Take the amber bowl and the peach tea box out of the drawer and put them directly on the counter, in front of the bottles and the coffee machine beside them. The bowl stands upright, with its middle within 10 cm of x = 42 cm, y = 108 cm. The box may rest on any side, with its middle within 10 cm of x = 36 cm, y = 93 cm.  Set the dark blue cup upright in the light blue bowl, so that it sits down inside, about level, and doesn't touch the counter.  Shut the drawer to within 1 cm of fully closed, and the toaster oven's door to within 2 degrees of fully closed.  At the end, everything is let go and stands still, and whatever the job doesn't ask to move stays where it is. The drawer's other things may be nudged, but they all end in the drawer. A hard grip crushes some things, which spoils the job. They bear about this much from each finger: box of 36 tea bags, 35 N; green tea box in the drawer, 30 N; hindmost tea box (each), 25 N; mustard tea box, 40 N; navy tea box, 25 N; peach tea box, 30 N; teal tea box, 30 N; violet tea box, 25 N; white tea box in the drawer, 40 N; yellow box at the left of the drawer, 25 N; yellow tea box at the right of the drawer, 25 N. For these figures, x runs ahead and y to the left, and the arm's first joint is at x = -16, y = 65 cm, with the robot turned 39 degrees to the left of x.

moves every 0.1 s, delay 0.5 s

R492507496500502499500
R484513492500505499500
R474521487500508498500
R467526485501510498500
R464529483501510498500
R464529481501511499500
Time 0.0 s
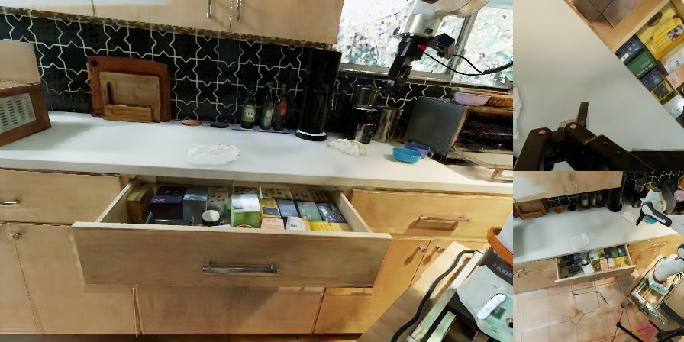C523 R606519454483598496437486424088e653449342

R464529481501511499500
R464528481501512499500
R464528481501512500490
R463528481501512500490
R463529481500512500493
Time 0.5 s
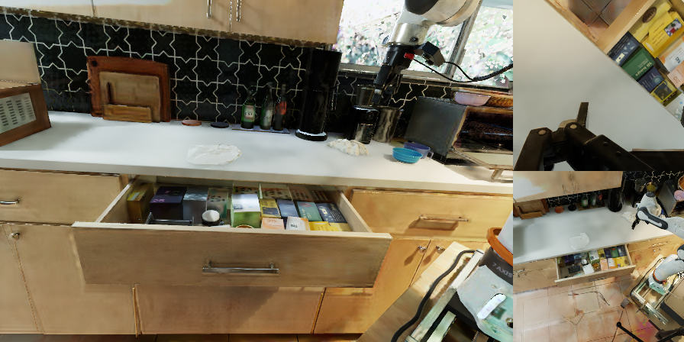C523 R596528449486599496429487430088e652449341

R463529482500512500500
R462529482500512500500
R462529483500512499500
R462530482500512499500
R462530482500512499500
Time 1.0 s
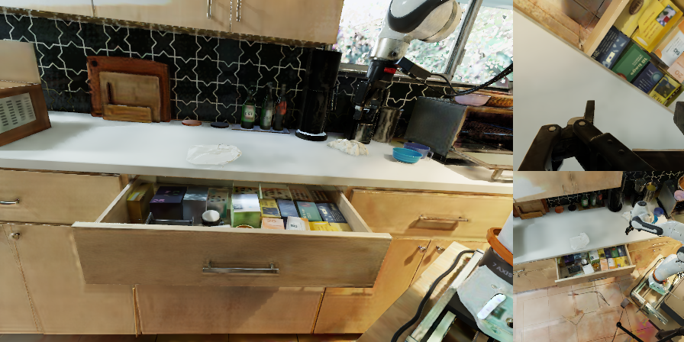C523 R583538442489599498421490440078e649449341

R462530482500512500500
R462530483500512500500
R462530483500512500500
R462530482499512500500
R461530482499512499500
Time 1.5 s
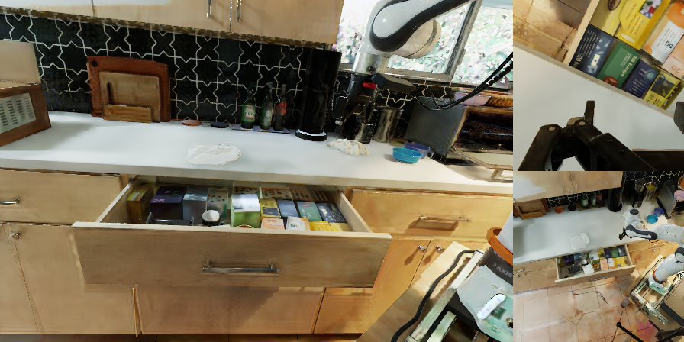C523 R570549435492600499413493451078e645448344

R461530482499512499500
R461530483500512499500
R461529484500512499500
R460528486500512498500
R460528487500511498500
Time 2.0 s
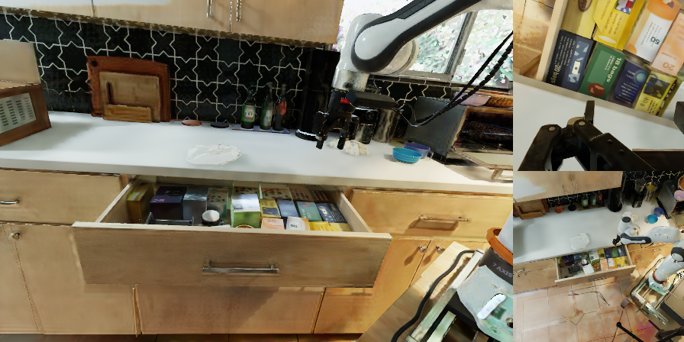C523 R558560428494600500407494463078e638448348

R460529488500511498500
R460531488500511498500
R462533489500512498500
R463535489501512498500
R464537489501511498500
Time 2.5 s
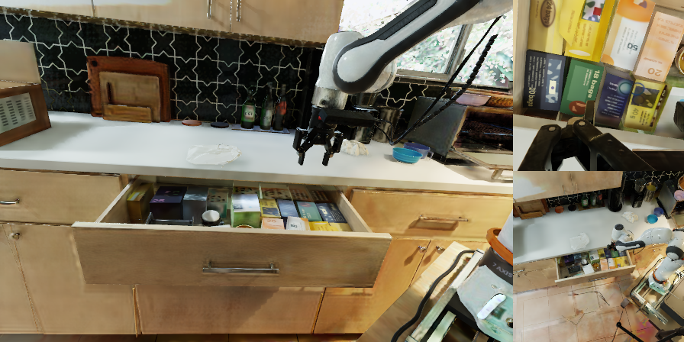C523 R545571420496600500403496476078e630450355

R466538490500511498500
R467540490500508499500
R469541492500505499500
R473541494
R476538495
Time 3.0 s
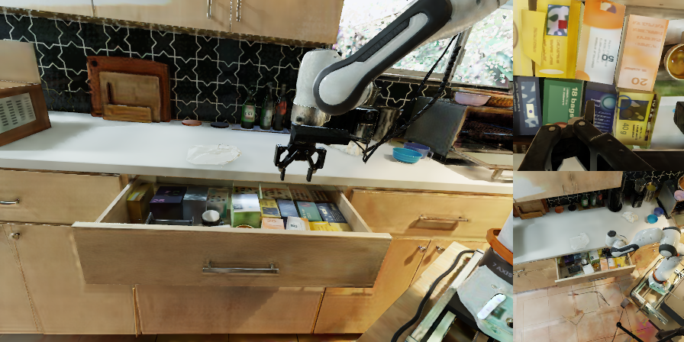C523 R534583415499600500401499489078e620453363

R480532497
R485521500
R488517501
R490514502
R491513502
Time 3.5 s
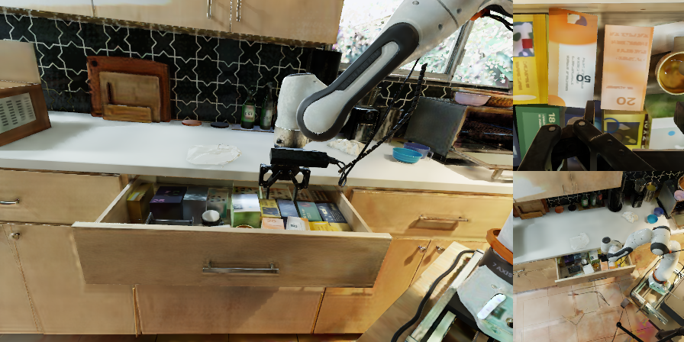C523 R525597410500600499400500495078e609459370

R492512502
R492512502
R492511502
R492511502
R492510501
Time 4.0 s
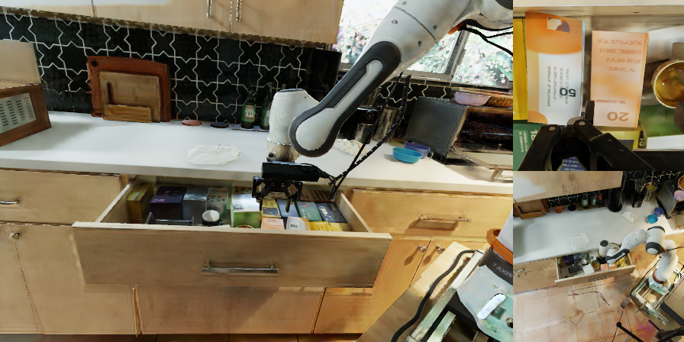C523 R522605409501600499400500495078e603463374

R494508502
R495505502
R495502503
R496501503
R496500503
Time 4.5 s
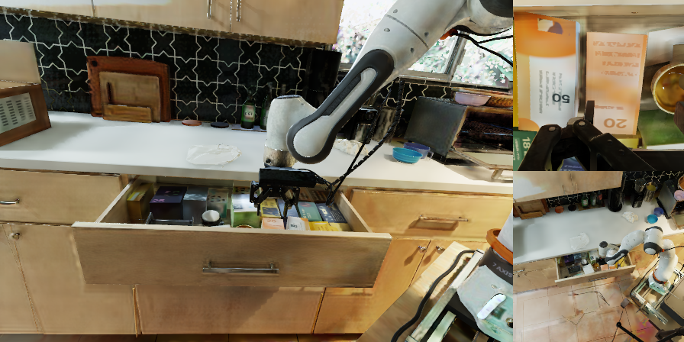C523 R521608409501600499400500496078e601465375

R497501502
R498501501
hold
hold
hold
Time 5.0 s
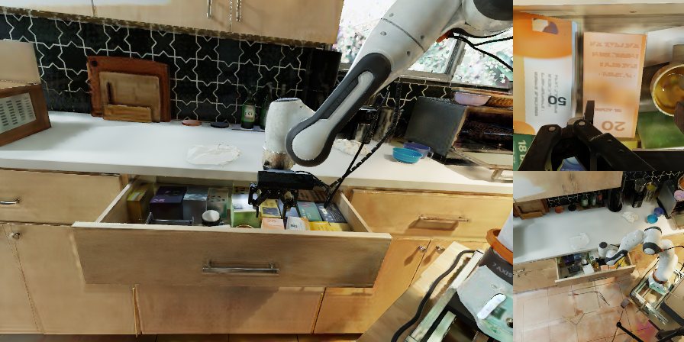C523 R520609409500600499400500496078e600466375

hold
hold
hold
R501506499500501500500
R502512498500502500500
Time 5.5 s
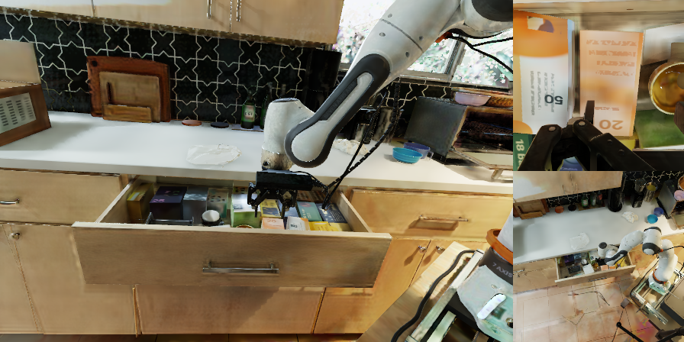C523 R519610409500600500400500497078e599467376

R503517498
R504520498
R504519498
R504517499
R503513499
R503510499
R504507499
R505505499
R506503499
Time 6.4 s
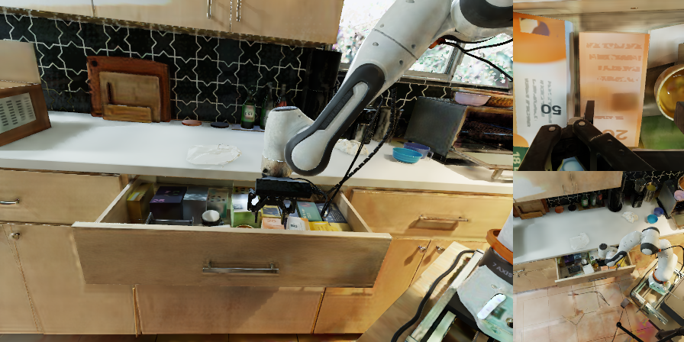C523 R520616409500600500400500498078e597469377

R508502499
R509501498
R510501498
R511501498
R512500498
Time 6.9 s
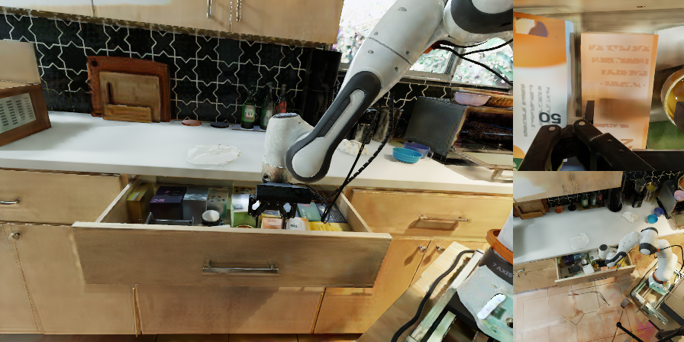C523 R521619409500600500400500498078e596470378

R510500498
R509500498
R507501498
R506503498
R505506498
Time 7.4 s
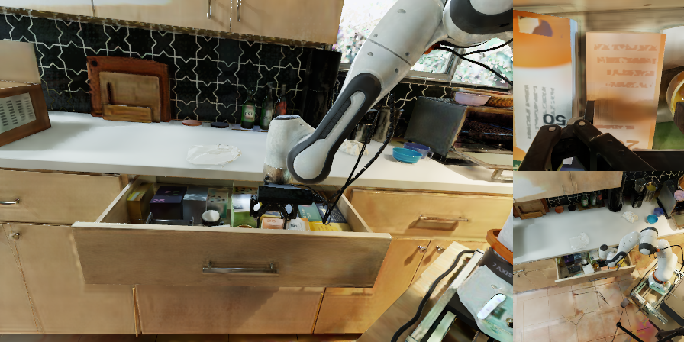C523 R522620410500600500400500498078e596471378

R504508498
R504508497
R504508498
R503508498
R503506498
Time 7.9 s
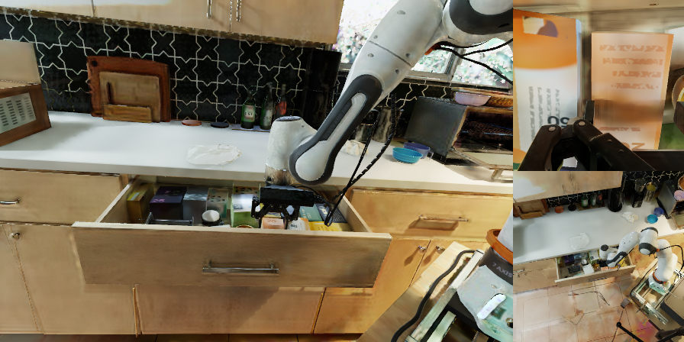C523 R523621410500600500400500498078e595471378

R503504499
R502502499
R502501499
R502500499
R502500499
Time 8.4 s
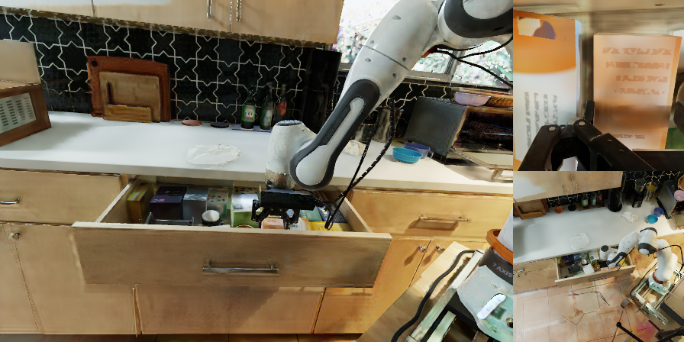C523 R524624409500600500400500498078e594472379

R502500499
R502500499
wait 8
R500499500500500500487
R500499500500500500487
R500499500500500500491
hold
hold
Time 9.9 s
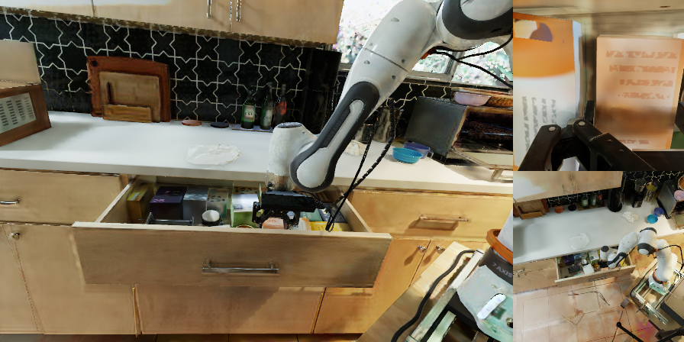C523 R524624409500600500400500498078e594472379

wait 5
R502494498
R504490496
R504483496
R504477495
R503466496
R504458495
R504451495
R505447495
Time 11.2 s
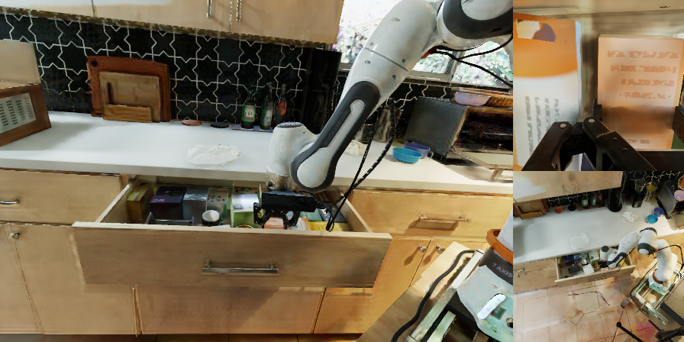C523 R524624409500600500400500498066e595471378

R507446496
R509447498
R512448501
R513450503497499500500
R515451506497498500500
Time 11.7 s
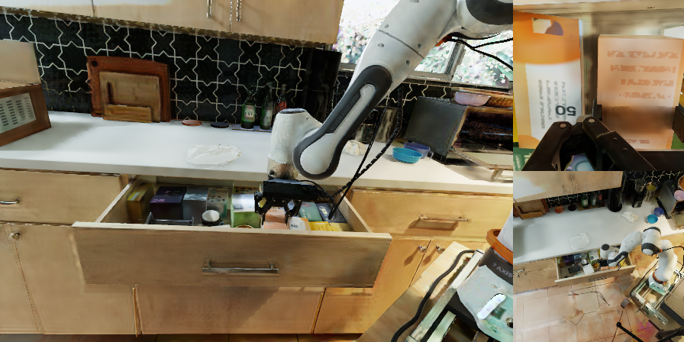C523 R524610409500600502400500499066e602464373

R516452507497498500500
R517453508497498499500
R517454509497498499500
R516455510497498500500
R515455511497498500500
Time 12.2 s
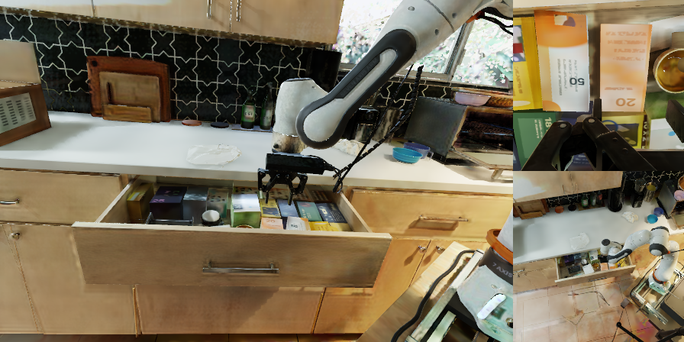C523 R525593412500600502400500500066e610458367

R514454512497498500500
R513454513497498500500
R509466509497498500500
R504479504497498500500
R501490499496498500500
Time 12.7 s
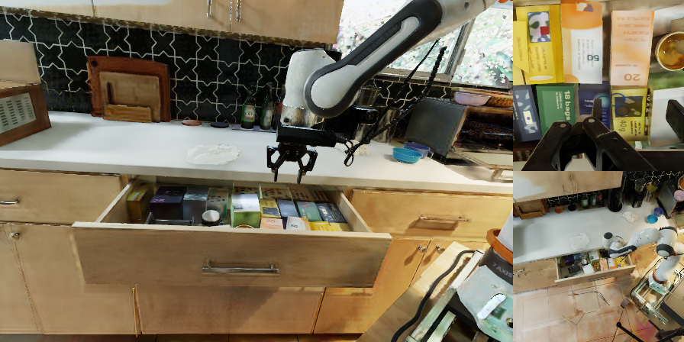C523 R531578416500600503400500500066e619453362

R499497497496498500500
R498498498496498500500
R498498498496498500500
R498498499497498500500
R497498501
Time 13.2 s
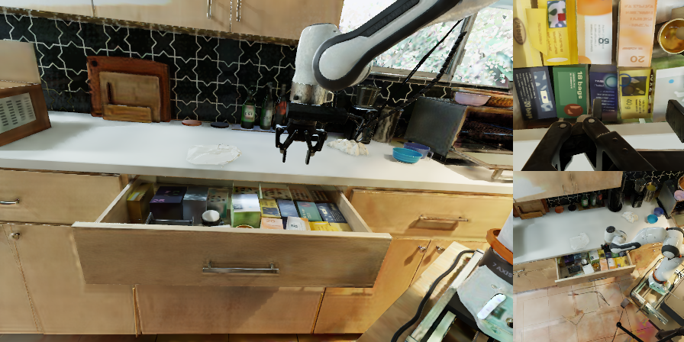C523 R535567420500600503400500500066e625451358

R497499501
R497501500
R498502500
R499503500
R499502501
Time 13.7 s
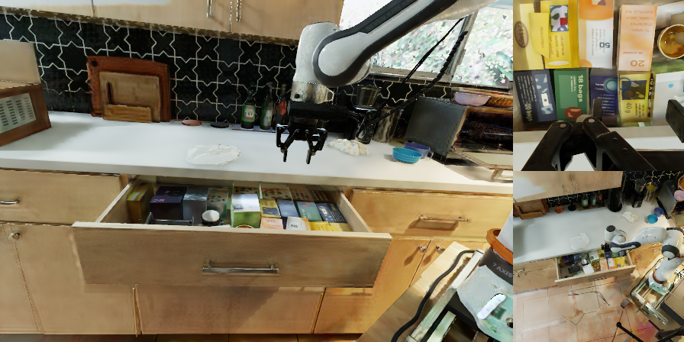C523 R535566420500600500400500498066e625451358

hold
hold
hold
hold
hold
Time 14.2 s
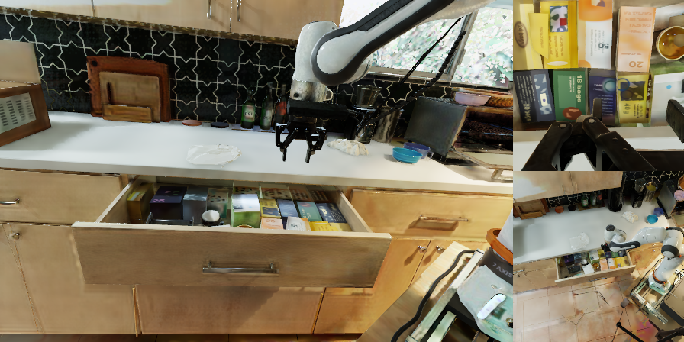C523 R534566419500600500400500498066e625451358

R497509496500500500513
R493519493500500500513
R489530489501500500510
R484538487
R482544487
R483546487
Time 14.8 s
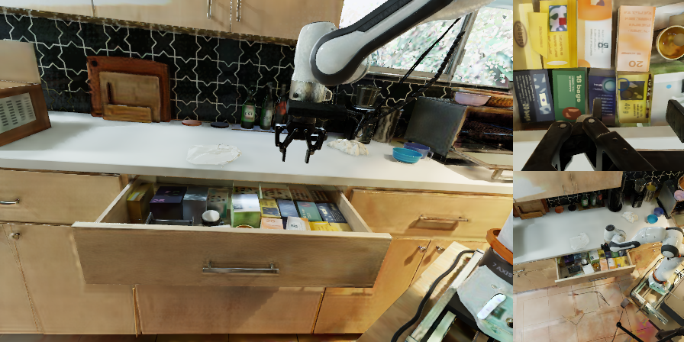C523 R534566420500600500400500498069e624451359

R484546488503501501500
R485545489503501501500
R486545490503501501500
R487545491503501501500
R488543492503501501500
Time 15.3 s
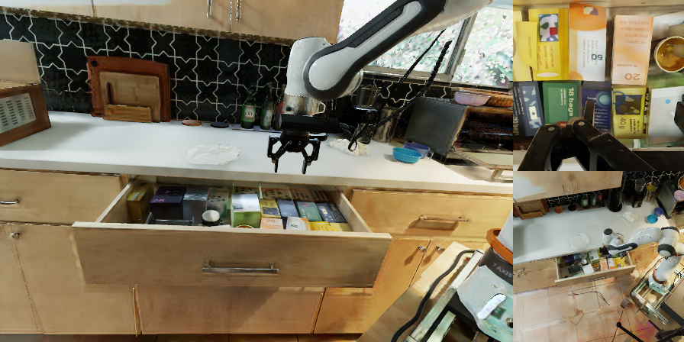C523 R530578415501600498400501497079e618454363

R489539494503501501500
R491533496503501501500
R492521498503501502500
R493516500504501502500
R493513501504501502500
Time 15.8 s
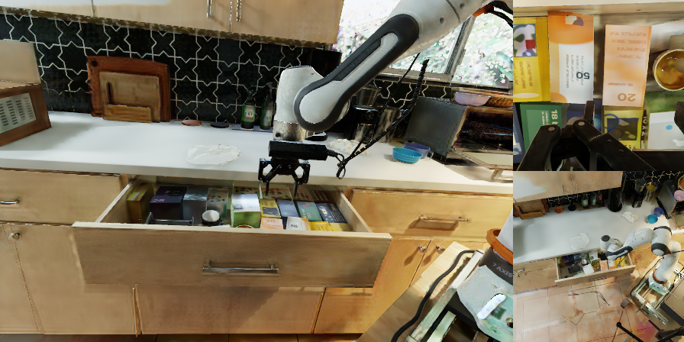C523 R525594411501600497400501497079e610458369

R494513501504500501500
R494513501503500501500
R495513501503500501500
R495512502503501501500
R495512502504501501500
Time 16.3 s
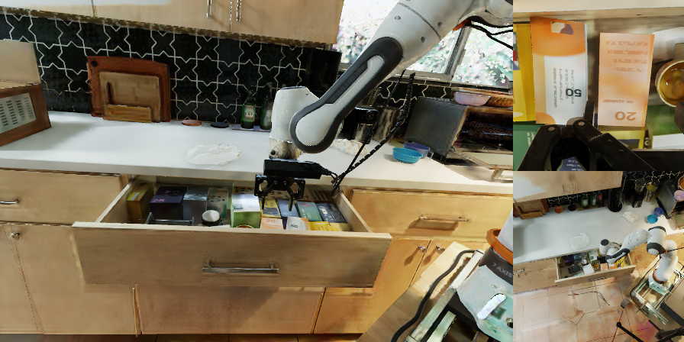C523 R524603409501600497400501498079e604462372

R495511501504501501500
R495508501504500501500
R496505501503500501500
R496503502503500502500
R496501503504500502500
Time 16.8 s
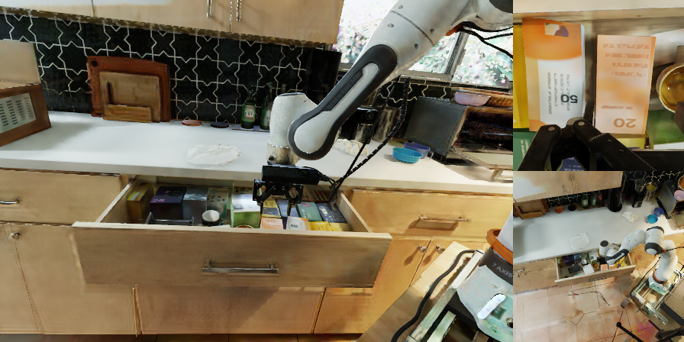C523 R523607409501600497400501498079e603464373

R497501503504500502500
R498502502503500501500
R499502500
hold
hold
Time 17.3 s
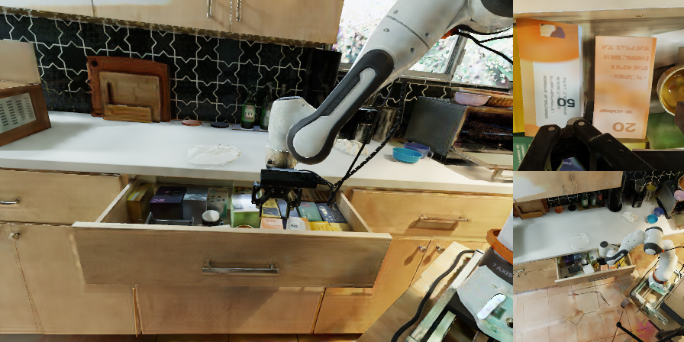C523 R522608408501600497400501498079e601465374

hold
R502500500
R502499500
hold
hold
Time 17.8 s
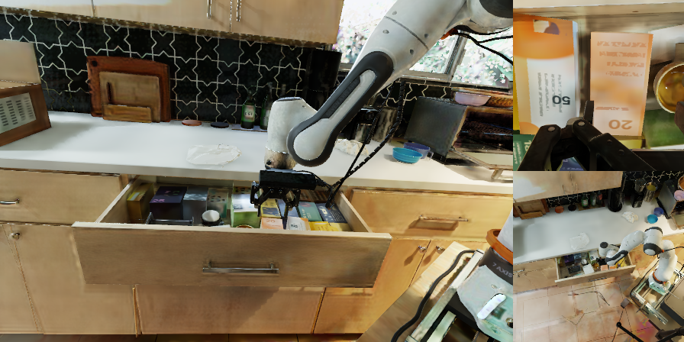C523 R521609409500600500400500498079e601465374

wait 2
R498506500
R495513500
R495518500
R496523500
R496523500
R495521501
R495517502
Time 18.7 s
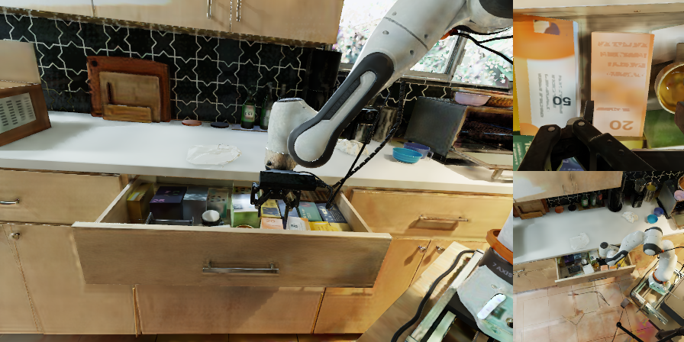C523 R522609409500600500400500498079e600465374

R494514503
R496511503
R497509503
R499507503
R501506503
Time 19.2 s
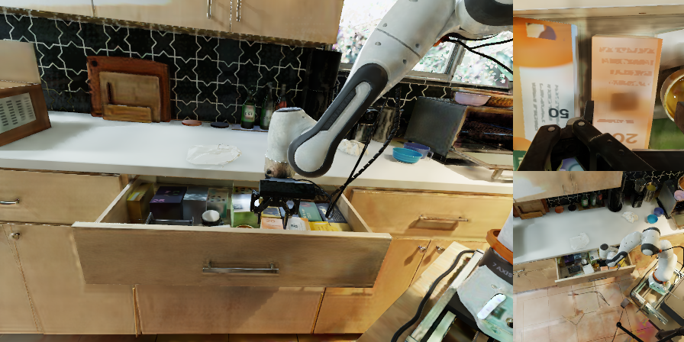C523 R522616408500600500400500498079e597468375

R502506502
R504506502
R503506501
R502506501
R500507501
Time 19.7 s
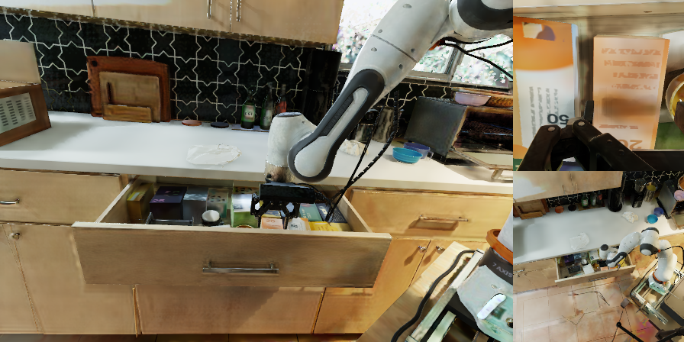C523 R523618408500600500400500498079e596469376

R499509501
R498512501
R498514501
R498513501
R498513501
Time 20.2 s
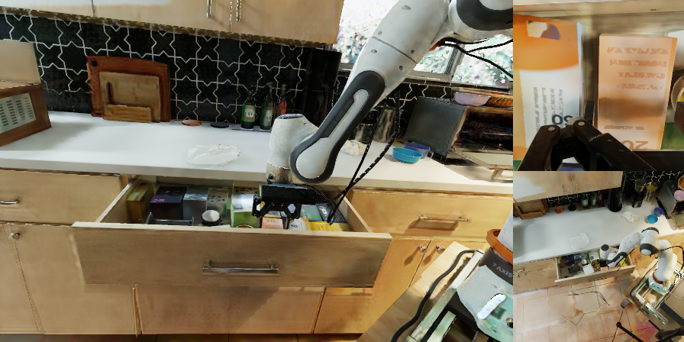C523 R524619409500600500400500498079e596469376

R497512501
R497510502
R496507502
R496505502
R496504502
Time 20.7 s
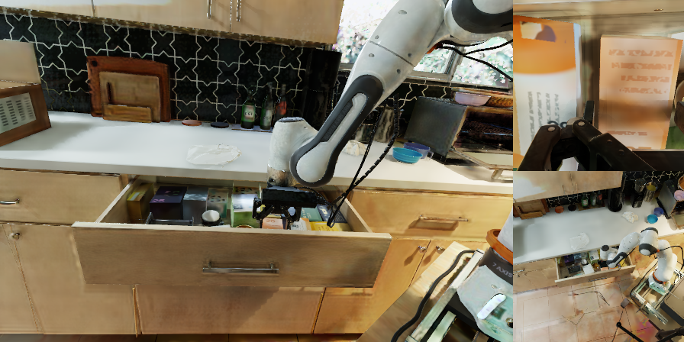C523 R524622408500600500400500498079e595470377

R496504502
R496504502
R496504502
R496503502
R498502502
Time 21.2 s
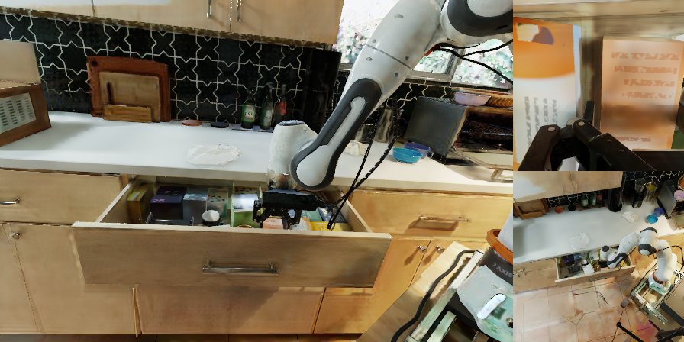C523 R524623408500600500400500498079e594471377

R499501501
hold
hold
hold
hold
hold
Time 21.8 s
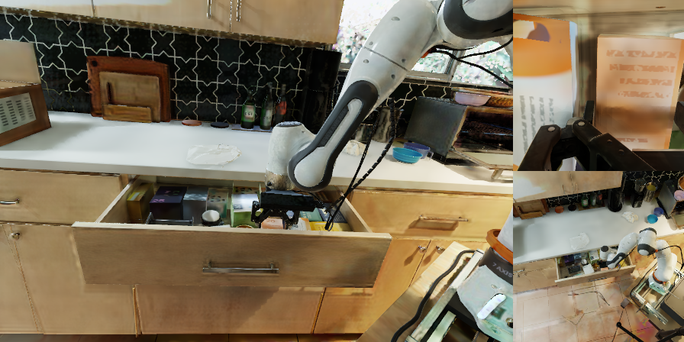C523 R523624409500600500400500498079e593472378

hold
hold
hold
hold
R501499499500501500486
R501499499500501500486
R501499499500500500489
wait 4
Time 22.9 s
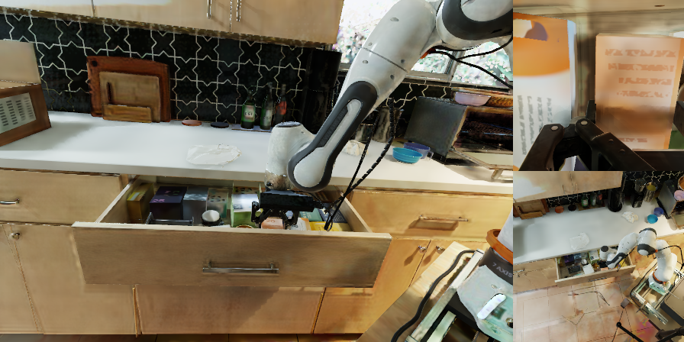C523 R523624409500600500400500498066e593472378

hold
R502499500
hold
R503495498
R505490496
R505483496
R504477496
R503467496
R502459496
R502452496
R502448496
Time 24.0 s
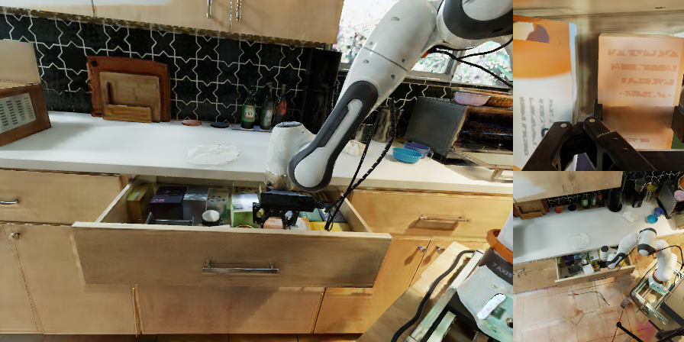C523 R524623409500600500400500498065e594471377

R504447497
R506447499
R508449501
R510450504
R512452507
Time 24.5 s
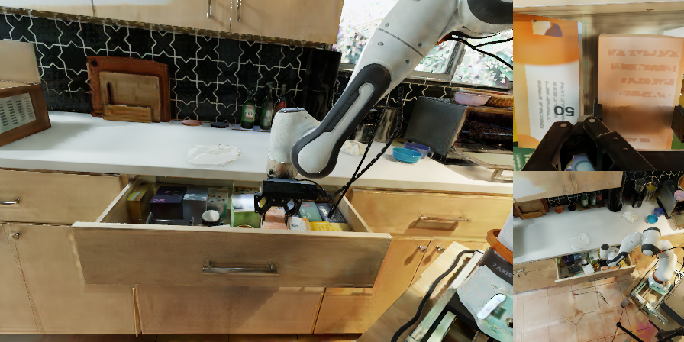C523 R524611409500600502400500498065e600465373

R513453509
R513454511
R514454512
R513454513
R513454514
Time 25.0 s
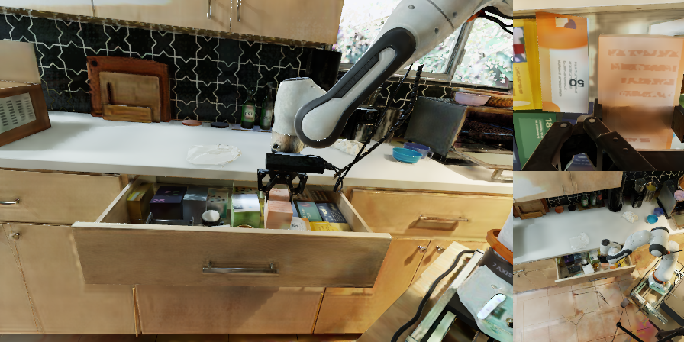C523 R525593411501600502400501499065e610458367

R512454515
R510454516
R505466511
R501479506
R498491502
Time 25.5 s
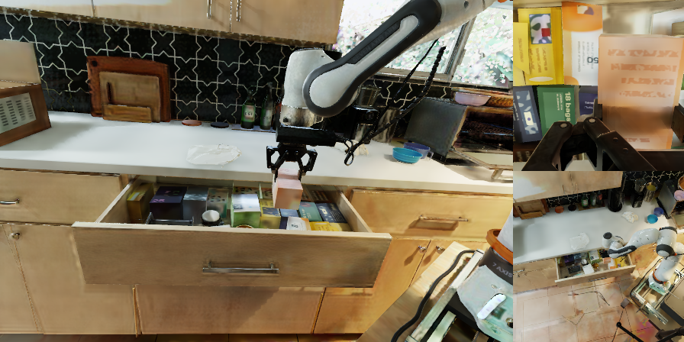C523 R531577416501600502400501499065e619453362

R496497500
R495499500
R495499500
R496499501
R496499502
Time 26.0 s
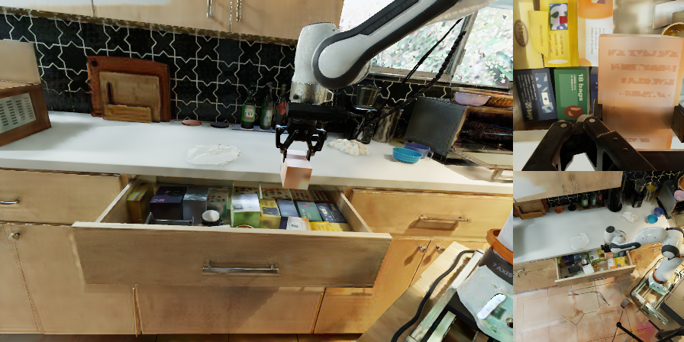C523 R535566419501600502400501499065e625451358

R496499502
R496500501
R497501501
R498502500
R499502501
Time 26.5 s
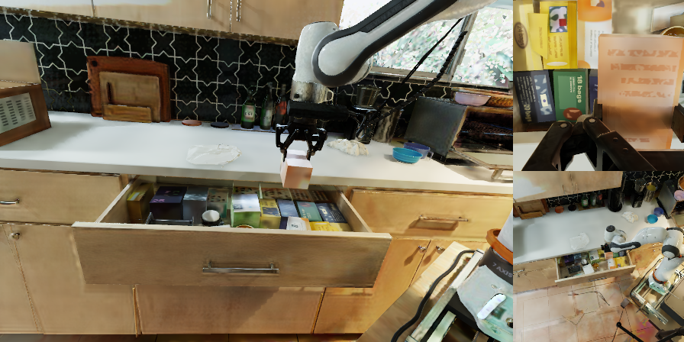C523 R534566419500600500400500498065e625451358

hold
hold
hold
hold
hold
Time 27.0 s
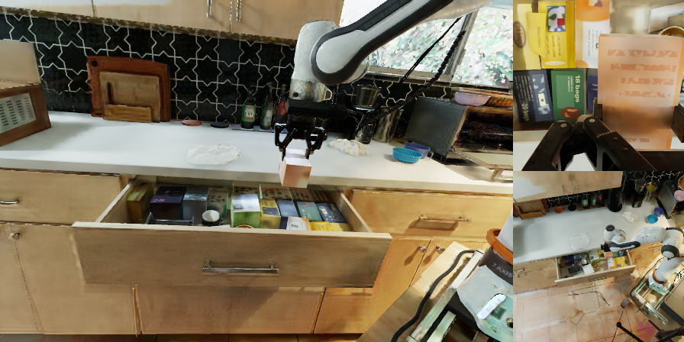C523 R533566419500600500400500498065e625451359

R508499508
R514499517
R523499528
R528498535
R531498538
R531498538
R530497536
R529497536
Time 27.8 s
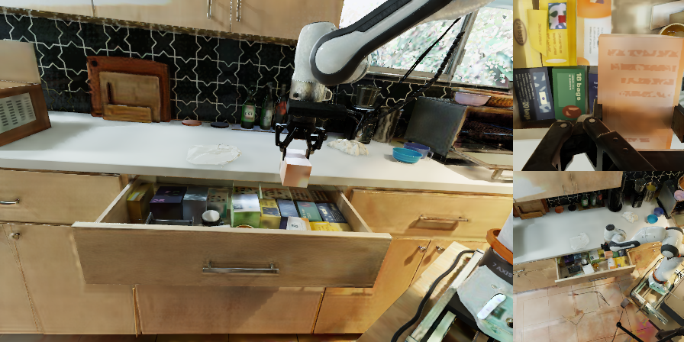C523 R536566423500600500400500498065e625451359

R529497535
R528498536
R528499536
R527500537
R527501538
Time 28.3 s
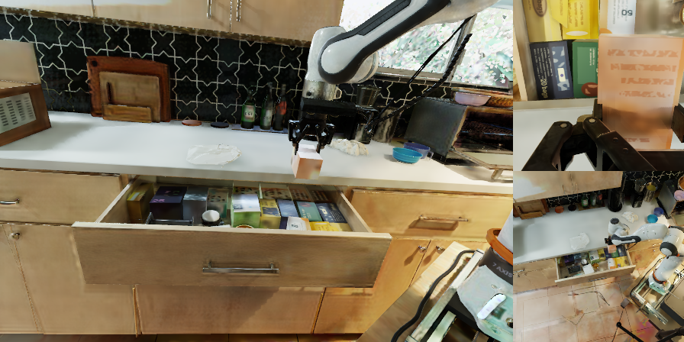C523 R549565439500600500400500498065e626451362

R527501538
R526500538
R526500538
R526500539
R526500539
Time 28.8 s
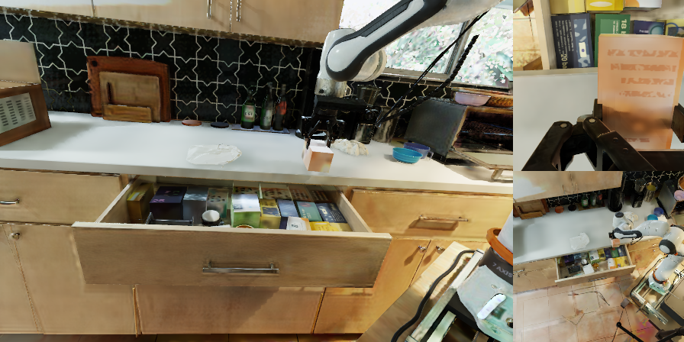C523 R559564451500600500400500498065e627452365

R525502538
R523504534
R516505526
R511511519
R506514513
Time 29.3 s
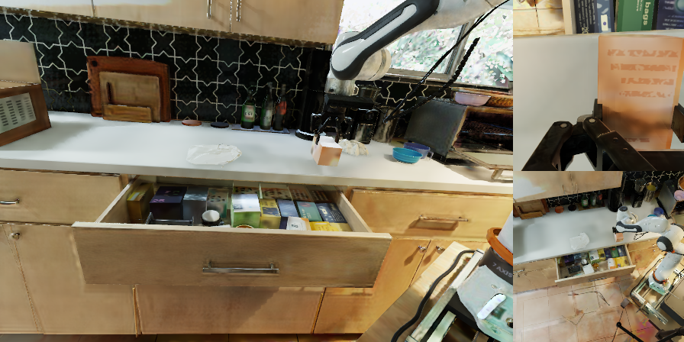C523 R570564465500600500400500498065e627453370

R504516510
R502513508
R501512508
R500511507
R499511507
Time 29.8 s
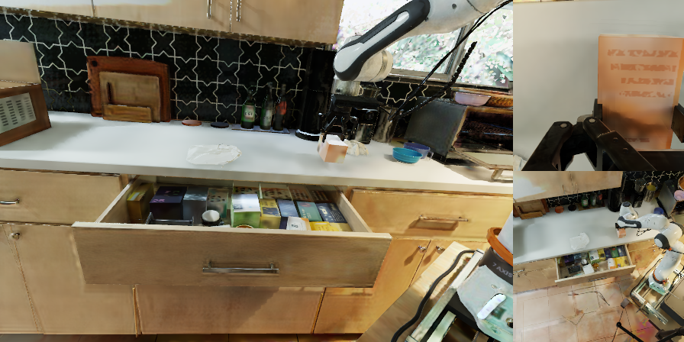C523 R577566474500600499400500498065e626455374

R499509507503500501500
R499509507503500501500
R499510507503500501500
R499509506503500501500
R499509506503500501500
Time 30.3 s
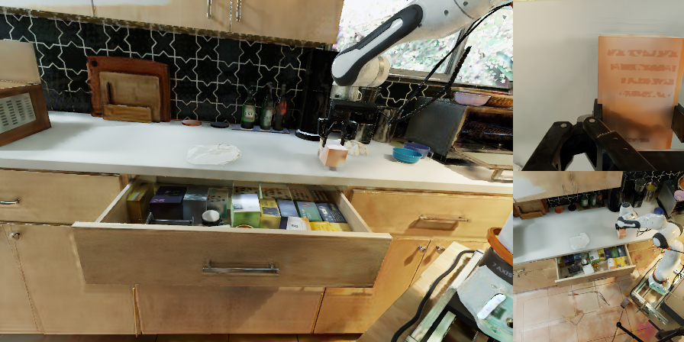C523 R578570475501600497400501498065e624456377

R499507505503500501500
R499505505503500501500
R499503505503500501524
R499503505503500502524
R499503505503500502520
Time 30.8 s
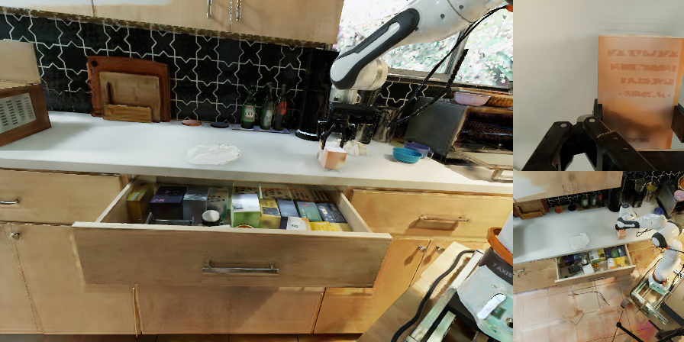C523 R578573475501600497400501498065e624457378

R500503505503500501511
R501503503
R501503500
R501502499
R500501498
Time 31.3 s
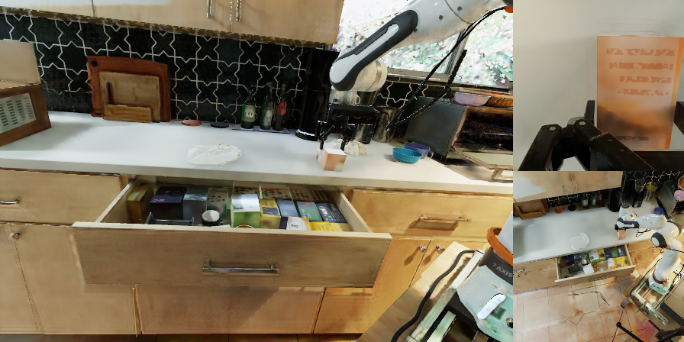C523 R577573476501600498400501498087e623457378

hold
hold
hold
hold
hold
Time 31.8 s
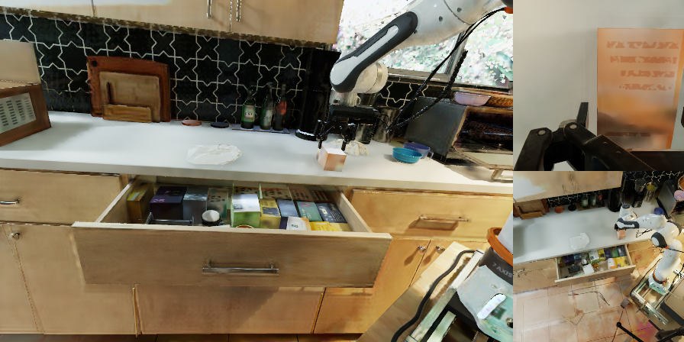C523 R578574477500600500400500498089e623457378

hold
hold
hold
hold
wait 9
R501489499
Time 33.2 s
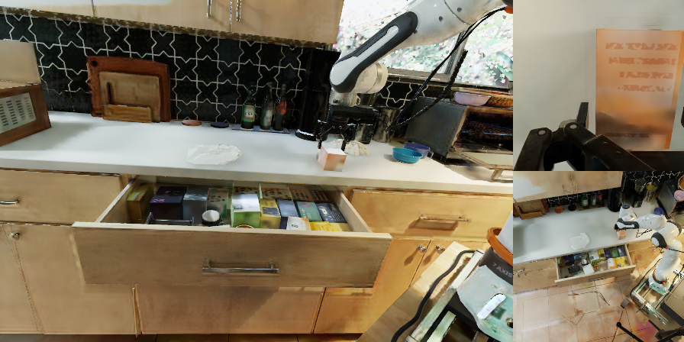C523 R577574477500600500400500498089e624457378

R500478499
R498466496
R495457492
R485461484499501502500
R477469476498500503500
R470483469498500504500
R467495464497500504500
R465502461497501505460
R465504461497501506460
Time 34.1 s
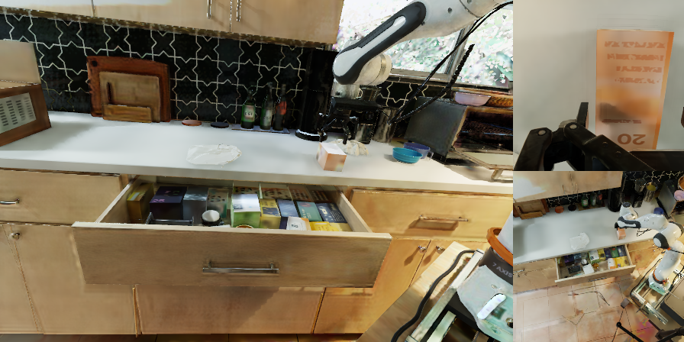C523 R576564475499600502400499497089e626455374

R464504463498501507460
R464505465499501507460
R464506466500502507467
R464508467500502507477
R465511467500502508487
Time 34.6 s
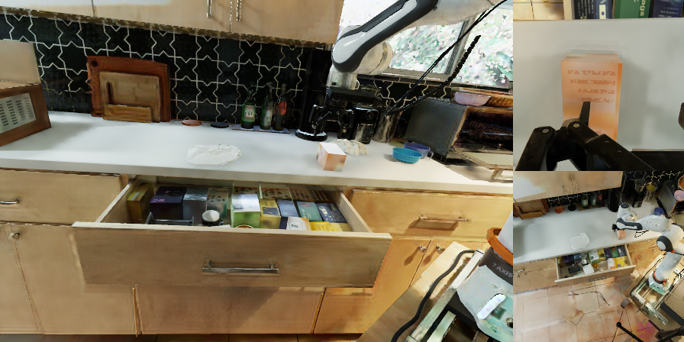C523 R565560464496600500400496496075e627452368

R465513467499501508500
R466516468499501508500
R467518469499501507500
R467520470499502507500
R467522471499502507500
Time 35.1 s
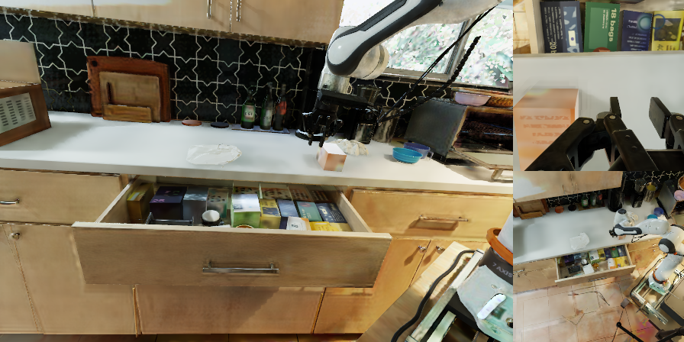C523 R553562451490599500401490495032e627451364

R467524472499502507500
R467526474499502507500
R466528475499502506500
R465529475499502506500
R465530476499502506500
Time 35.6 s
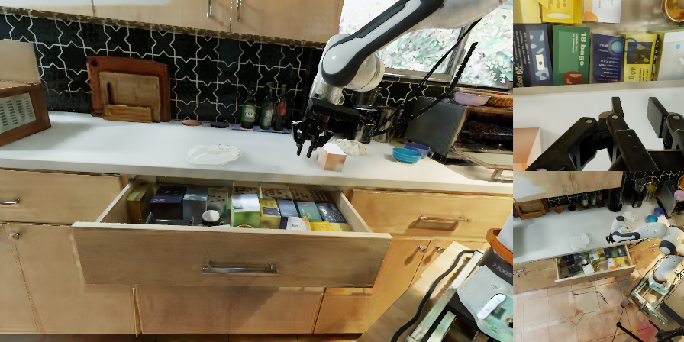C523 R542569439483599499402483493032e626451363

R465531476499502506500
R466534477499502506500
R467536478499501506500
R469539480498501507500
R471541482499500507500
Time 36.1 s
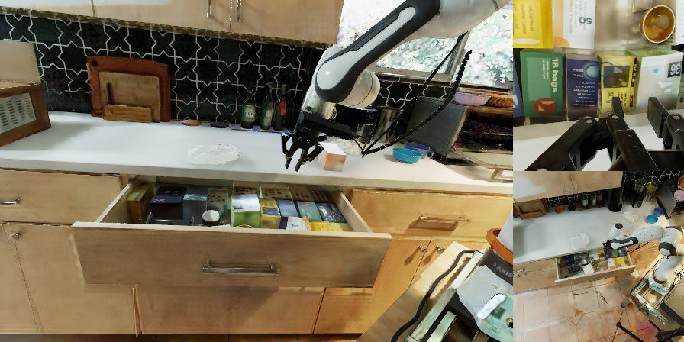C523 R531578427476597499403476493032e621453363

R473543485499500505500
R475545487
R476547489
R476549491
R479537496
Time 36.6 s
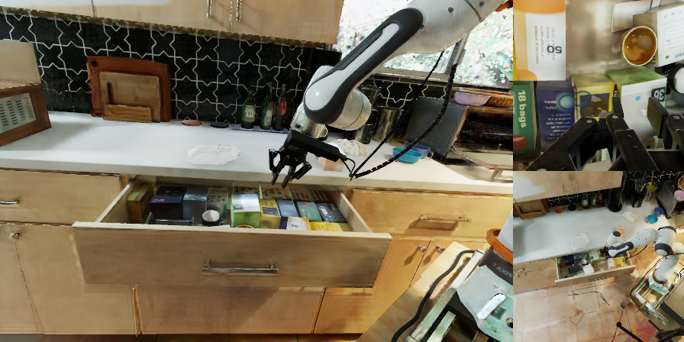C523 R522588418470595498405470493032e615455366

R480536499
R481533501
R482532501
R484526501
R485524502
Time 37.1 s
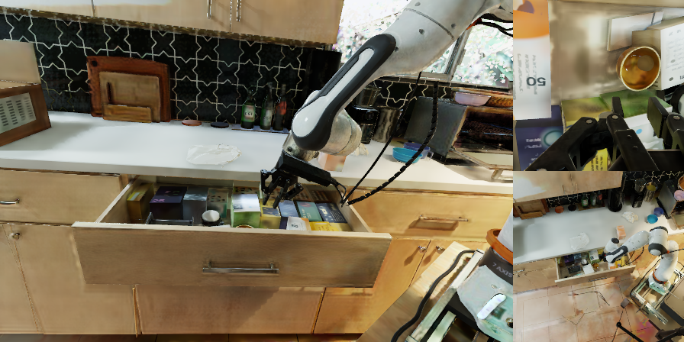C523 R518602412469595498405469493032e606461370

R486522503
R487520503
R488519503
R489518503
R489518504
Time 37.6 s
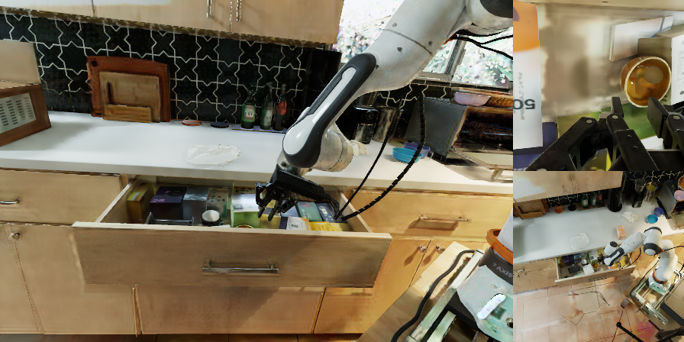C523 R515611410469595498405469492032e600466374

R489518504
R490517504
R490514505
R491511505
R491509505
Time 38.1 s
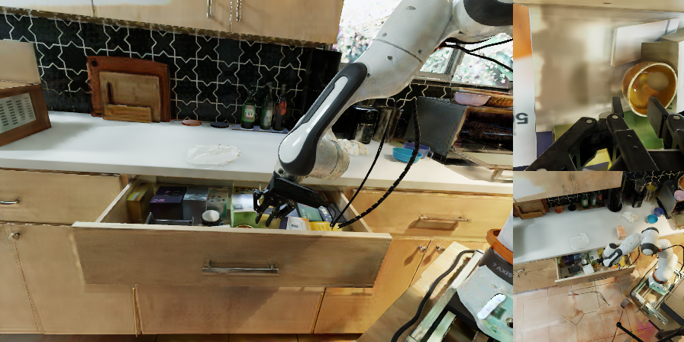C523 R514615409469595498405469492032e597469376

R492508505
R492507505
R492507505
R493507504
R495506503
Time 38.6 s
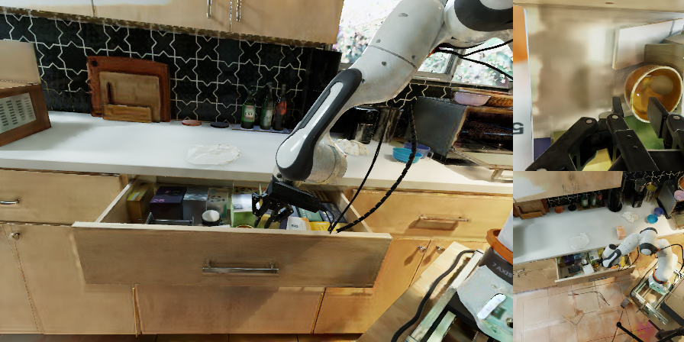C523 R513618409469595498405469492032e595471378

R497504502
hold
hold
R501498499
R501497499
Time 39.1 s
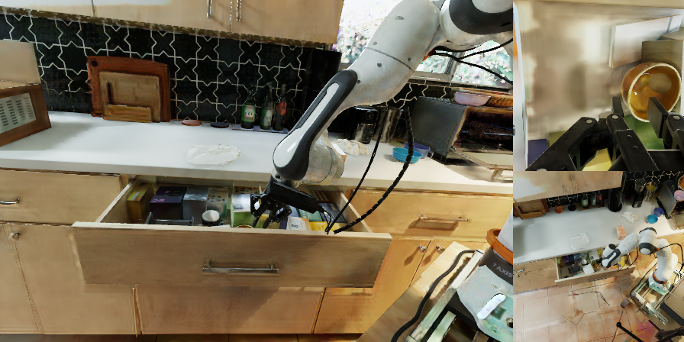C523 R512619410468595498406468493032e594472379

R502498499
R502498499
R502498499
R502498499
R502498499
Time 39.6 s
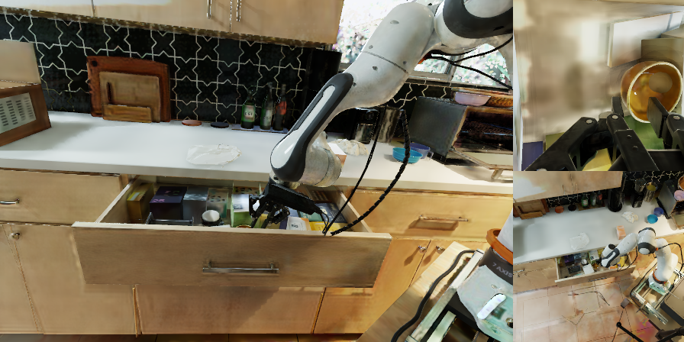C523 R511620411467594498406467494032e593474380

R502498499
R500502499
R499506499
R497511499
R495515498
R494519499
R493521499
R491519501
R491517501
R491513502
R492511502
R493509502500500500468
R493508501500500500468
R494507501500500500472
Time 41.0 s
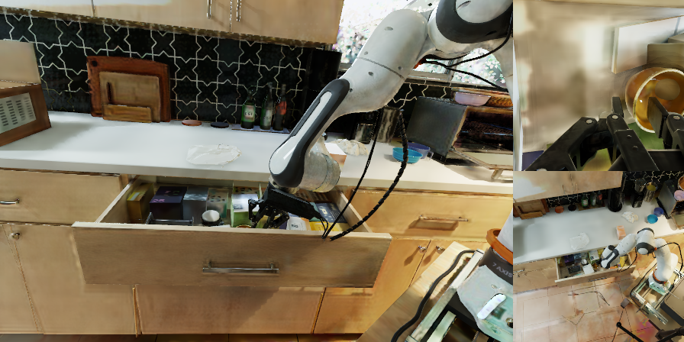C523 R511624410468595498406468494032e592476381

R494507501500500500482
R495507501500500500492
R497507500500500500495
R500506500500500499495
R502506499500500499495
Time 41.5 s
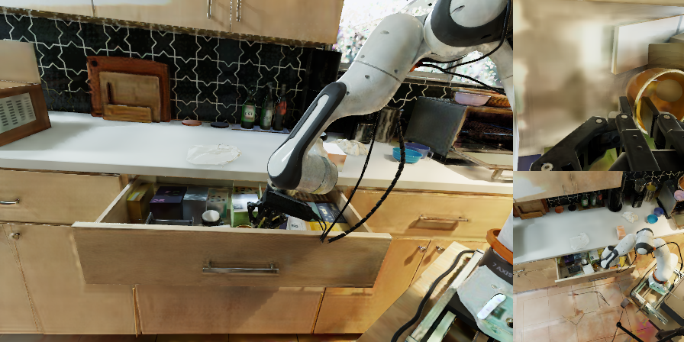C523 R510625410468595498406468494009e591477382

R503506499
R504506499
R504506499
R504506499
R504501499
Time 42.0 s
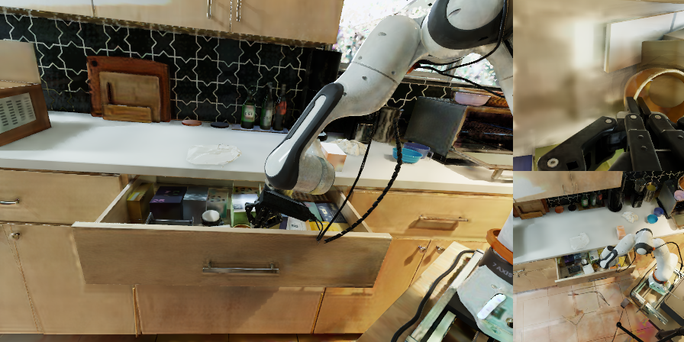C523 R508625410467594498406467493005e590478382

R504496499
R504489499
R504482499
R505470498
R505457498
R505444497
R506436496
R509433495
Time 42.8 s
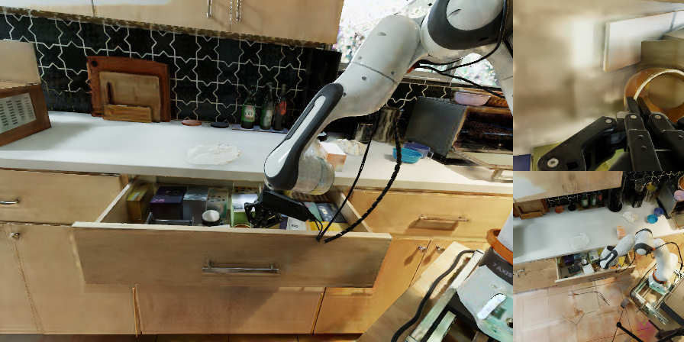C523 R508625411467594499406467492005e590477380

R513434495
R516436497
R519438499
R520440501
R521441503
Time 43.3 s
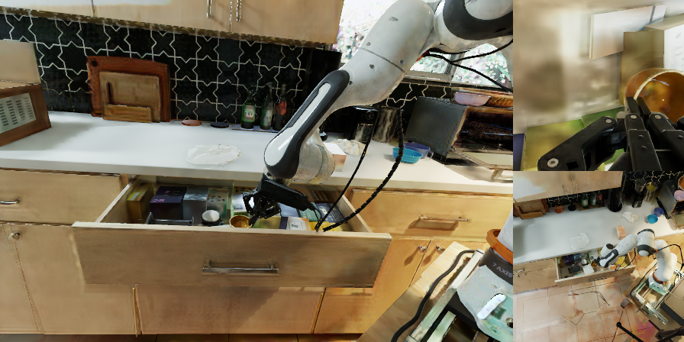C523 R505614412466594499406466492005e593472376

R521442504
R521443505
R521444505
R521444505
R521444506
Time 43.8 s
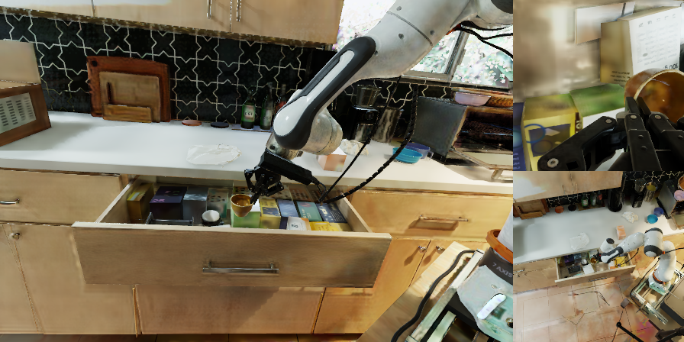C523 R506596415466594499406466492005e602462369

R520444507
R517457504
R515470501
R514482498
R513489496499501498495
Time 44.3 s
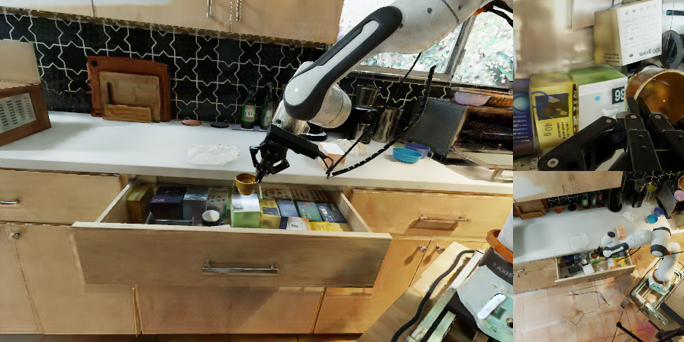C523 R509578420466594499406466492005e611457365

R513490497499501498495
R512490497
R510491498
R507494497
R504498497
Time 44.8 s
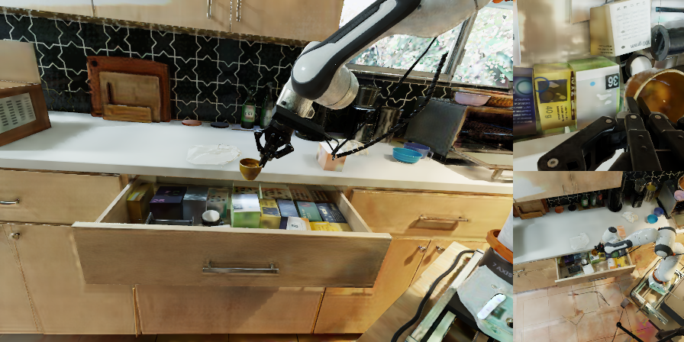C523 R510571422466594498406466492005e616454363

R501501497
R499502499
R498502500
R497501502
R497501502
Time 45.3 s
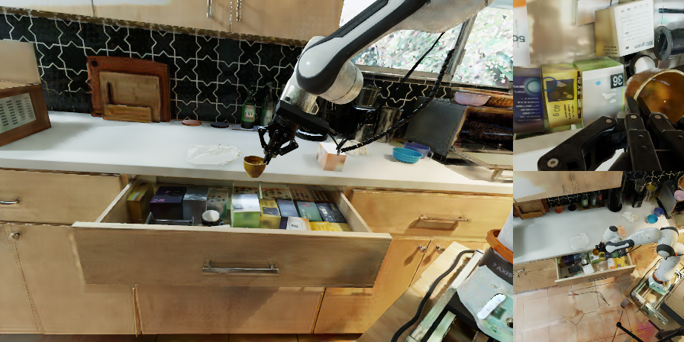C523 R513568421467594498406467493005e619453362

R497501503
R497501502
R497501502
R497501502
R497501502
R502501513
R507500523
R513500535
R517500543
R519500545
R519500544
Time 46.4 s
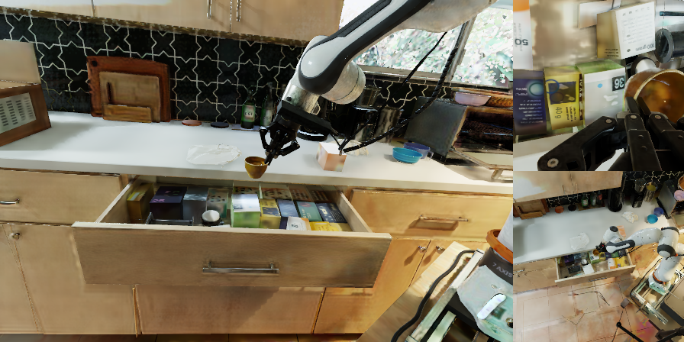C523 R514568421467595498406467494005e619453362

R517500542497498500495
R516500541497498500495
R516500541497498500495
R516500542498498500495
R516500542498497501495
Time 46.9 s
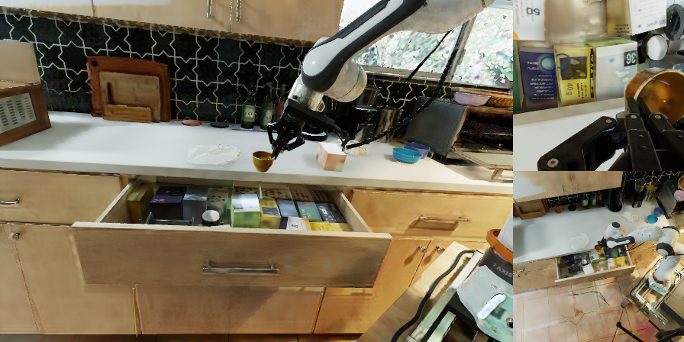C523 R521568435468595501406468495005e620453364

R515500542497497501495
R515500542497497501495
R515499543497497501495
R515500543498497501495
R514500543498497501495
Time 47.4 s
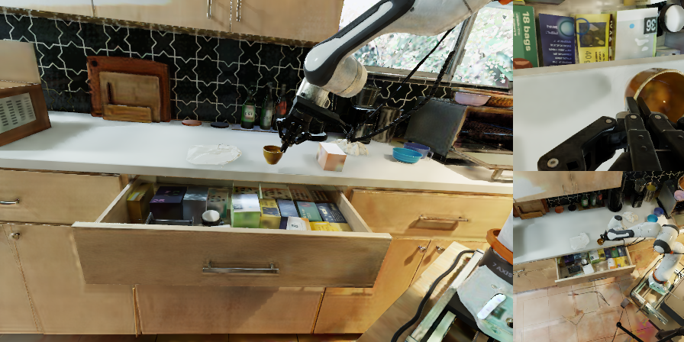C523 R530567453468595501405468495005e619455370

R514500543498497501495
R514500543498497501495
R514500544498497501495
R514500544498497502495
R513502543498497502495
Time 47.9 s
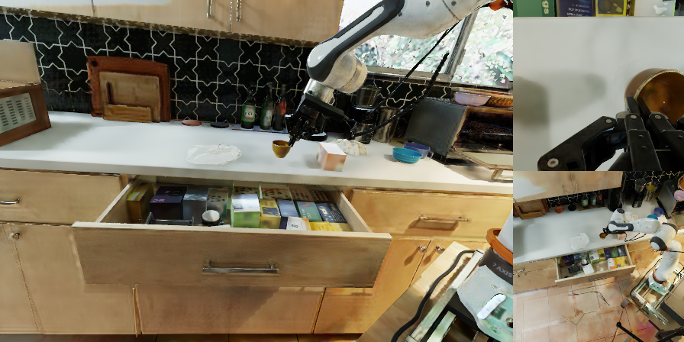C523 R538567468469595501405469495005e617458376

R511503539498497502495
R507504530498497501495
R502510522498497501495
R498514515498497501495
R497516510498497502495
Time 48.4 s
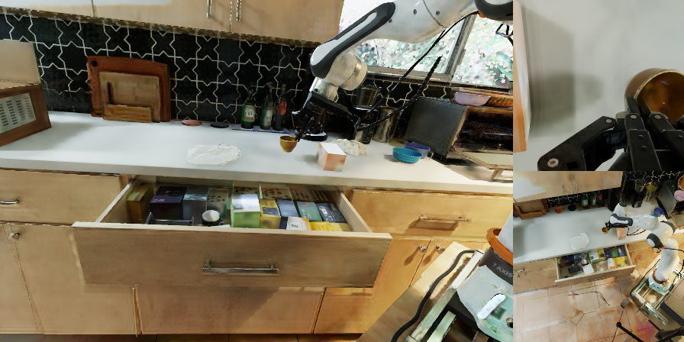C523 R546566484469595500405469495005e616462383

R497512506498497502495
R497511504498498502495
R496509503499498502495
R496509502499498502495
R495507502500497502495
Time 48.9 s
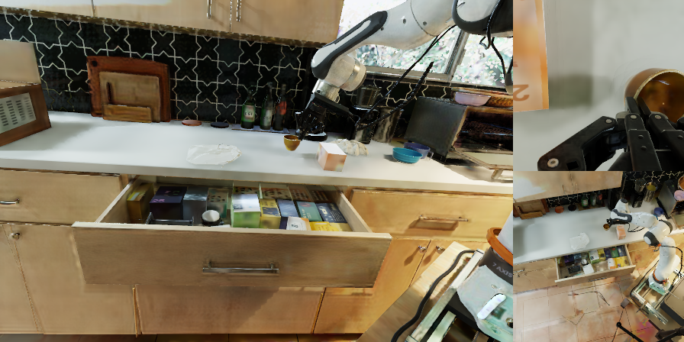C523 R549570492469595500405469495005e614466389

R495507502500498502495
R495507503
R495507503
R495507503501498502495
R496506503501498502495
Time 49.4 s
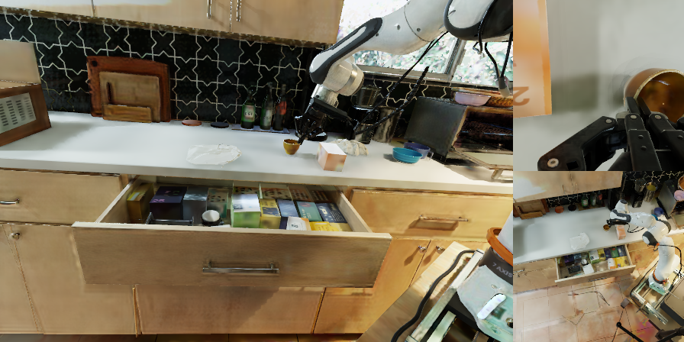C523 R549574493469595498405469496005e613468391

R496505503
R496505503501498502532
R496505503501498502532
R496505503501498502529
R497504503501499501520
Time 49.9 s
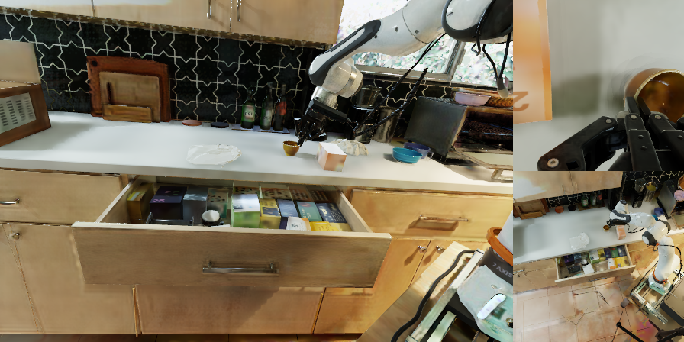C523 R549574493469595498405469496005e613468392

R498502503500499501511
R498500502
R499499502
hold
hold
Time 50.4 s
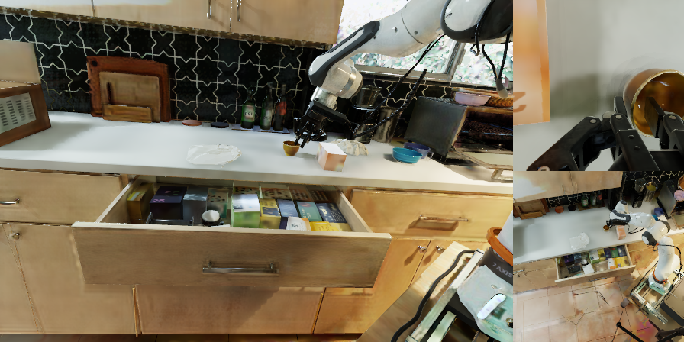C523 R549576493468595498405468494036e612469392

R501499498
R500500498
R500500497
R500500497
R500500497
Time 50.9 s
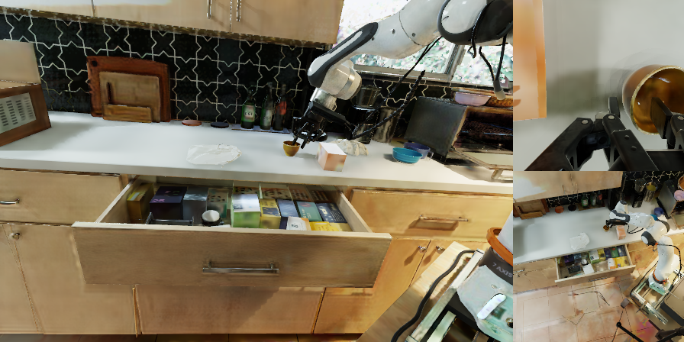C523 R548576494467594498406467494038e612469393

R500500497
R500500498
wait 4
R504488500
R508477501
R511466495501500500500
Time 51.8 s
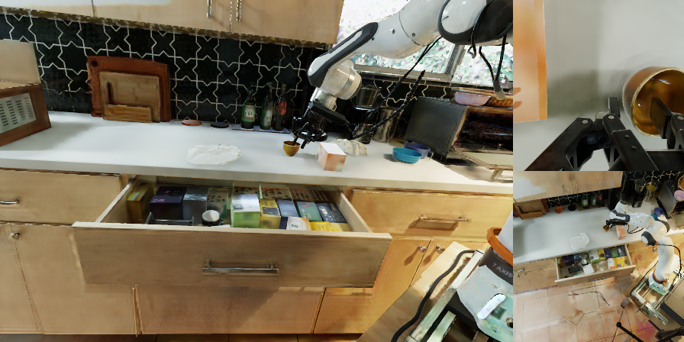C523 R548576493467595497406467494038e612469392

R513457489
R509462473504498497500
R505472459506496495500
R501486446508495493500
R498495441509496493500
R498502442510496493463
R500505443511496494463
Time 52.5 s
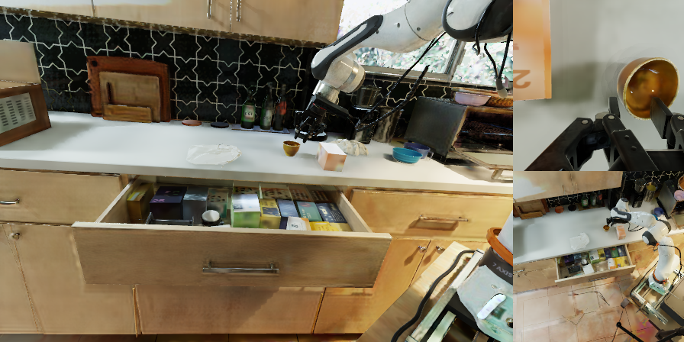C523 R550565493467594499406467491038e614465388

R501506444511496495467
R501506445511496495477
R500505446511496496486
R499504446511495496500
R498504445512495496500
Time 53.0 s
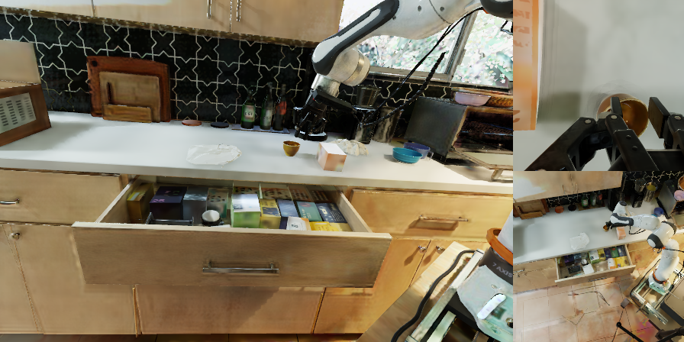C523 R546564477474597503405475482024e617459378

R498504446512495496500
R496504445512495497500
R496503445511494498500
R495503447511494498500
R495503447511494498500
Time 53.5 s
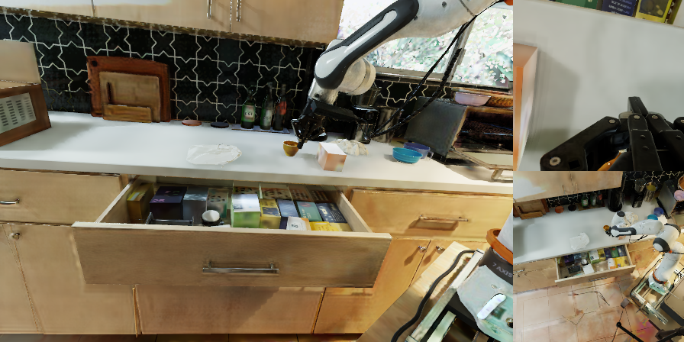C523 R543569458482598512405486473000e622454368

R494503447511494498500
R493502446510494499500
R493502446510494499500
R493502446510493499500
R493502447510493499500
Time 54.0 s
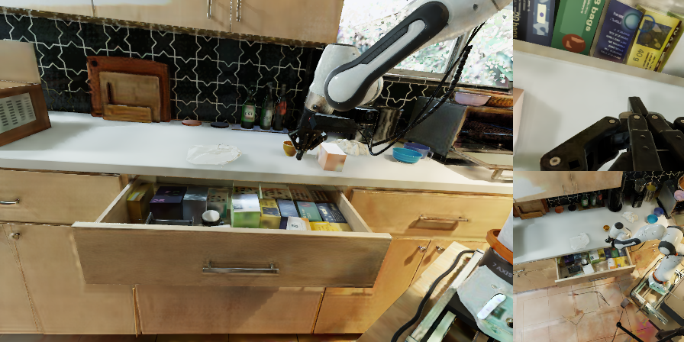C523 R541573443487597521406495466000e625451362

R492503446510493499500
R492503446510493499500
R493504447509493498500
R495504447509493497500
R496503448510493496500
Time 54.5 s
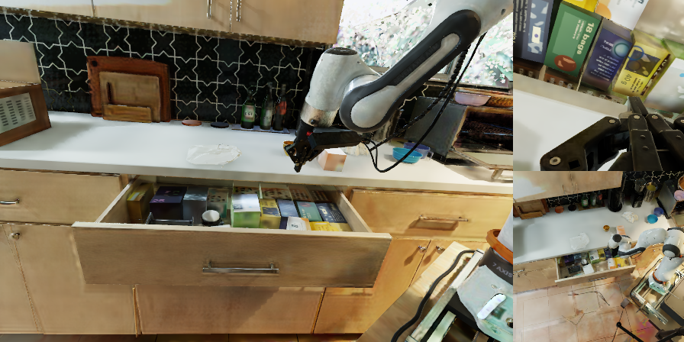C523 R538576425492595530409505459000e627450357

R496502449510494496500
R496503449510494497500
R495504449510493497500
R495505451510493496500
R494507451510493496500
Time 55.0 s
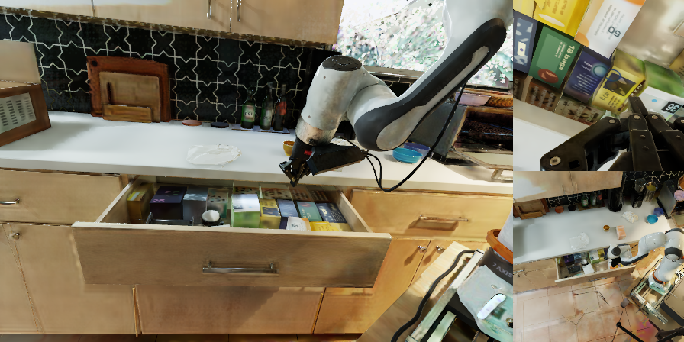C523 R533580407493592539413513453000e626450354

R492509452510493496500
R490512453510492496500
R488514453510492496500
R487521457509493496500
R486528459508494497500
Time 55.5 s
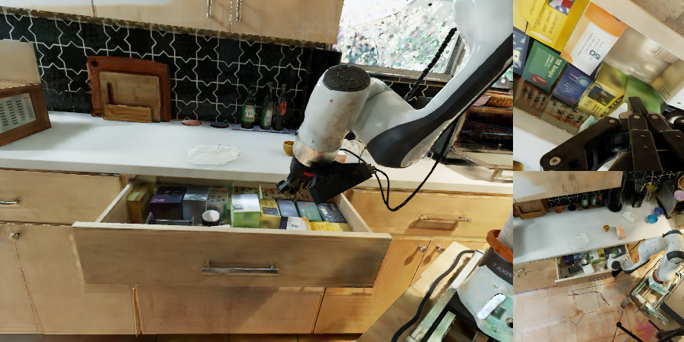C523 R531582390496588548417524449000e624450350

R488537470505495498500
R489545478503497500500
R491547491
R492546500
R492535510
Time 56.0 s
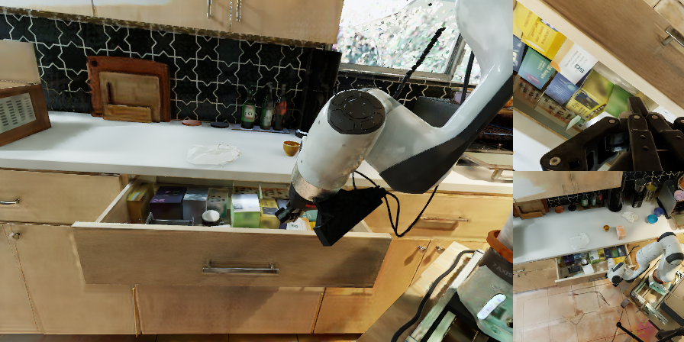C523 R529587374497582557423535446000e617453349

R492525516
R491514517499498502500
R491507516498497502500
R491503516497497503500
R492501521498496502500
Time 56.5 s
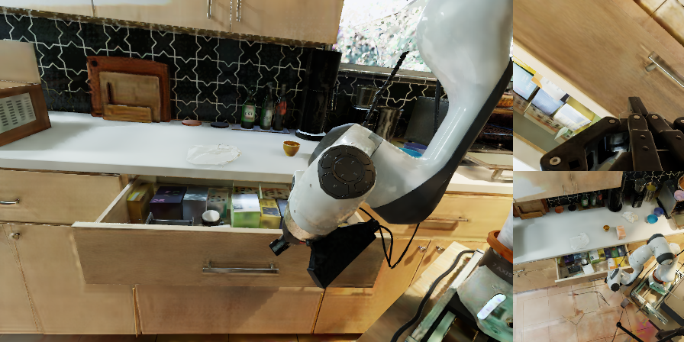C523 R528602372499580560424538447000e604458353

R492501532498496502500
R491500543498496502500
R491500550498496501500
R491500555499496501500
R491500556499496501500
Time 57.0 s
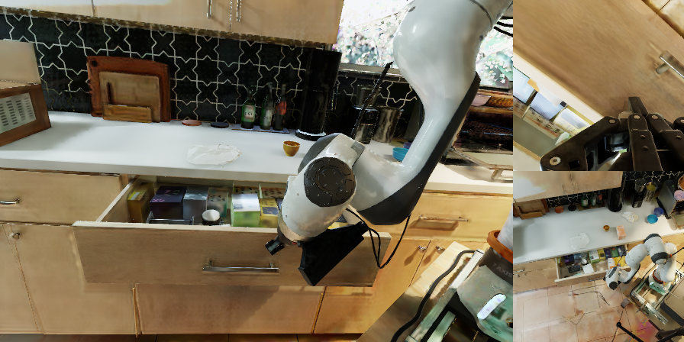C523 R527605379499580560424538448000e600460356

R491500554499496501500
R492500551499496500500
R492500549499496500500
R491501547499496501500
R491502546498496501500
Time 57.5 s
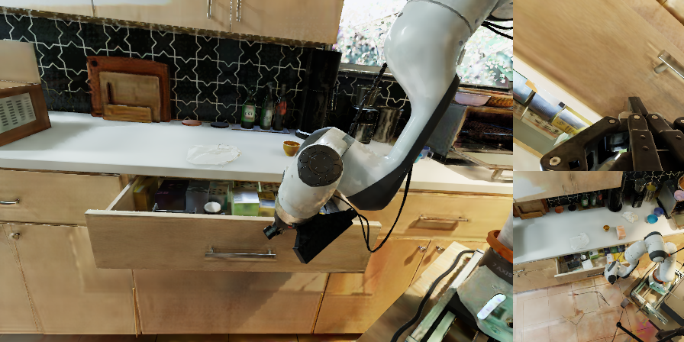C523 R526605395498580560423537448000e600461361

R491502546498495501500
R491502546498495501500
R492502533498495501500
R492502531499496501500
R492502527498495501500
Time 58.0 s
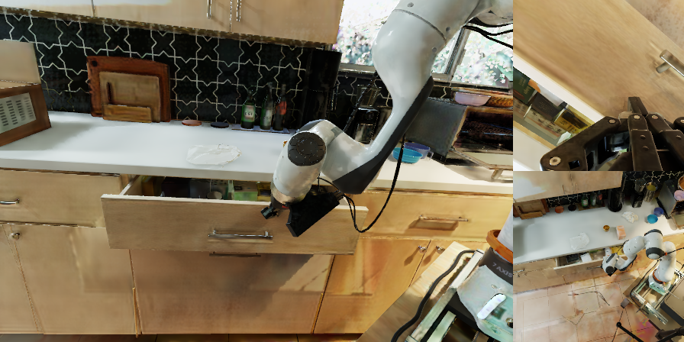C523 R525605414499580560423538449000e600463367

R491503521498495501500
R491503519498495501500
R491503516498495501500
R491503514498495501500
R491503509498495501500
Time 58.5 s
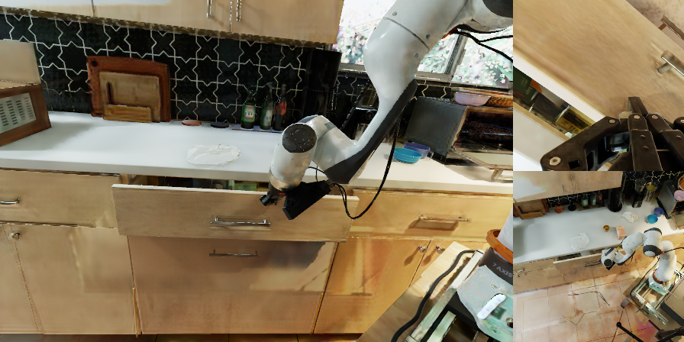C523 R524605429500580560423538449000e599465372

R491503507498495502500
R492503506497495502500
R492503506497495502500
R492503507497495502500
R492503508498495502500
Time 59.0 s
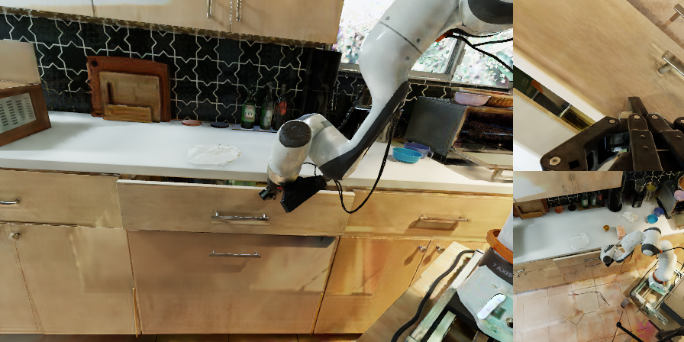C523 R524605436500580561423539449000e598467374

R492503506498495501500
R492503504498495501500
R492503502498495501500
R493502502498495502500
R493502502498496502500
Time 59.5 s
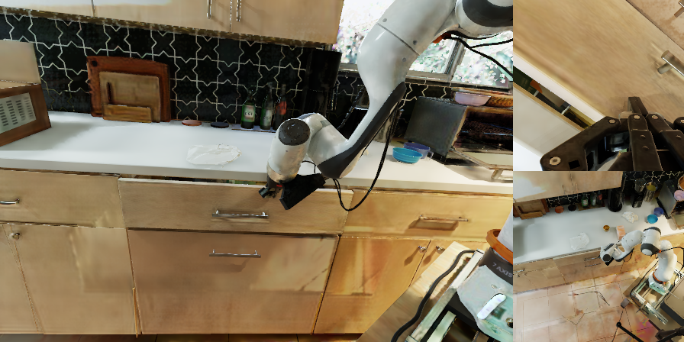C523 R524605439500580560423538449000e598467375

R493502502498496502500
R494501502499496501500
R495500502500497501500
R496499502
R497499502
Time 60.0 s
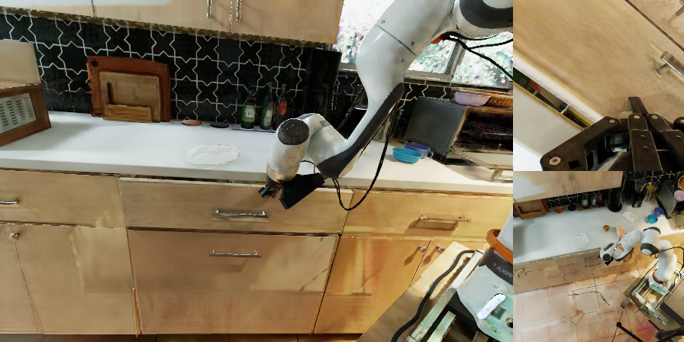C523 R523605440499580560423538448000e598468376

R498498502
R498498502
R499498503
R499498503
R499498503
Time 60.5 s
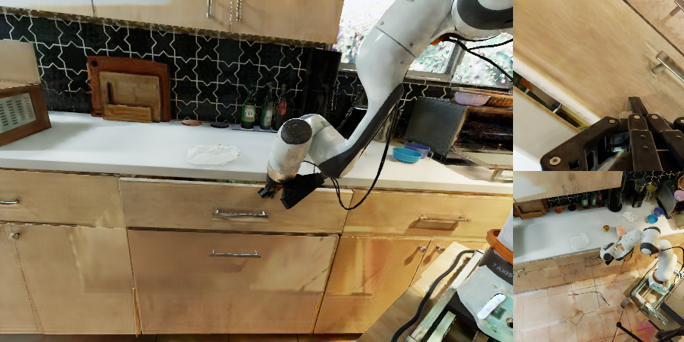C523 R522606439496581558425536445000e598468377

R499498503
R499498503
R499498503
R500495491
R501493480
R504487468
R509482455
R521471457499503500500
R533462463498506499500
R546448475497509499500
R555439483496509498500
R549451485497507498500
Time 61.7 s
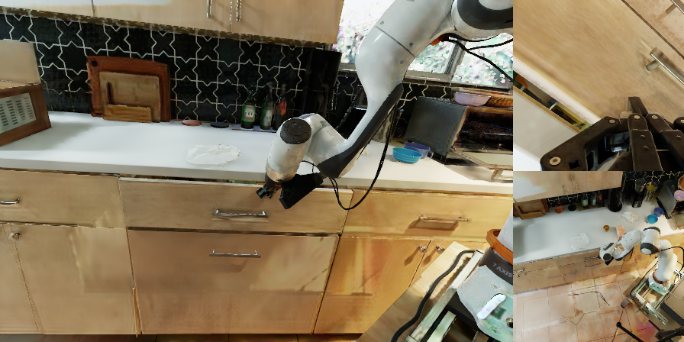C523 R519605437494581558426535443000e600467376

R553450486496507498500
R556451485495507498500
R556453485494507498500
R555454485495507498500
R555458486495507498500
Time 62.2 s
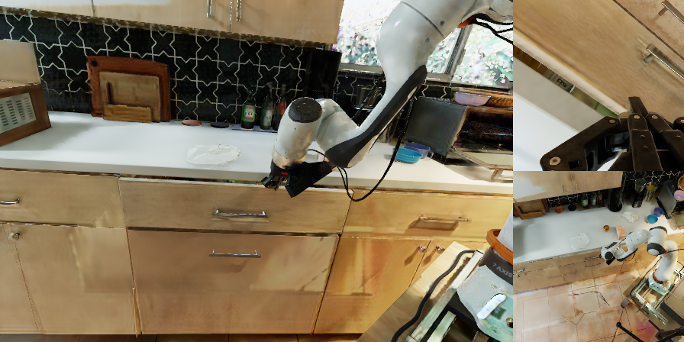C523 R526590434496583556422532447000e609459369

R554464486495507498500
R554470489494507498500
R555474492494507498500
R556480495493507498535
R555484497493507499535
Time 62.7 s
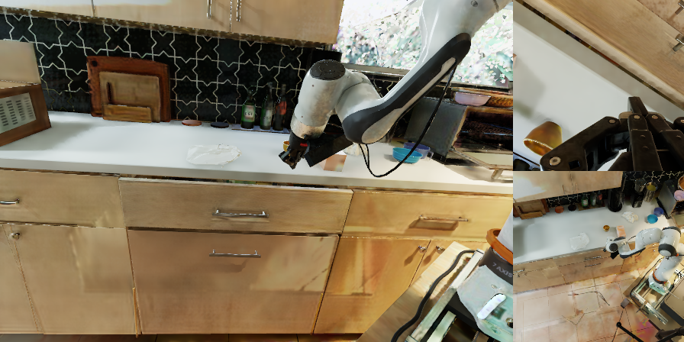C523 R538573437499585552418529451000e624451360

R555490498492506499531
R553495499492506499522
R552500500492506499513
R550503501492506499500
R548506501492506500500
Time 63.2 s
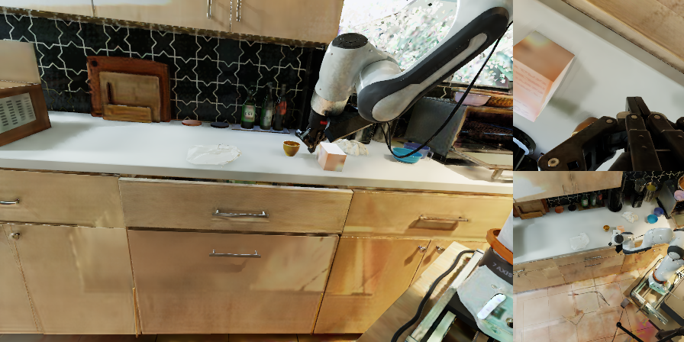C523 R555560445503587548415527456018e636449352

R546507501492506500500
R544507501492506500500
R542506502492505501500
R540506503492505501500
R538505504492505502500
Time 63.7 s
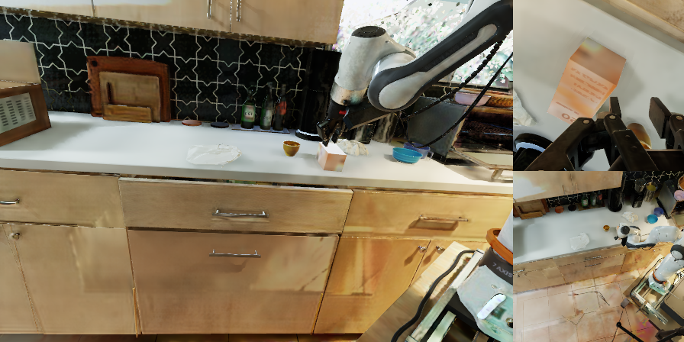C523 R570558454506589544412526460036e641448351

R536504506493505502500
R534505507493505502500
R533506508492505502500
R532508509492505502500
R531509510492505502500
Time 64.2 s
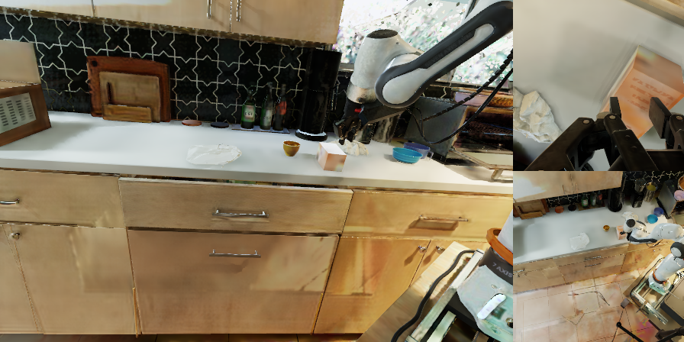C523 R589558465510592539410525465036e644448352

R530510511491506501500
R529510512491506501500
R528510512491506501500
R528510513491505501500
R528511513491505502500
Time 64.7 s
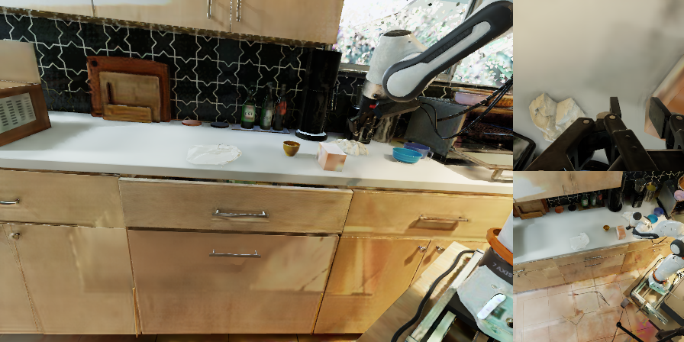C523 R603556473510593536408522469036e645449354

R528510513491505502500
R527510513491506502500
R526510513491506502500
R525510514490506502500
R524510514490505502500
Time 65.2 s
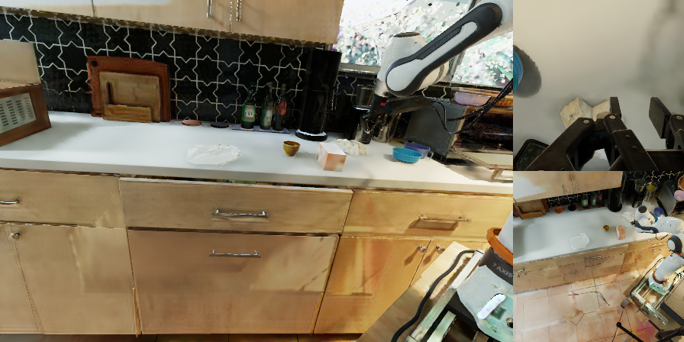C523 R618556484512594531406521473036e643449360

R524510515491505502500
R523510516491505502500
R523510517491506503500
R523510517491506503500
R523510519491506503500
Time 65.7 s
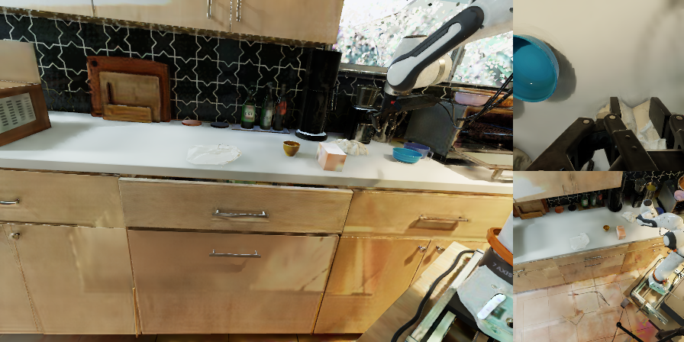C523 R635556495514596525404519479036e639451369

R522510519491505503500
R521510520491505503500
R520509521491505504500
R520509521492506504500
R520510522492506504500
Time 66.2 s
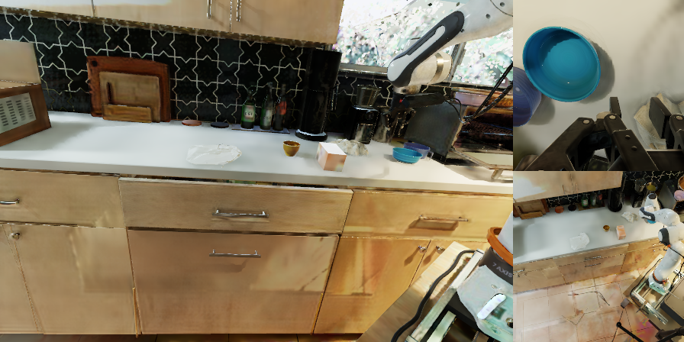C523 R649556503515597520403518484036e636455378

R520511523492506504500
R519515523492506504500
R518518524492506504500
R514523522492505505500
R508525519493505505500
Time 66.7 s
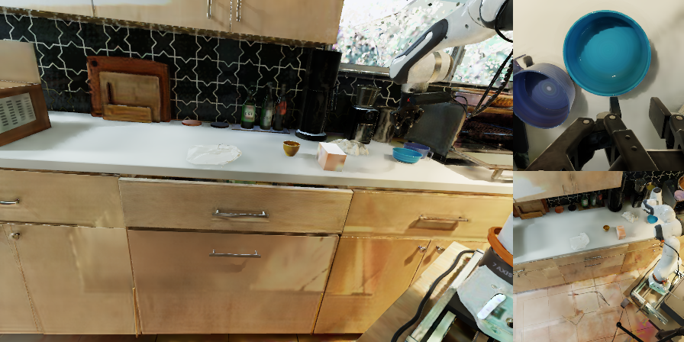C523 R664556513516598514402517488036e634462390

R502524516494504505500
R493519510495503505500
R489516506496502506500
R486514504496502506500
R486513502496503506500
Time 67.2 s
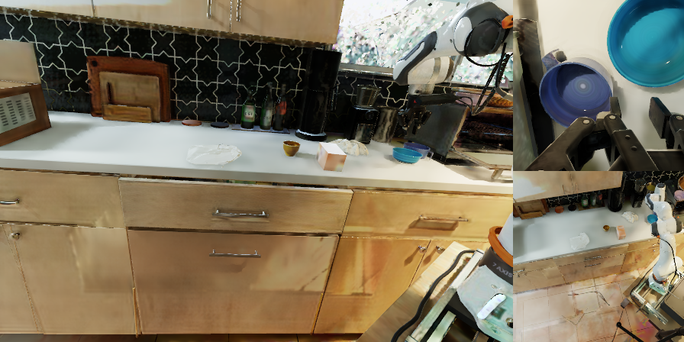C523 R678560522517598507402517494036e635471403

R486512501496503506500
R485512500496503506500
R485512500497502506500
R484512499497502506500
R484512499497502506500
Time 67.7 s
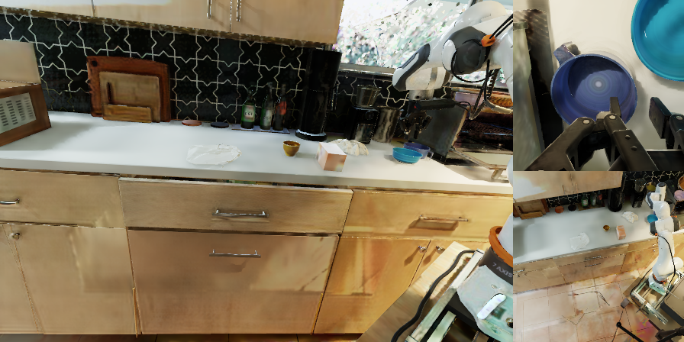C523 R683565527517598504402518495036e637479410

R482510497497502506500
R480508497497502506500
R478506495497502507500
R477505495497502507500
R478504494498502507500
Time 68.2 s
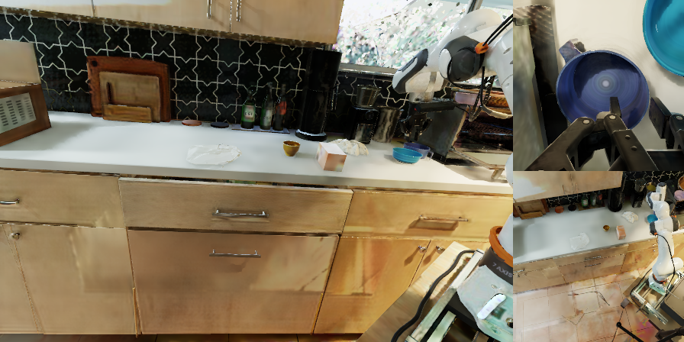C523 R686568528518598503402518497036e639483413

R478504494498502506500
R482504495498501505500
R487502496499501503500
R493500497
R497499498
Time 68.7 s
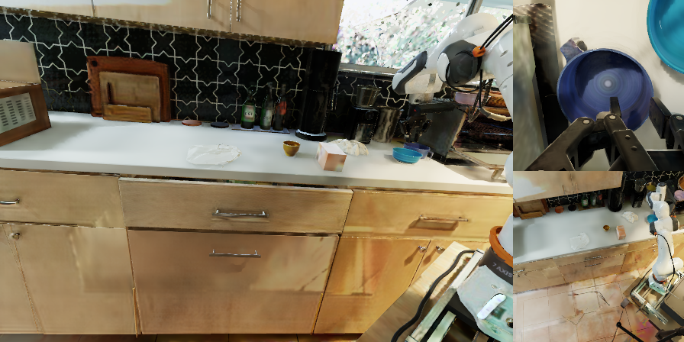C523 R685569529516599502401516497036e639484414

R499498497
R499498497
R499498497
R499498497
R500498497
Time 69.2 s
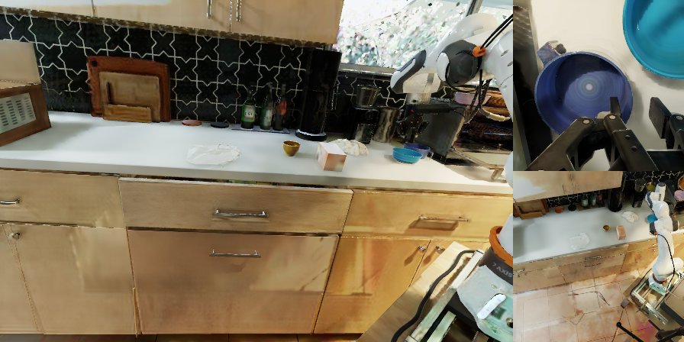C523 R681570528512599500401512497036e639484414

R500499497
R501500497
R501500497
R501500498
R501500500
hold
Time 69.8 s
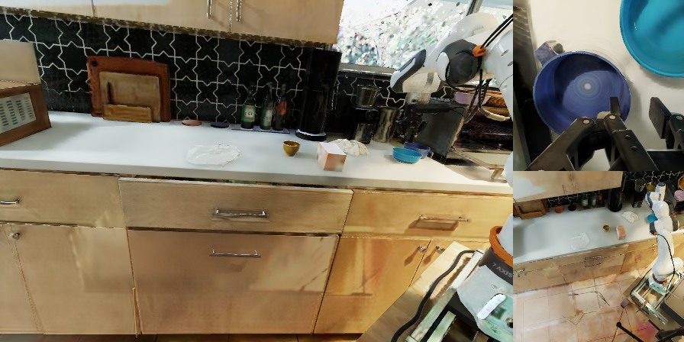C523 R681570528512599501401512498036e639484414

R501500501
R501501501
R501501501
R502503506
R502506510
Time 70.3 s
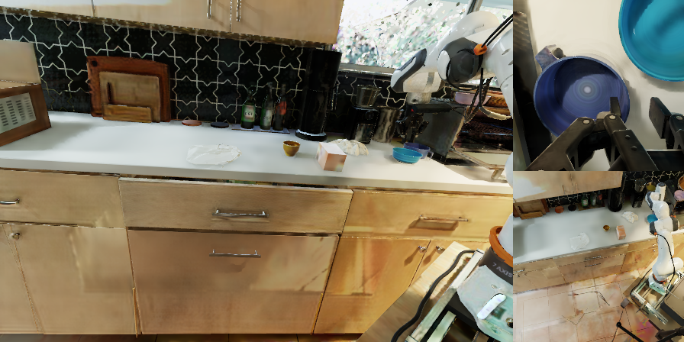C523 R680570527512599500401512498036e639483414

R503511511
R503516512
R504519512
R504521512
R504519513
R504516513
R503513513
R502510512
R502508512502500501465
R502507512502500501465
R502507512502500501468
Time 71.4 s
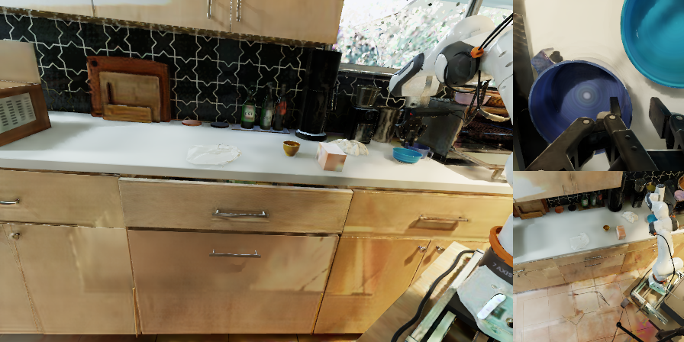C523 R681575527513599499401513498036e638485415

R502507512502500501479
R502507511501500501488
R502506509
R501506506
R500505502
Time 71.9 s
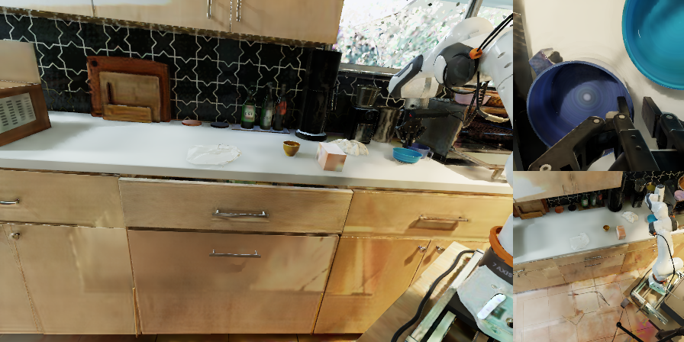C523 R681575527513599499401513498012e639486415

R499505499
R499505497
R499505497
R499505496
R499499496
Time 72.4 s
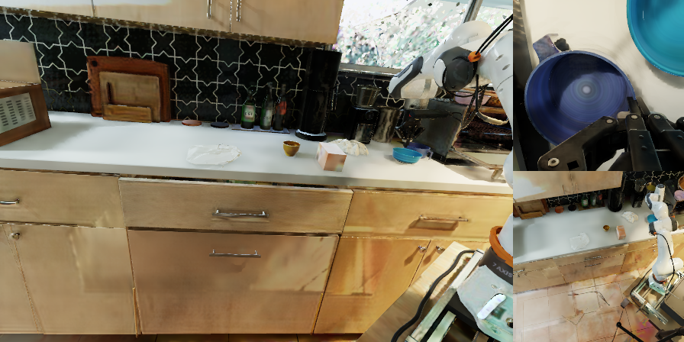C523 R682576531512599501401512498004e640487416

R499493496
R498483496
R498473496
R497460495
R496450495
R487452487
R477457478
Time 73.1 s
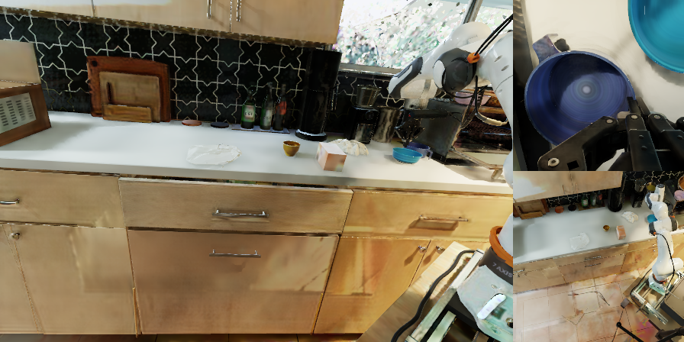C523 R682576531512599501401512498004e640488417

R468466470
R462475462
R461481459
R466484460
R474486464
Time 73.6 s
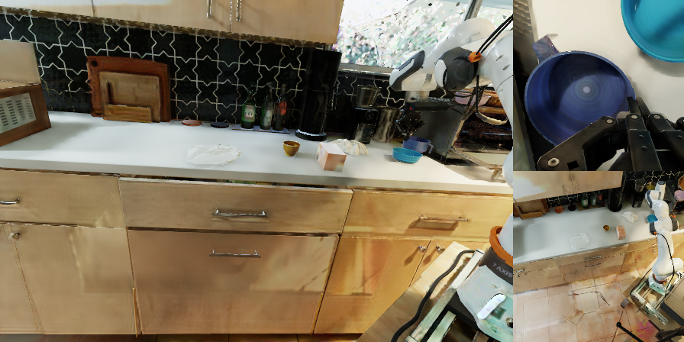C523 R679566532511599501401511498004e639486415

R486487471
R490487474
R493487476
R492487478
R492487479
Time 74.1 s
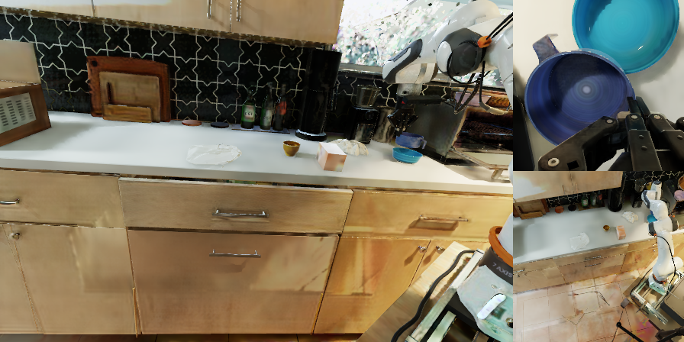C523 R665563525511599499401511497004e634478410

R492487480
R493487481
R494487481
R495487482
R497487484
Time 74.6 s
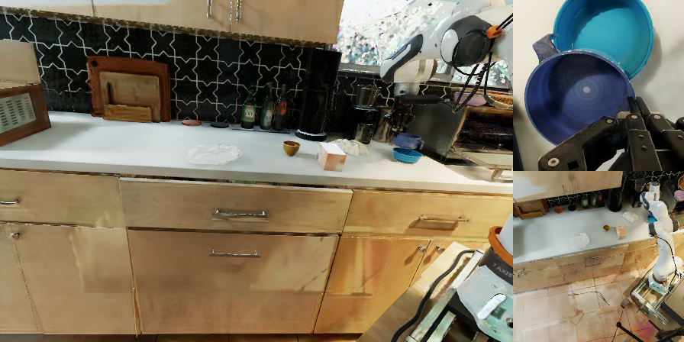C523 R660562521511599498401511498004e632474405

R499488485
R501488486
R502488487
R503488488
R502488488
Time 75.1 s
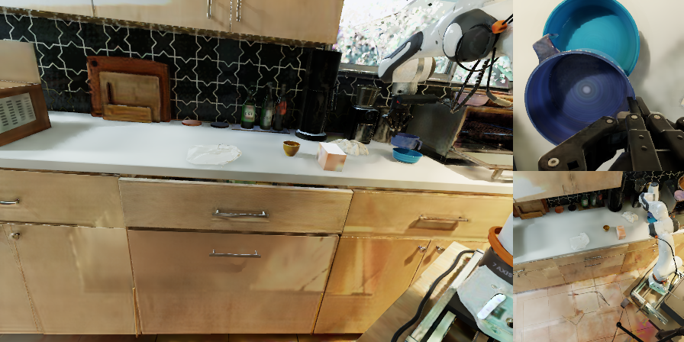C523 R657562519511599498401511498004e631472404

R501489488
R500493489
R500497491
R501501495
R502503498
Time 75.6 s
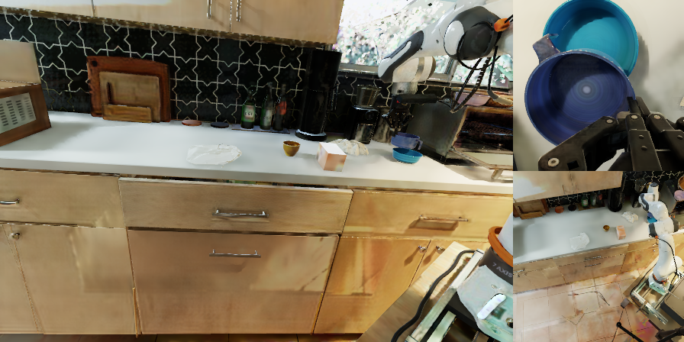C523 R658561518512599499401512498004e631471402

R502503501
R501502503
R500501504
R500500504
R500500504
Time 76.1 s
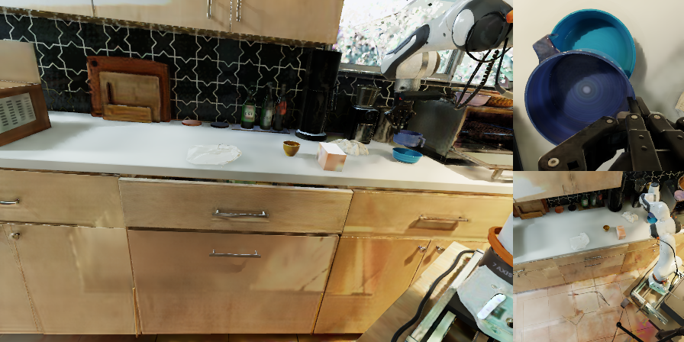C523 R658559515512599500401512498004e631468399

R500500504
R500500504
R500500504
R500501503
R501502502
R501502501
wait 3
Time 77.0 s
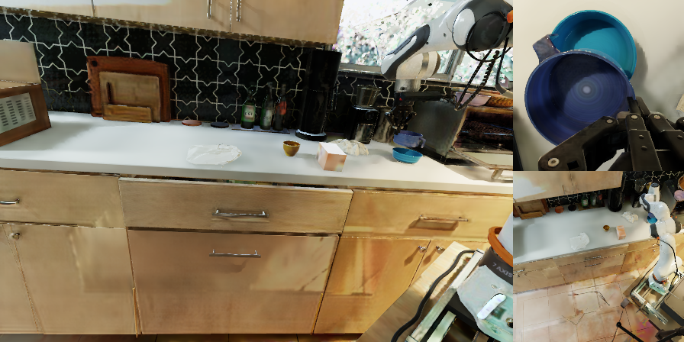C523 R658559515512599500401512498004e631468399

hold
hold
R501503490
R500506481
R499510473
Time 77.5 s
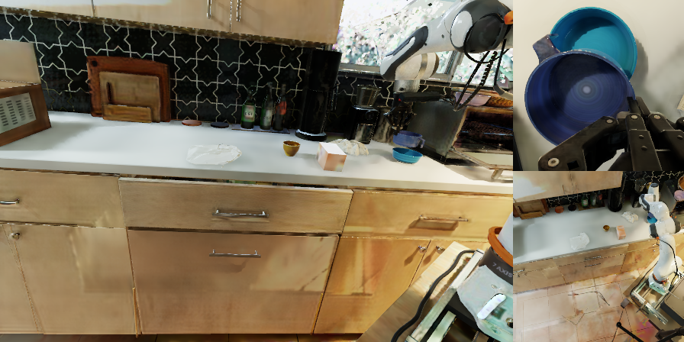C523 R658559516513599500401513498004e631468399

R498511466
R496512469
R494513473
R494515480
R495516485
R496516489
R495515491
R495513493
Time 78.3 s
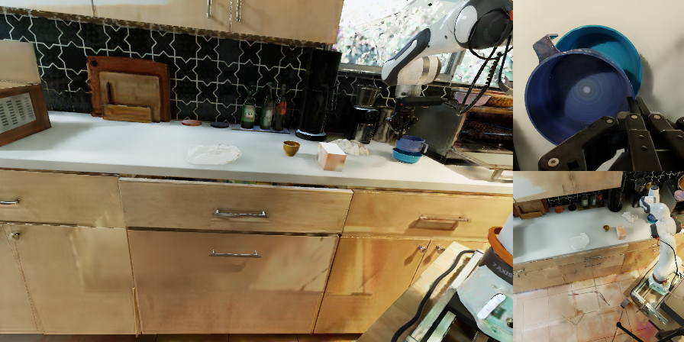C523 R659564510513599498401513498004e631467397

R495512496
R495512498
R495510499
R495510499
R495510499
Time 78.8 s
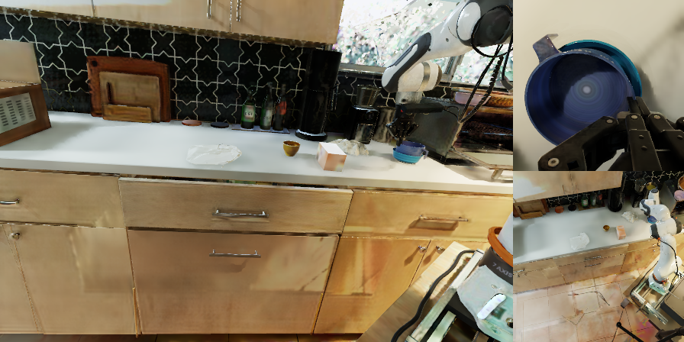C523 R659570507513599498401513498004e630466396

R494509498
R494508498
R494507498502499502496
R494505498502499502496
R494505498502499502523
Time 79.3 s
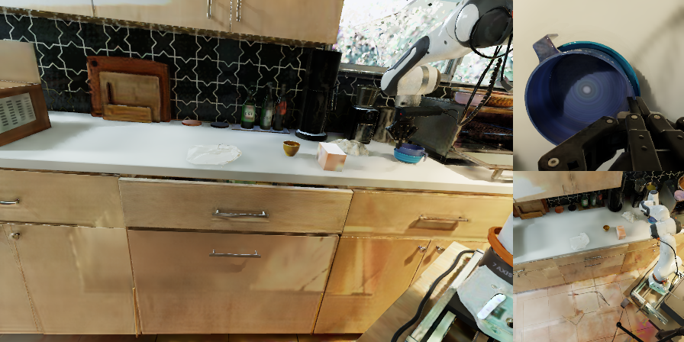C523 R660572507514599498401514498004e630466397

R494504497501499502523
R494504497501499503520
R494504497501500503511
R495502497
R497500497
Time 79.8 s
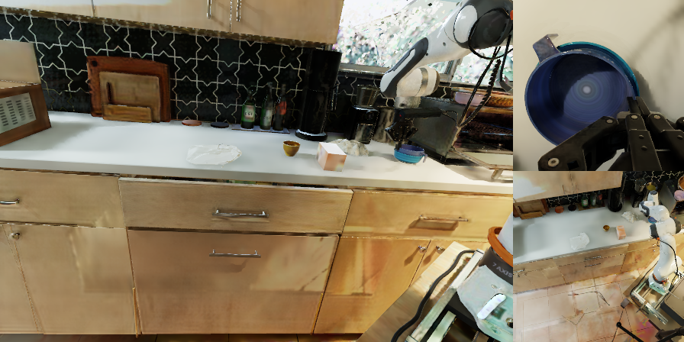C523 R660573508515599499401514498011e630467397

R498498497
R499496498
R499496498
R499497498
R500499499
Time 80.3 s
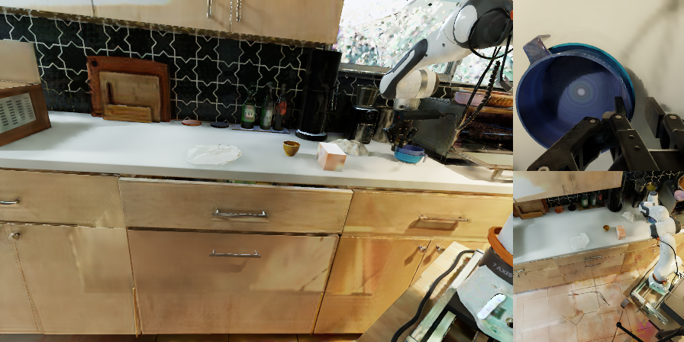C523 R659575507513599500401513499027e630467397

hold
hold
hold
hold
hold
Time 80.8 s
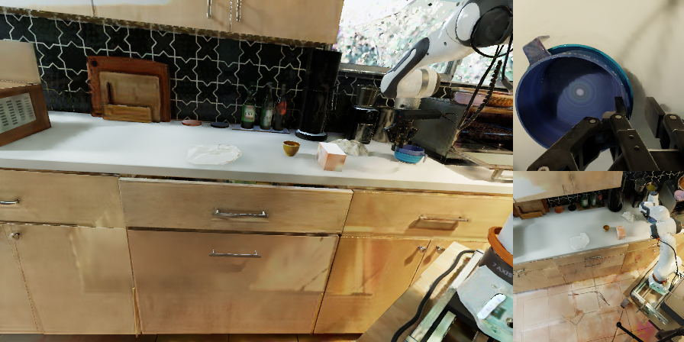C523 R658574507512599500401512498027e630466396

R499489501
R498479500
R499466498
R501455495
R513458486499499492500
R525465479499499486500
R533478472499500482500
R536490466499501482500
R537496466500501481473
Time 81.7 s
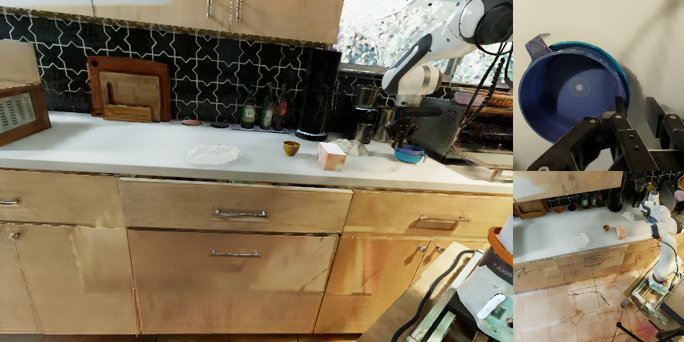C523 R657569507510599502401510498027e631464394

R538499468501501481473
R538499469502501481477
R538499470503500481487
R538498471503500482500
R537497471504500482500
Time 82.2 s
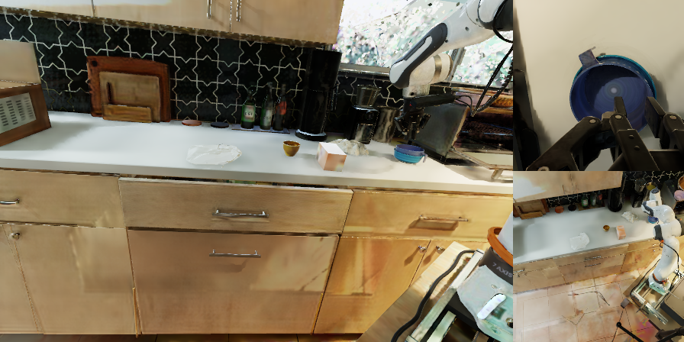C523 R668560500528596501404528495023e633459386

R537497471504499483500
R537497472504499483500
R536500473504499483500
R536502474505499483500
R533505477505499483500
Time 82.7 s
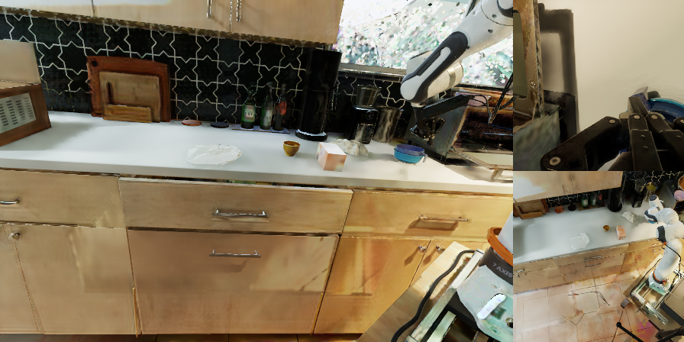C523 R683561489551586501414551494000e636456380

R529507481504499485500
R524506486504499487500
R517501493504500491500
R515499497504500492500
R514498500504500492500
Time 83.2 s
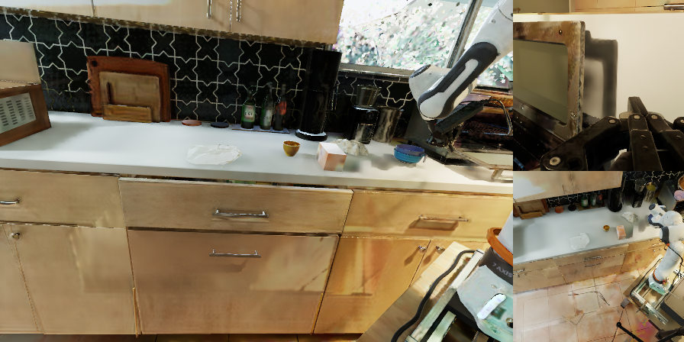C523 R697563478568573504427568493000e639453375

R514498501504500492500
R514499501503500492500
R514499502503500493500
R514499503503500492500
R514499504503500492500
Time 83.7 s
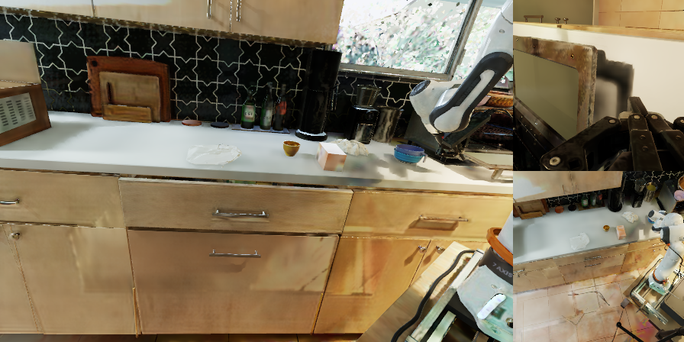C523 R703567472575566505435575492000e639453375

R514499504503500493500
R512497506503500494500
R510495507503500495500
R509494508503500495500
R508493509503500496500
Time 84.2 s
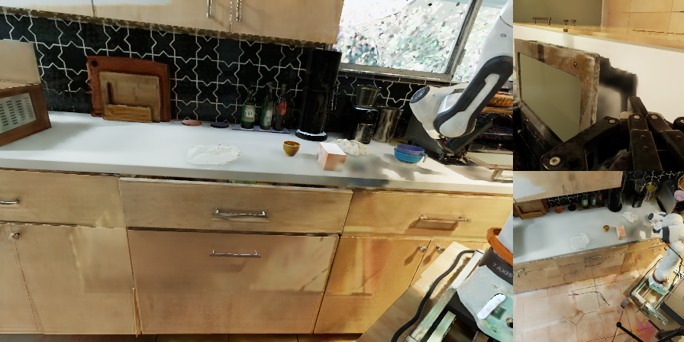C523 R705569470578562506439579492000e639453375

R508493509503500496500
R508493509503500496500
R507493508503500496500
R505495507502500497500
R503496506
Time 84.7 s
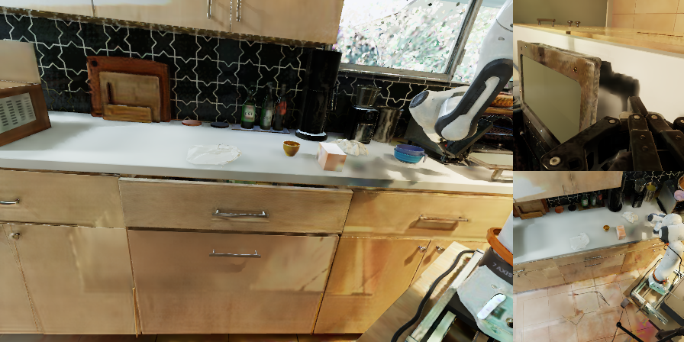C523 R706570469580560506440580492000e638454377

R501498504
R501499502
hold
hold
hold
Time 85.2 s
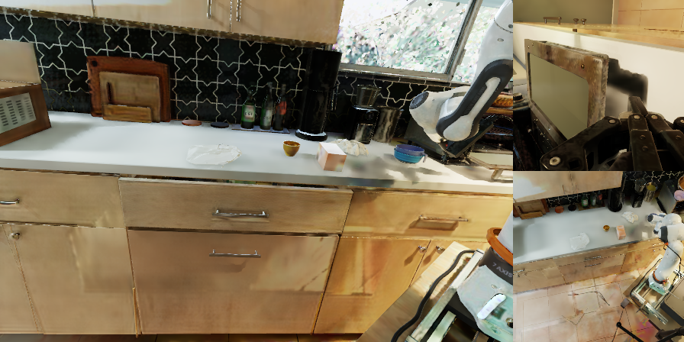C523 R708569471581558507443582495000e638454377

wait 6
R508507501
R517513504
R525518505
R530520506
R531519507
R529519508
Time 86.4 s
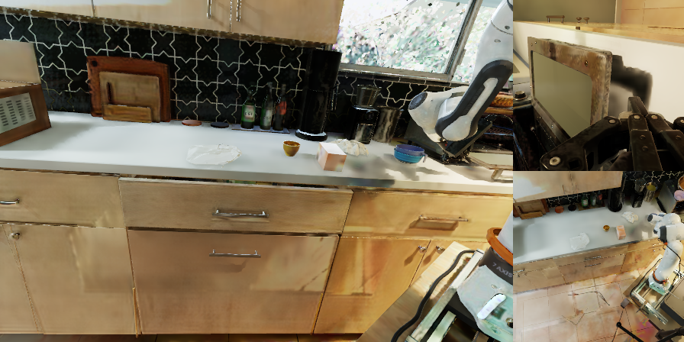C523 R708569472582557508443582495000e637455379

R528518508
R527518508
R524510507
R520502506
R514491504
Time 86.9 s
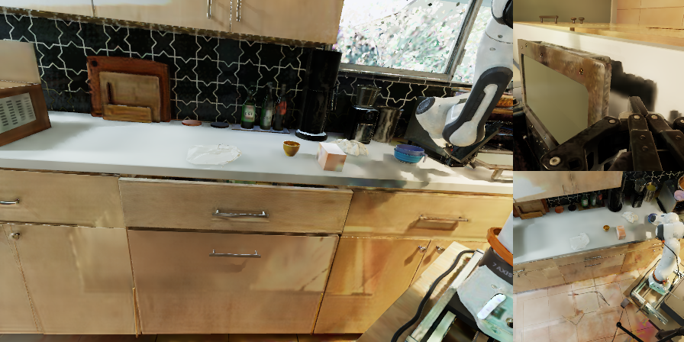C523 R717575472580559507441581495000e635458385

R508484503
R505476502
R503469501
R504458502
R504451503
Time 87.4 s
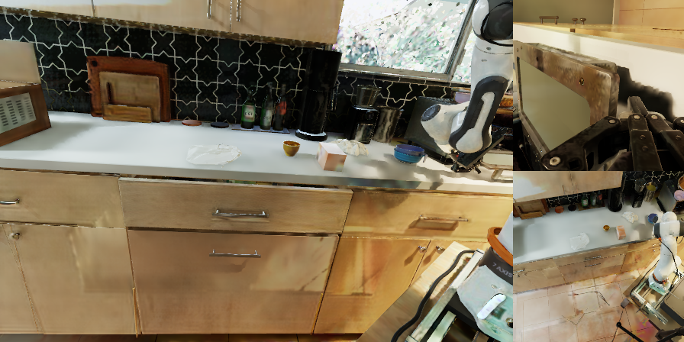C523 R724578473581558507442582495000e634461390

R504445506
R503442508
R503443512
R502445515
R502449519
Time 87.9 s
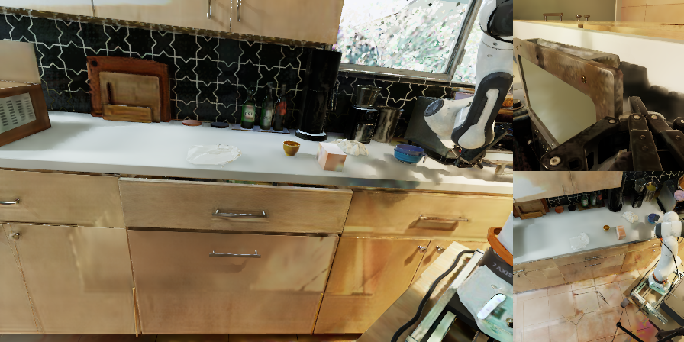C523 R725571474581558508442581496000e636459387

R502452522497501499500
R501456526497501499500
R501460528497502499500
R501466529497502499500
R501473530496502498500
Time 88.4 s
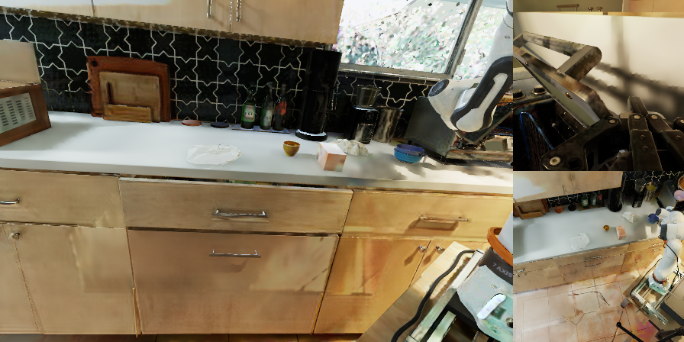C523 R724555481581558510442581496000e640455380

R501481530496502498500
R502488528496503498500
R502494521496503498500
R502497517496503498500
R502499514495502498500
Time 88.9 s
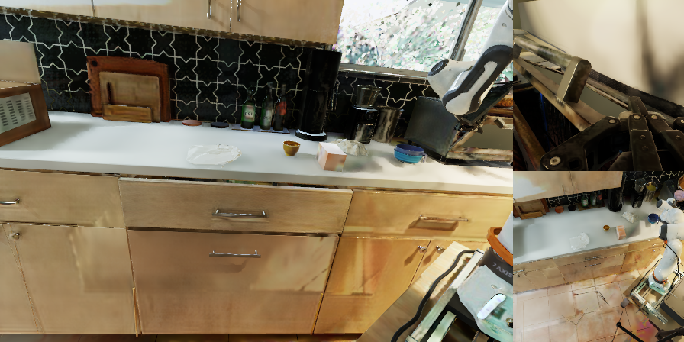C523 R723541492580559512441581496000e639456381

R501500513496502499500
R500501509496502499500
R500501508496502500500
R499502507496502500500
R499501508496502500500
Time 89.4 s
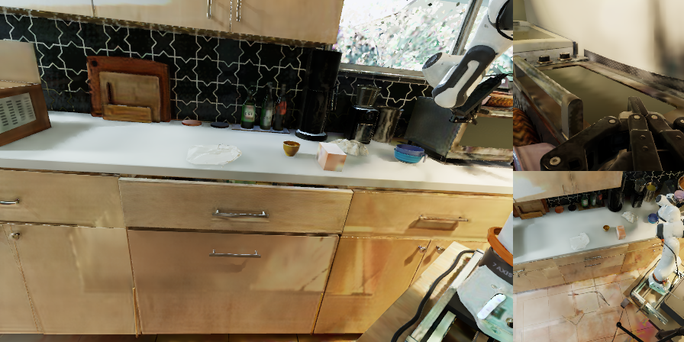C523 R723537500581558511442582496000e636459386

R499501508496502500500
R499502507496502500500
R499503505496502500500
R499503504496502500500
R498503504496501500500
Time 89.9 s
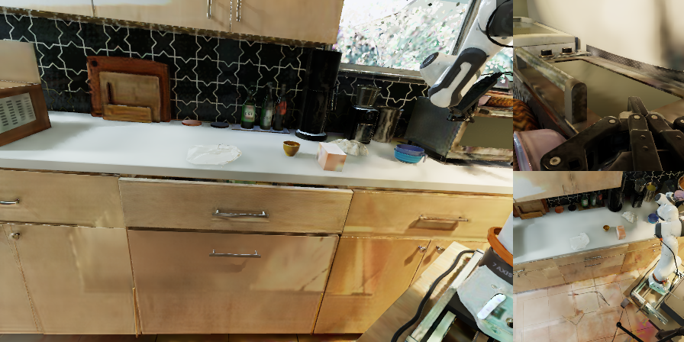C523 R723536504581557511443582496000e635461390

R498503504497501500500
R498503505497500500500
R498503505497500500500
R498503505
R497502505
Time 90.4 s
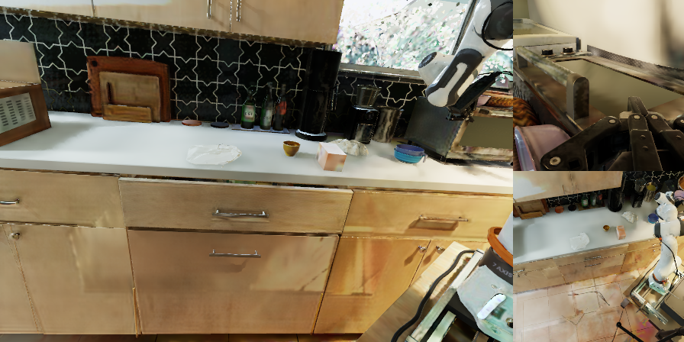C523 R724536505582557510443582496000e635462391

R497501506
R497501506
R497501506
R497501506
R497501506
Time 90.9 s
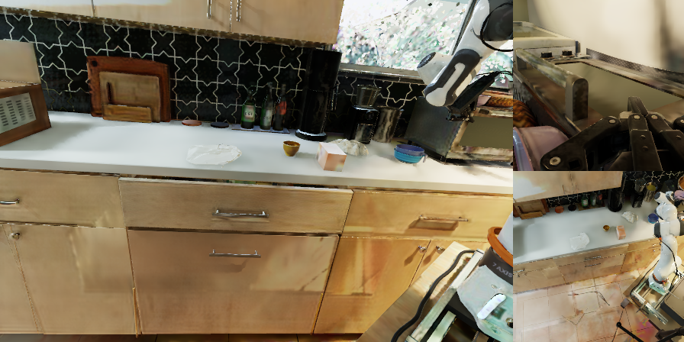C523 R724536504582557507443582495000e635462392

R495501498
R494500489
R489497480
R484494470
R477489464501499501540
R472485459501501502540
R470483458502501503540
R469483458502501503540
R477490465502500503540
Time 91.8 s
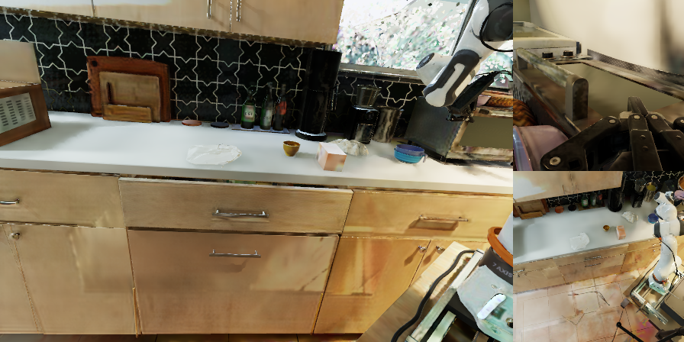C523 R723536504583556508444583493000e635461390

R485497472502500503540
R493503478501500503540
R496506482501500502538
R497506484501501501529
R497505485501500501520
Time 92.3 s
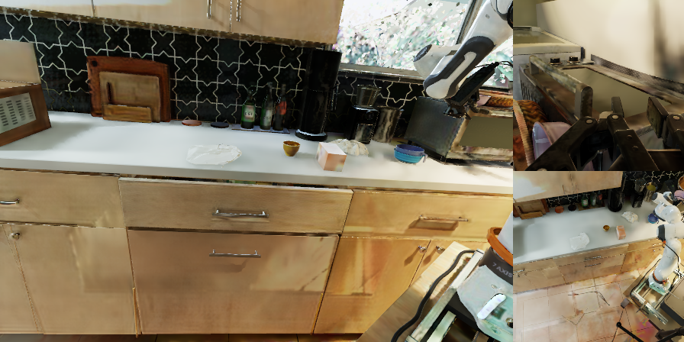C523 R714528496583556507445583493041e637456381

R497504487501500501511
R497502490
R499501494
R500500497
hold
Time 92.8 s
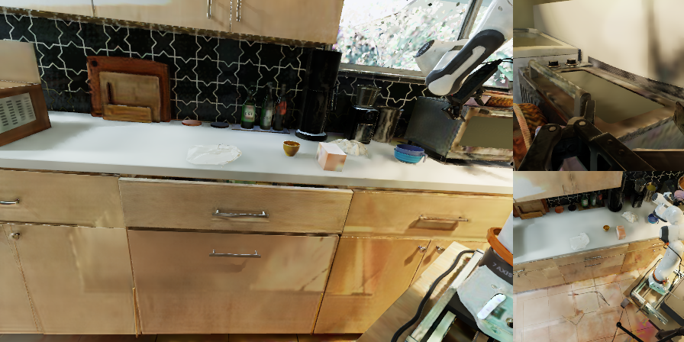C523 R713528493582557507444582494087e639454376

R501499502
R501499503
R501499503
R501499503
R501499503
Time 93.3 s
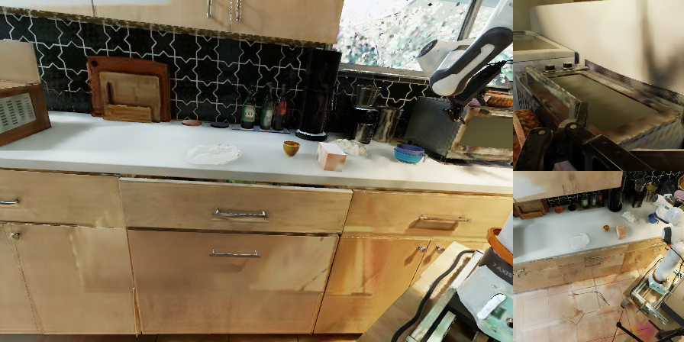C523 R712529490581558508442581494089e641452373

R501499503
R501499503
R501499503
R501499503
R501500502
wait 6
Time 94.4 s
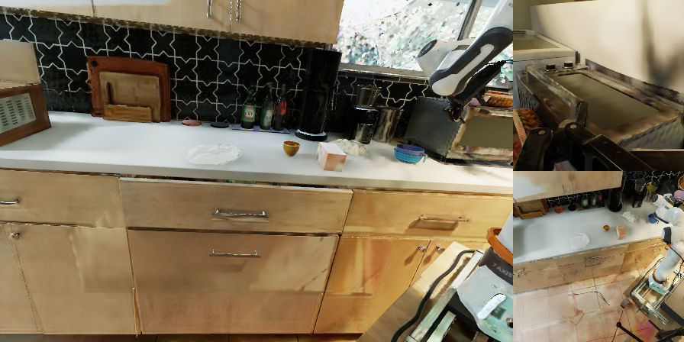C523 R712529491581557508443582494089e641452373

hold
hold
hold
hold
hold
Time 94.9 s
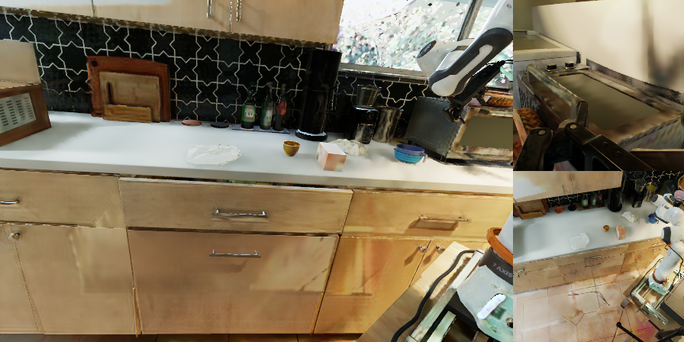C523 R712529491582557508443582494089e641453373

done
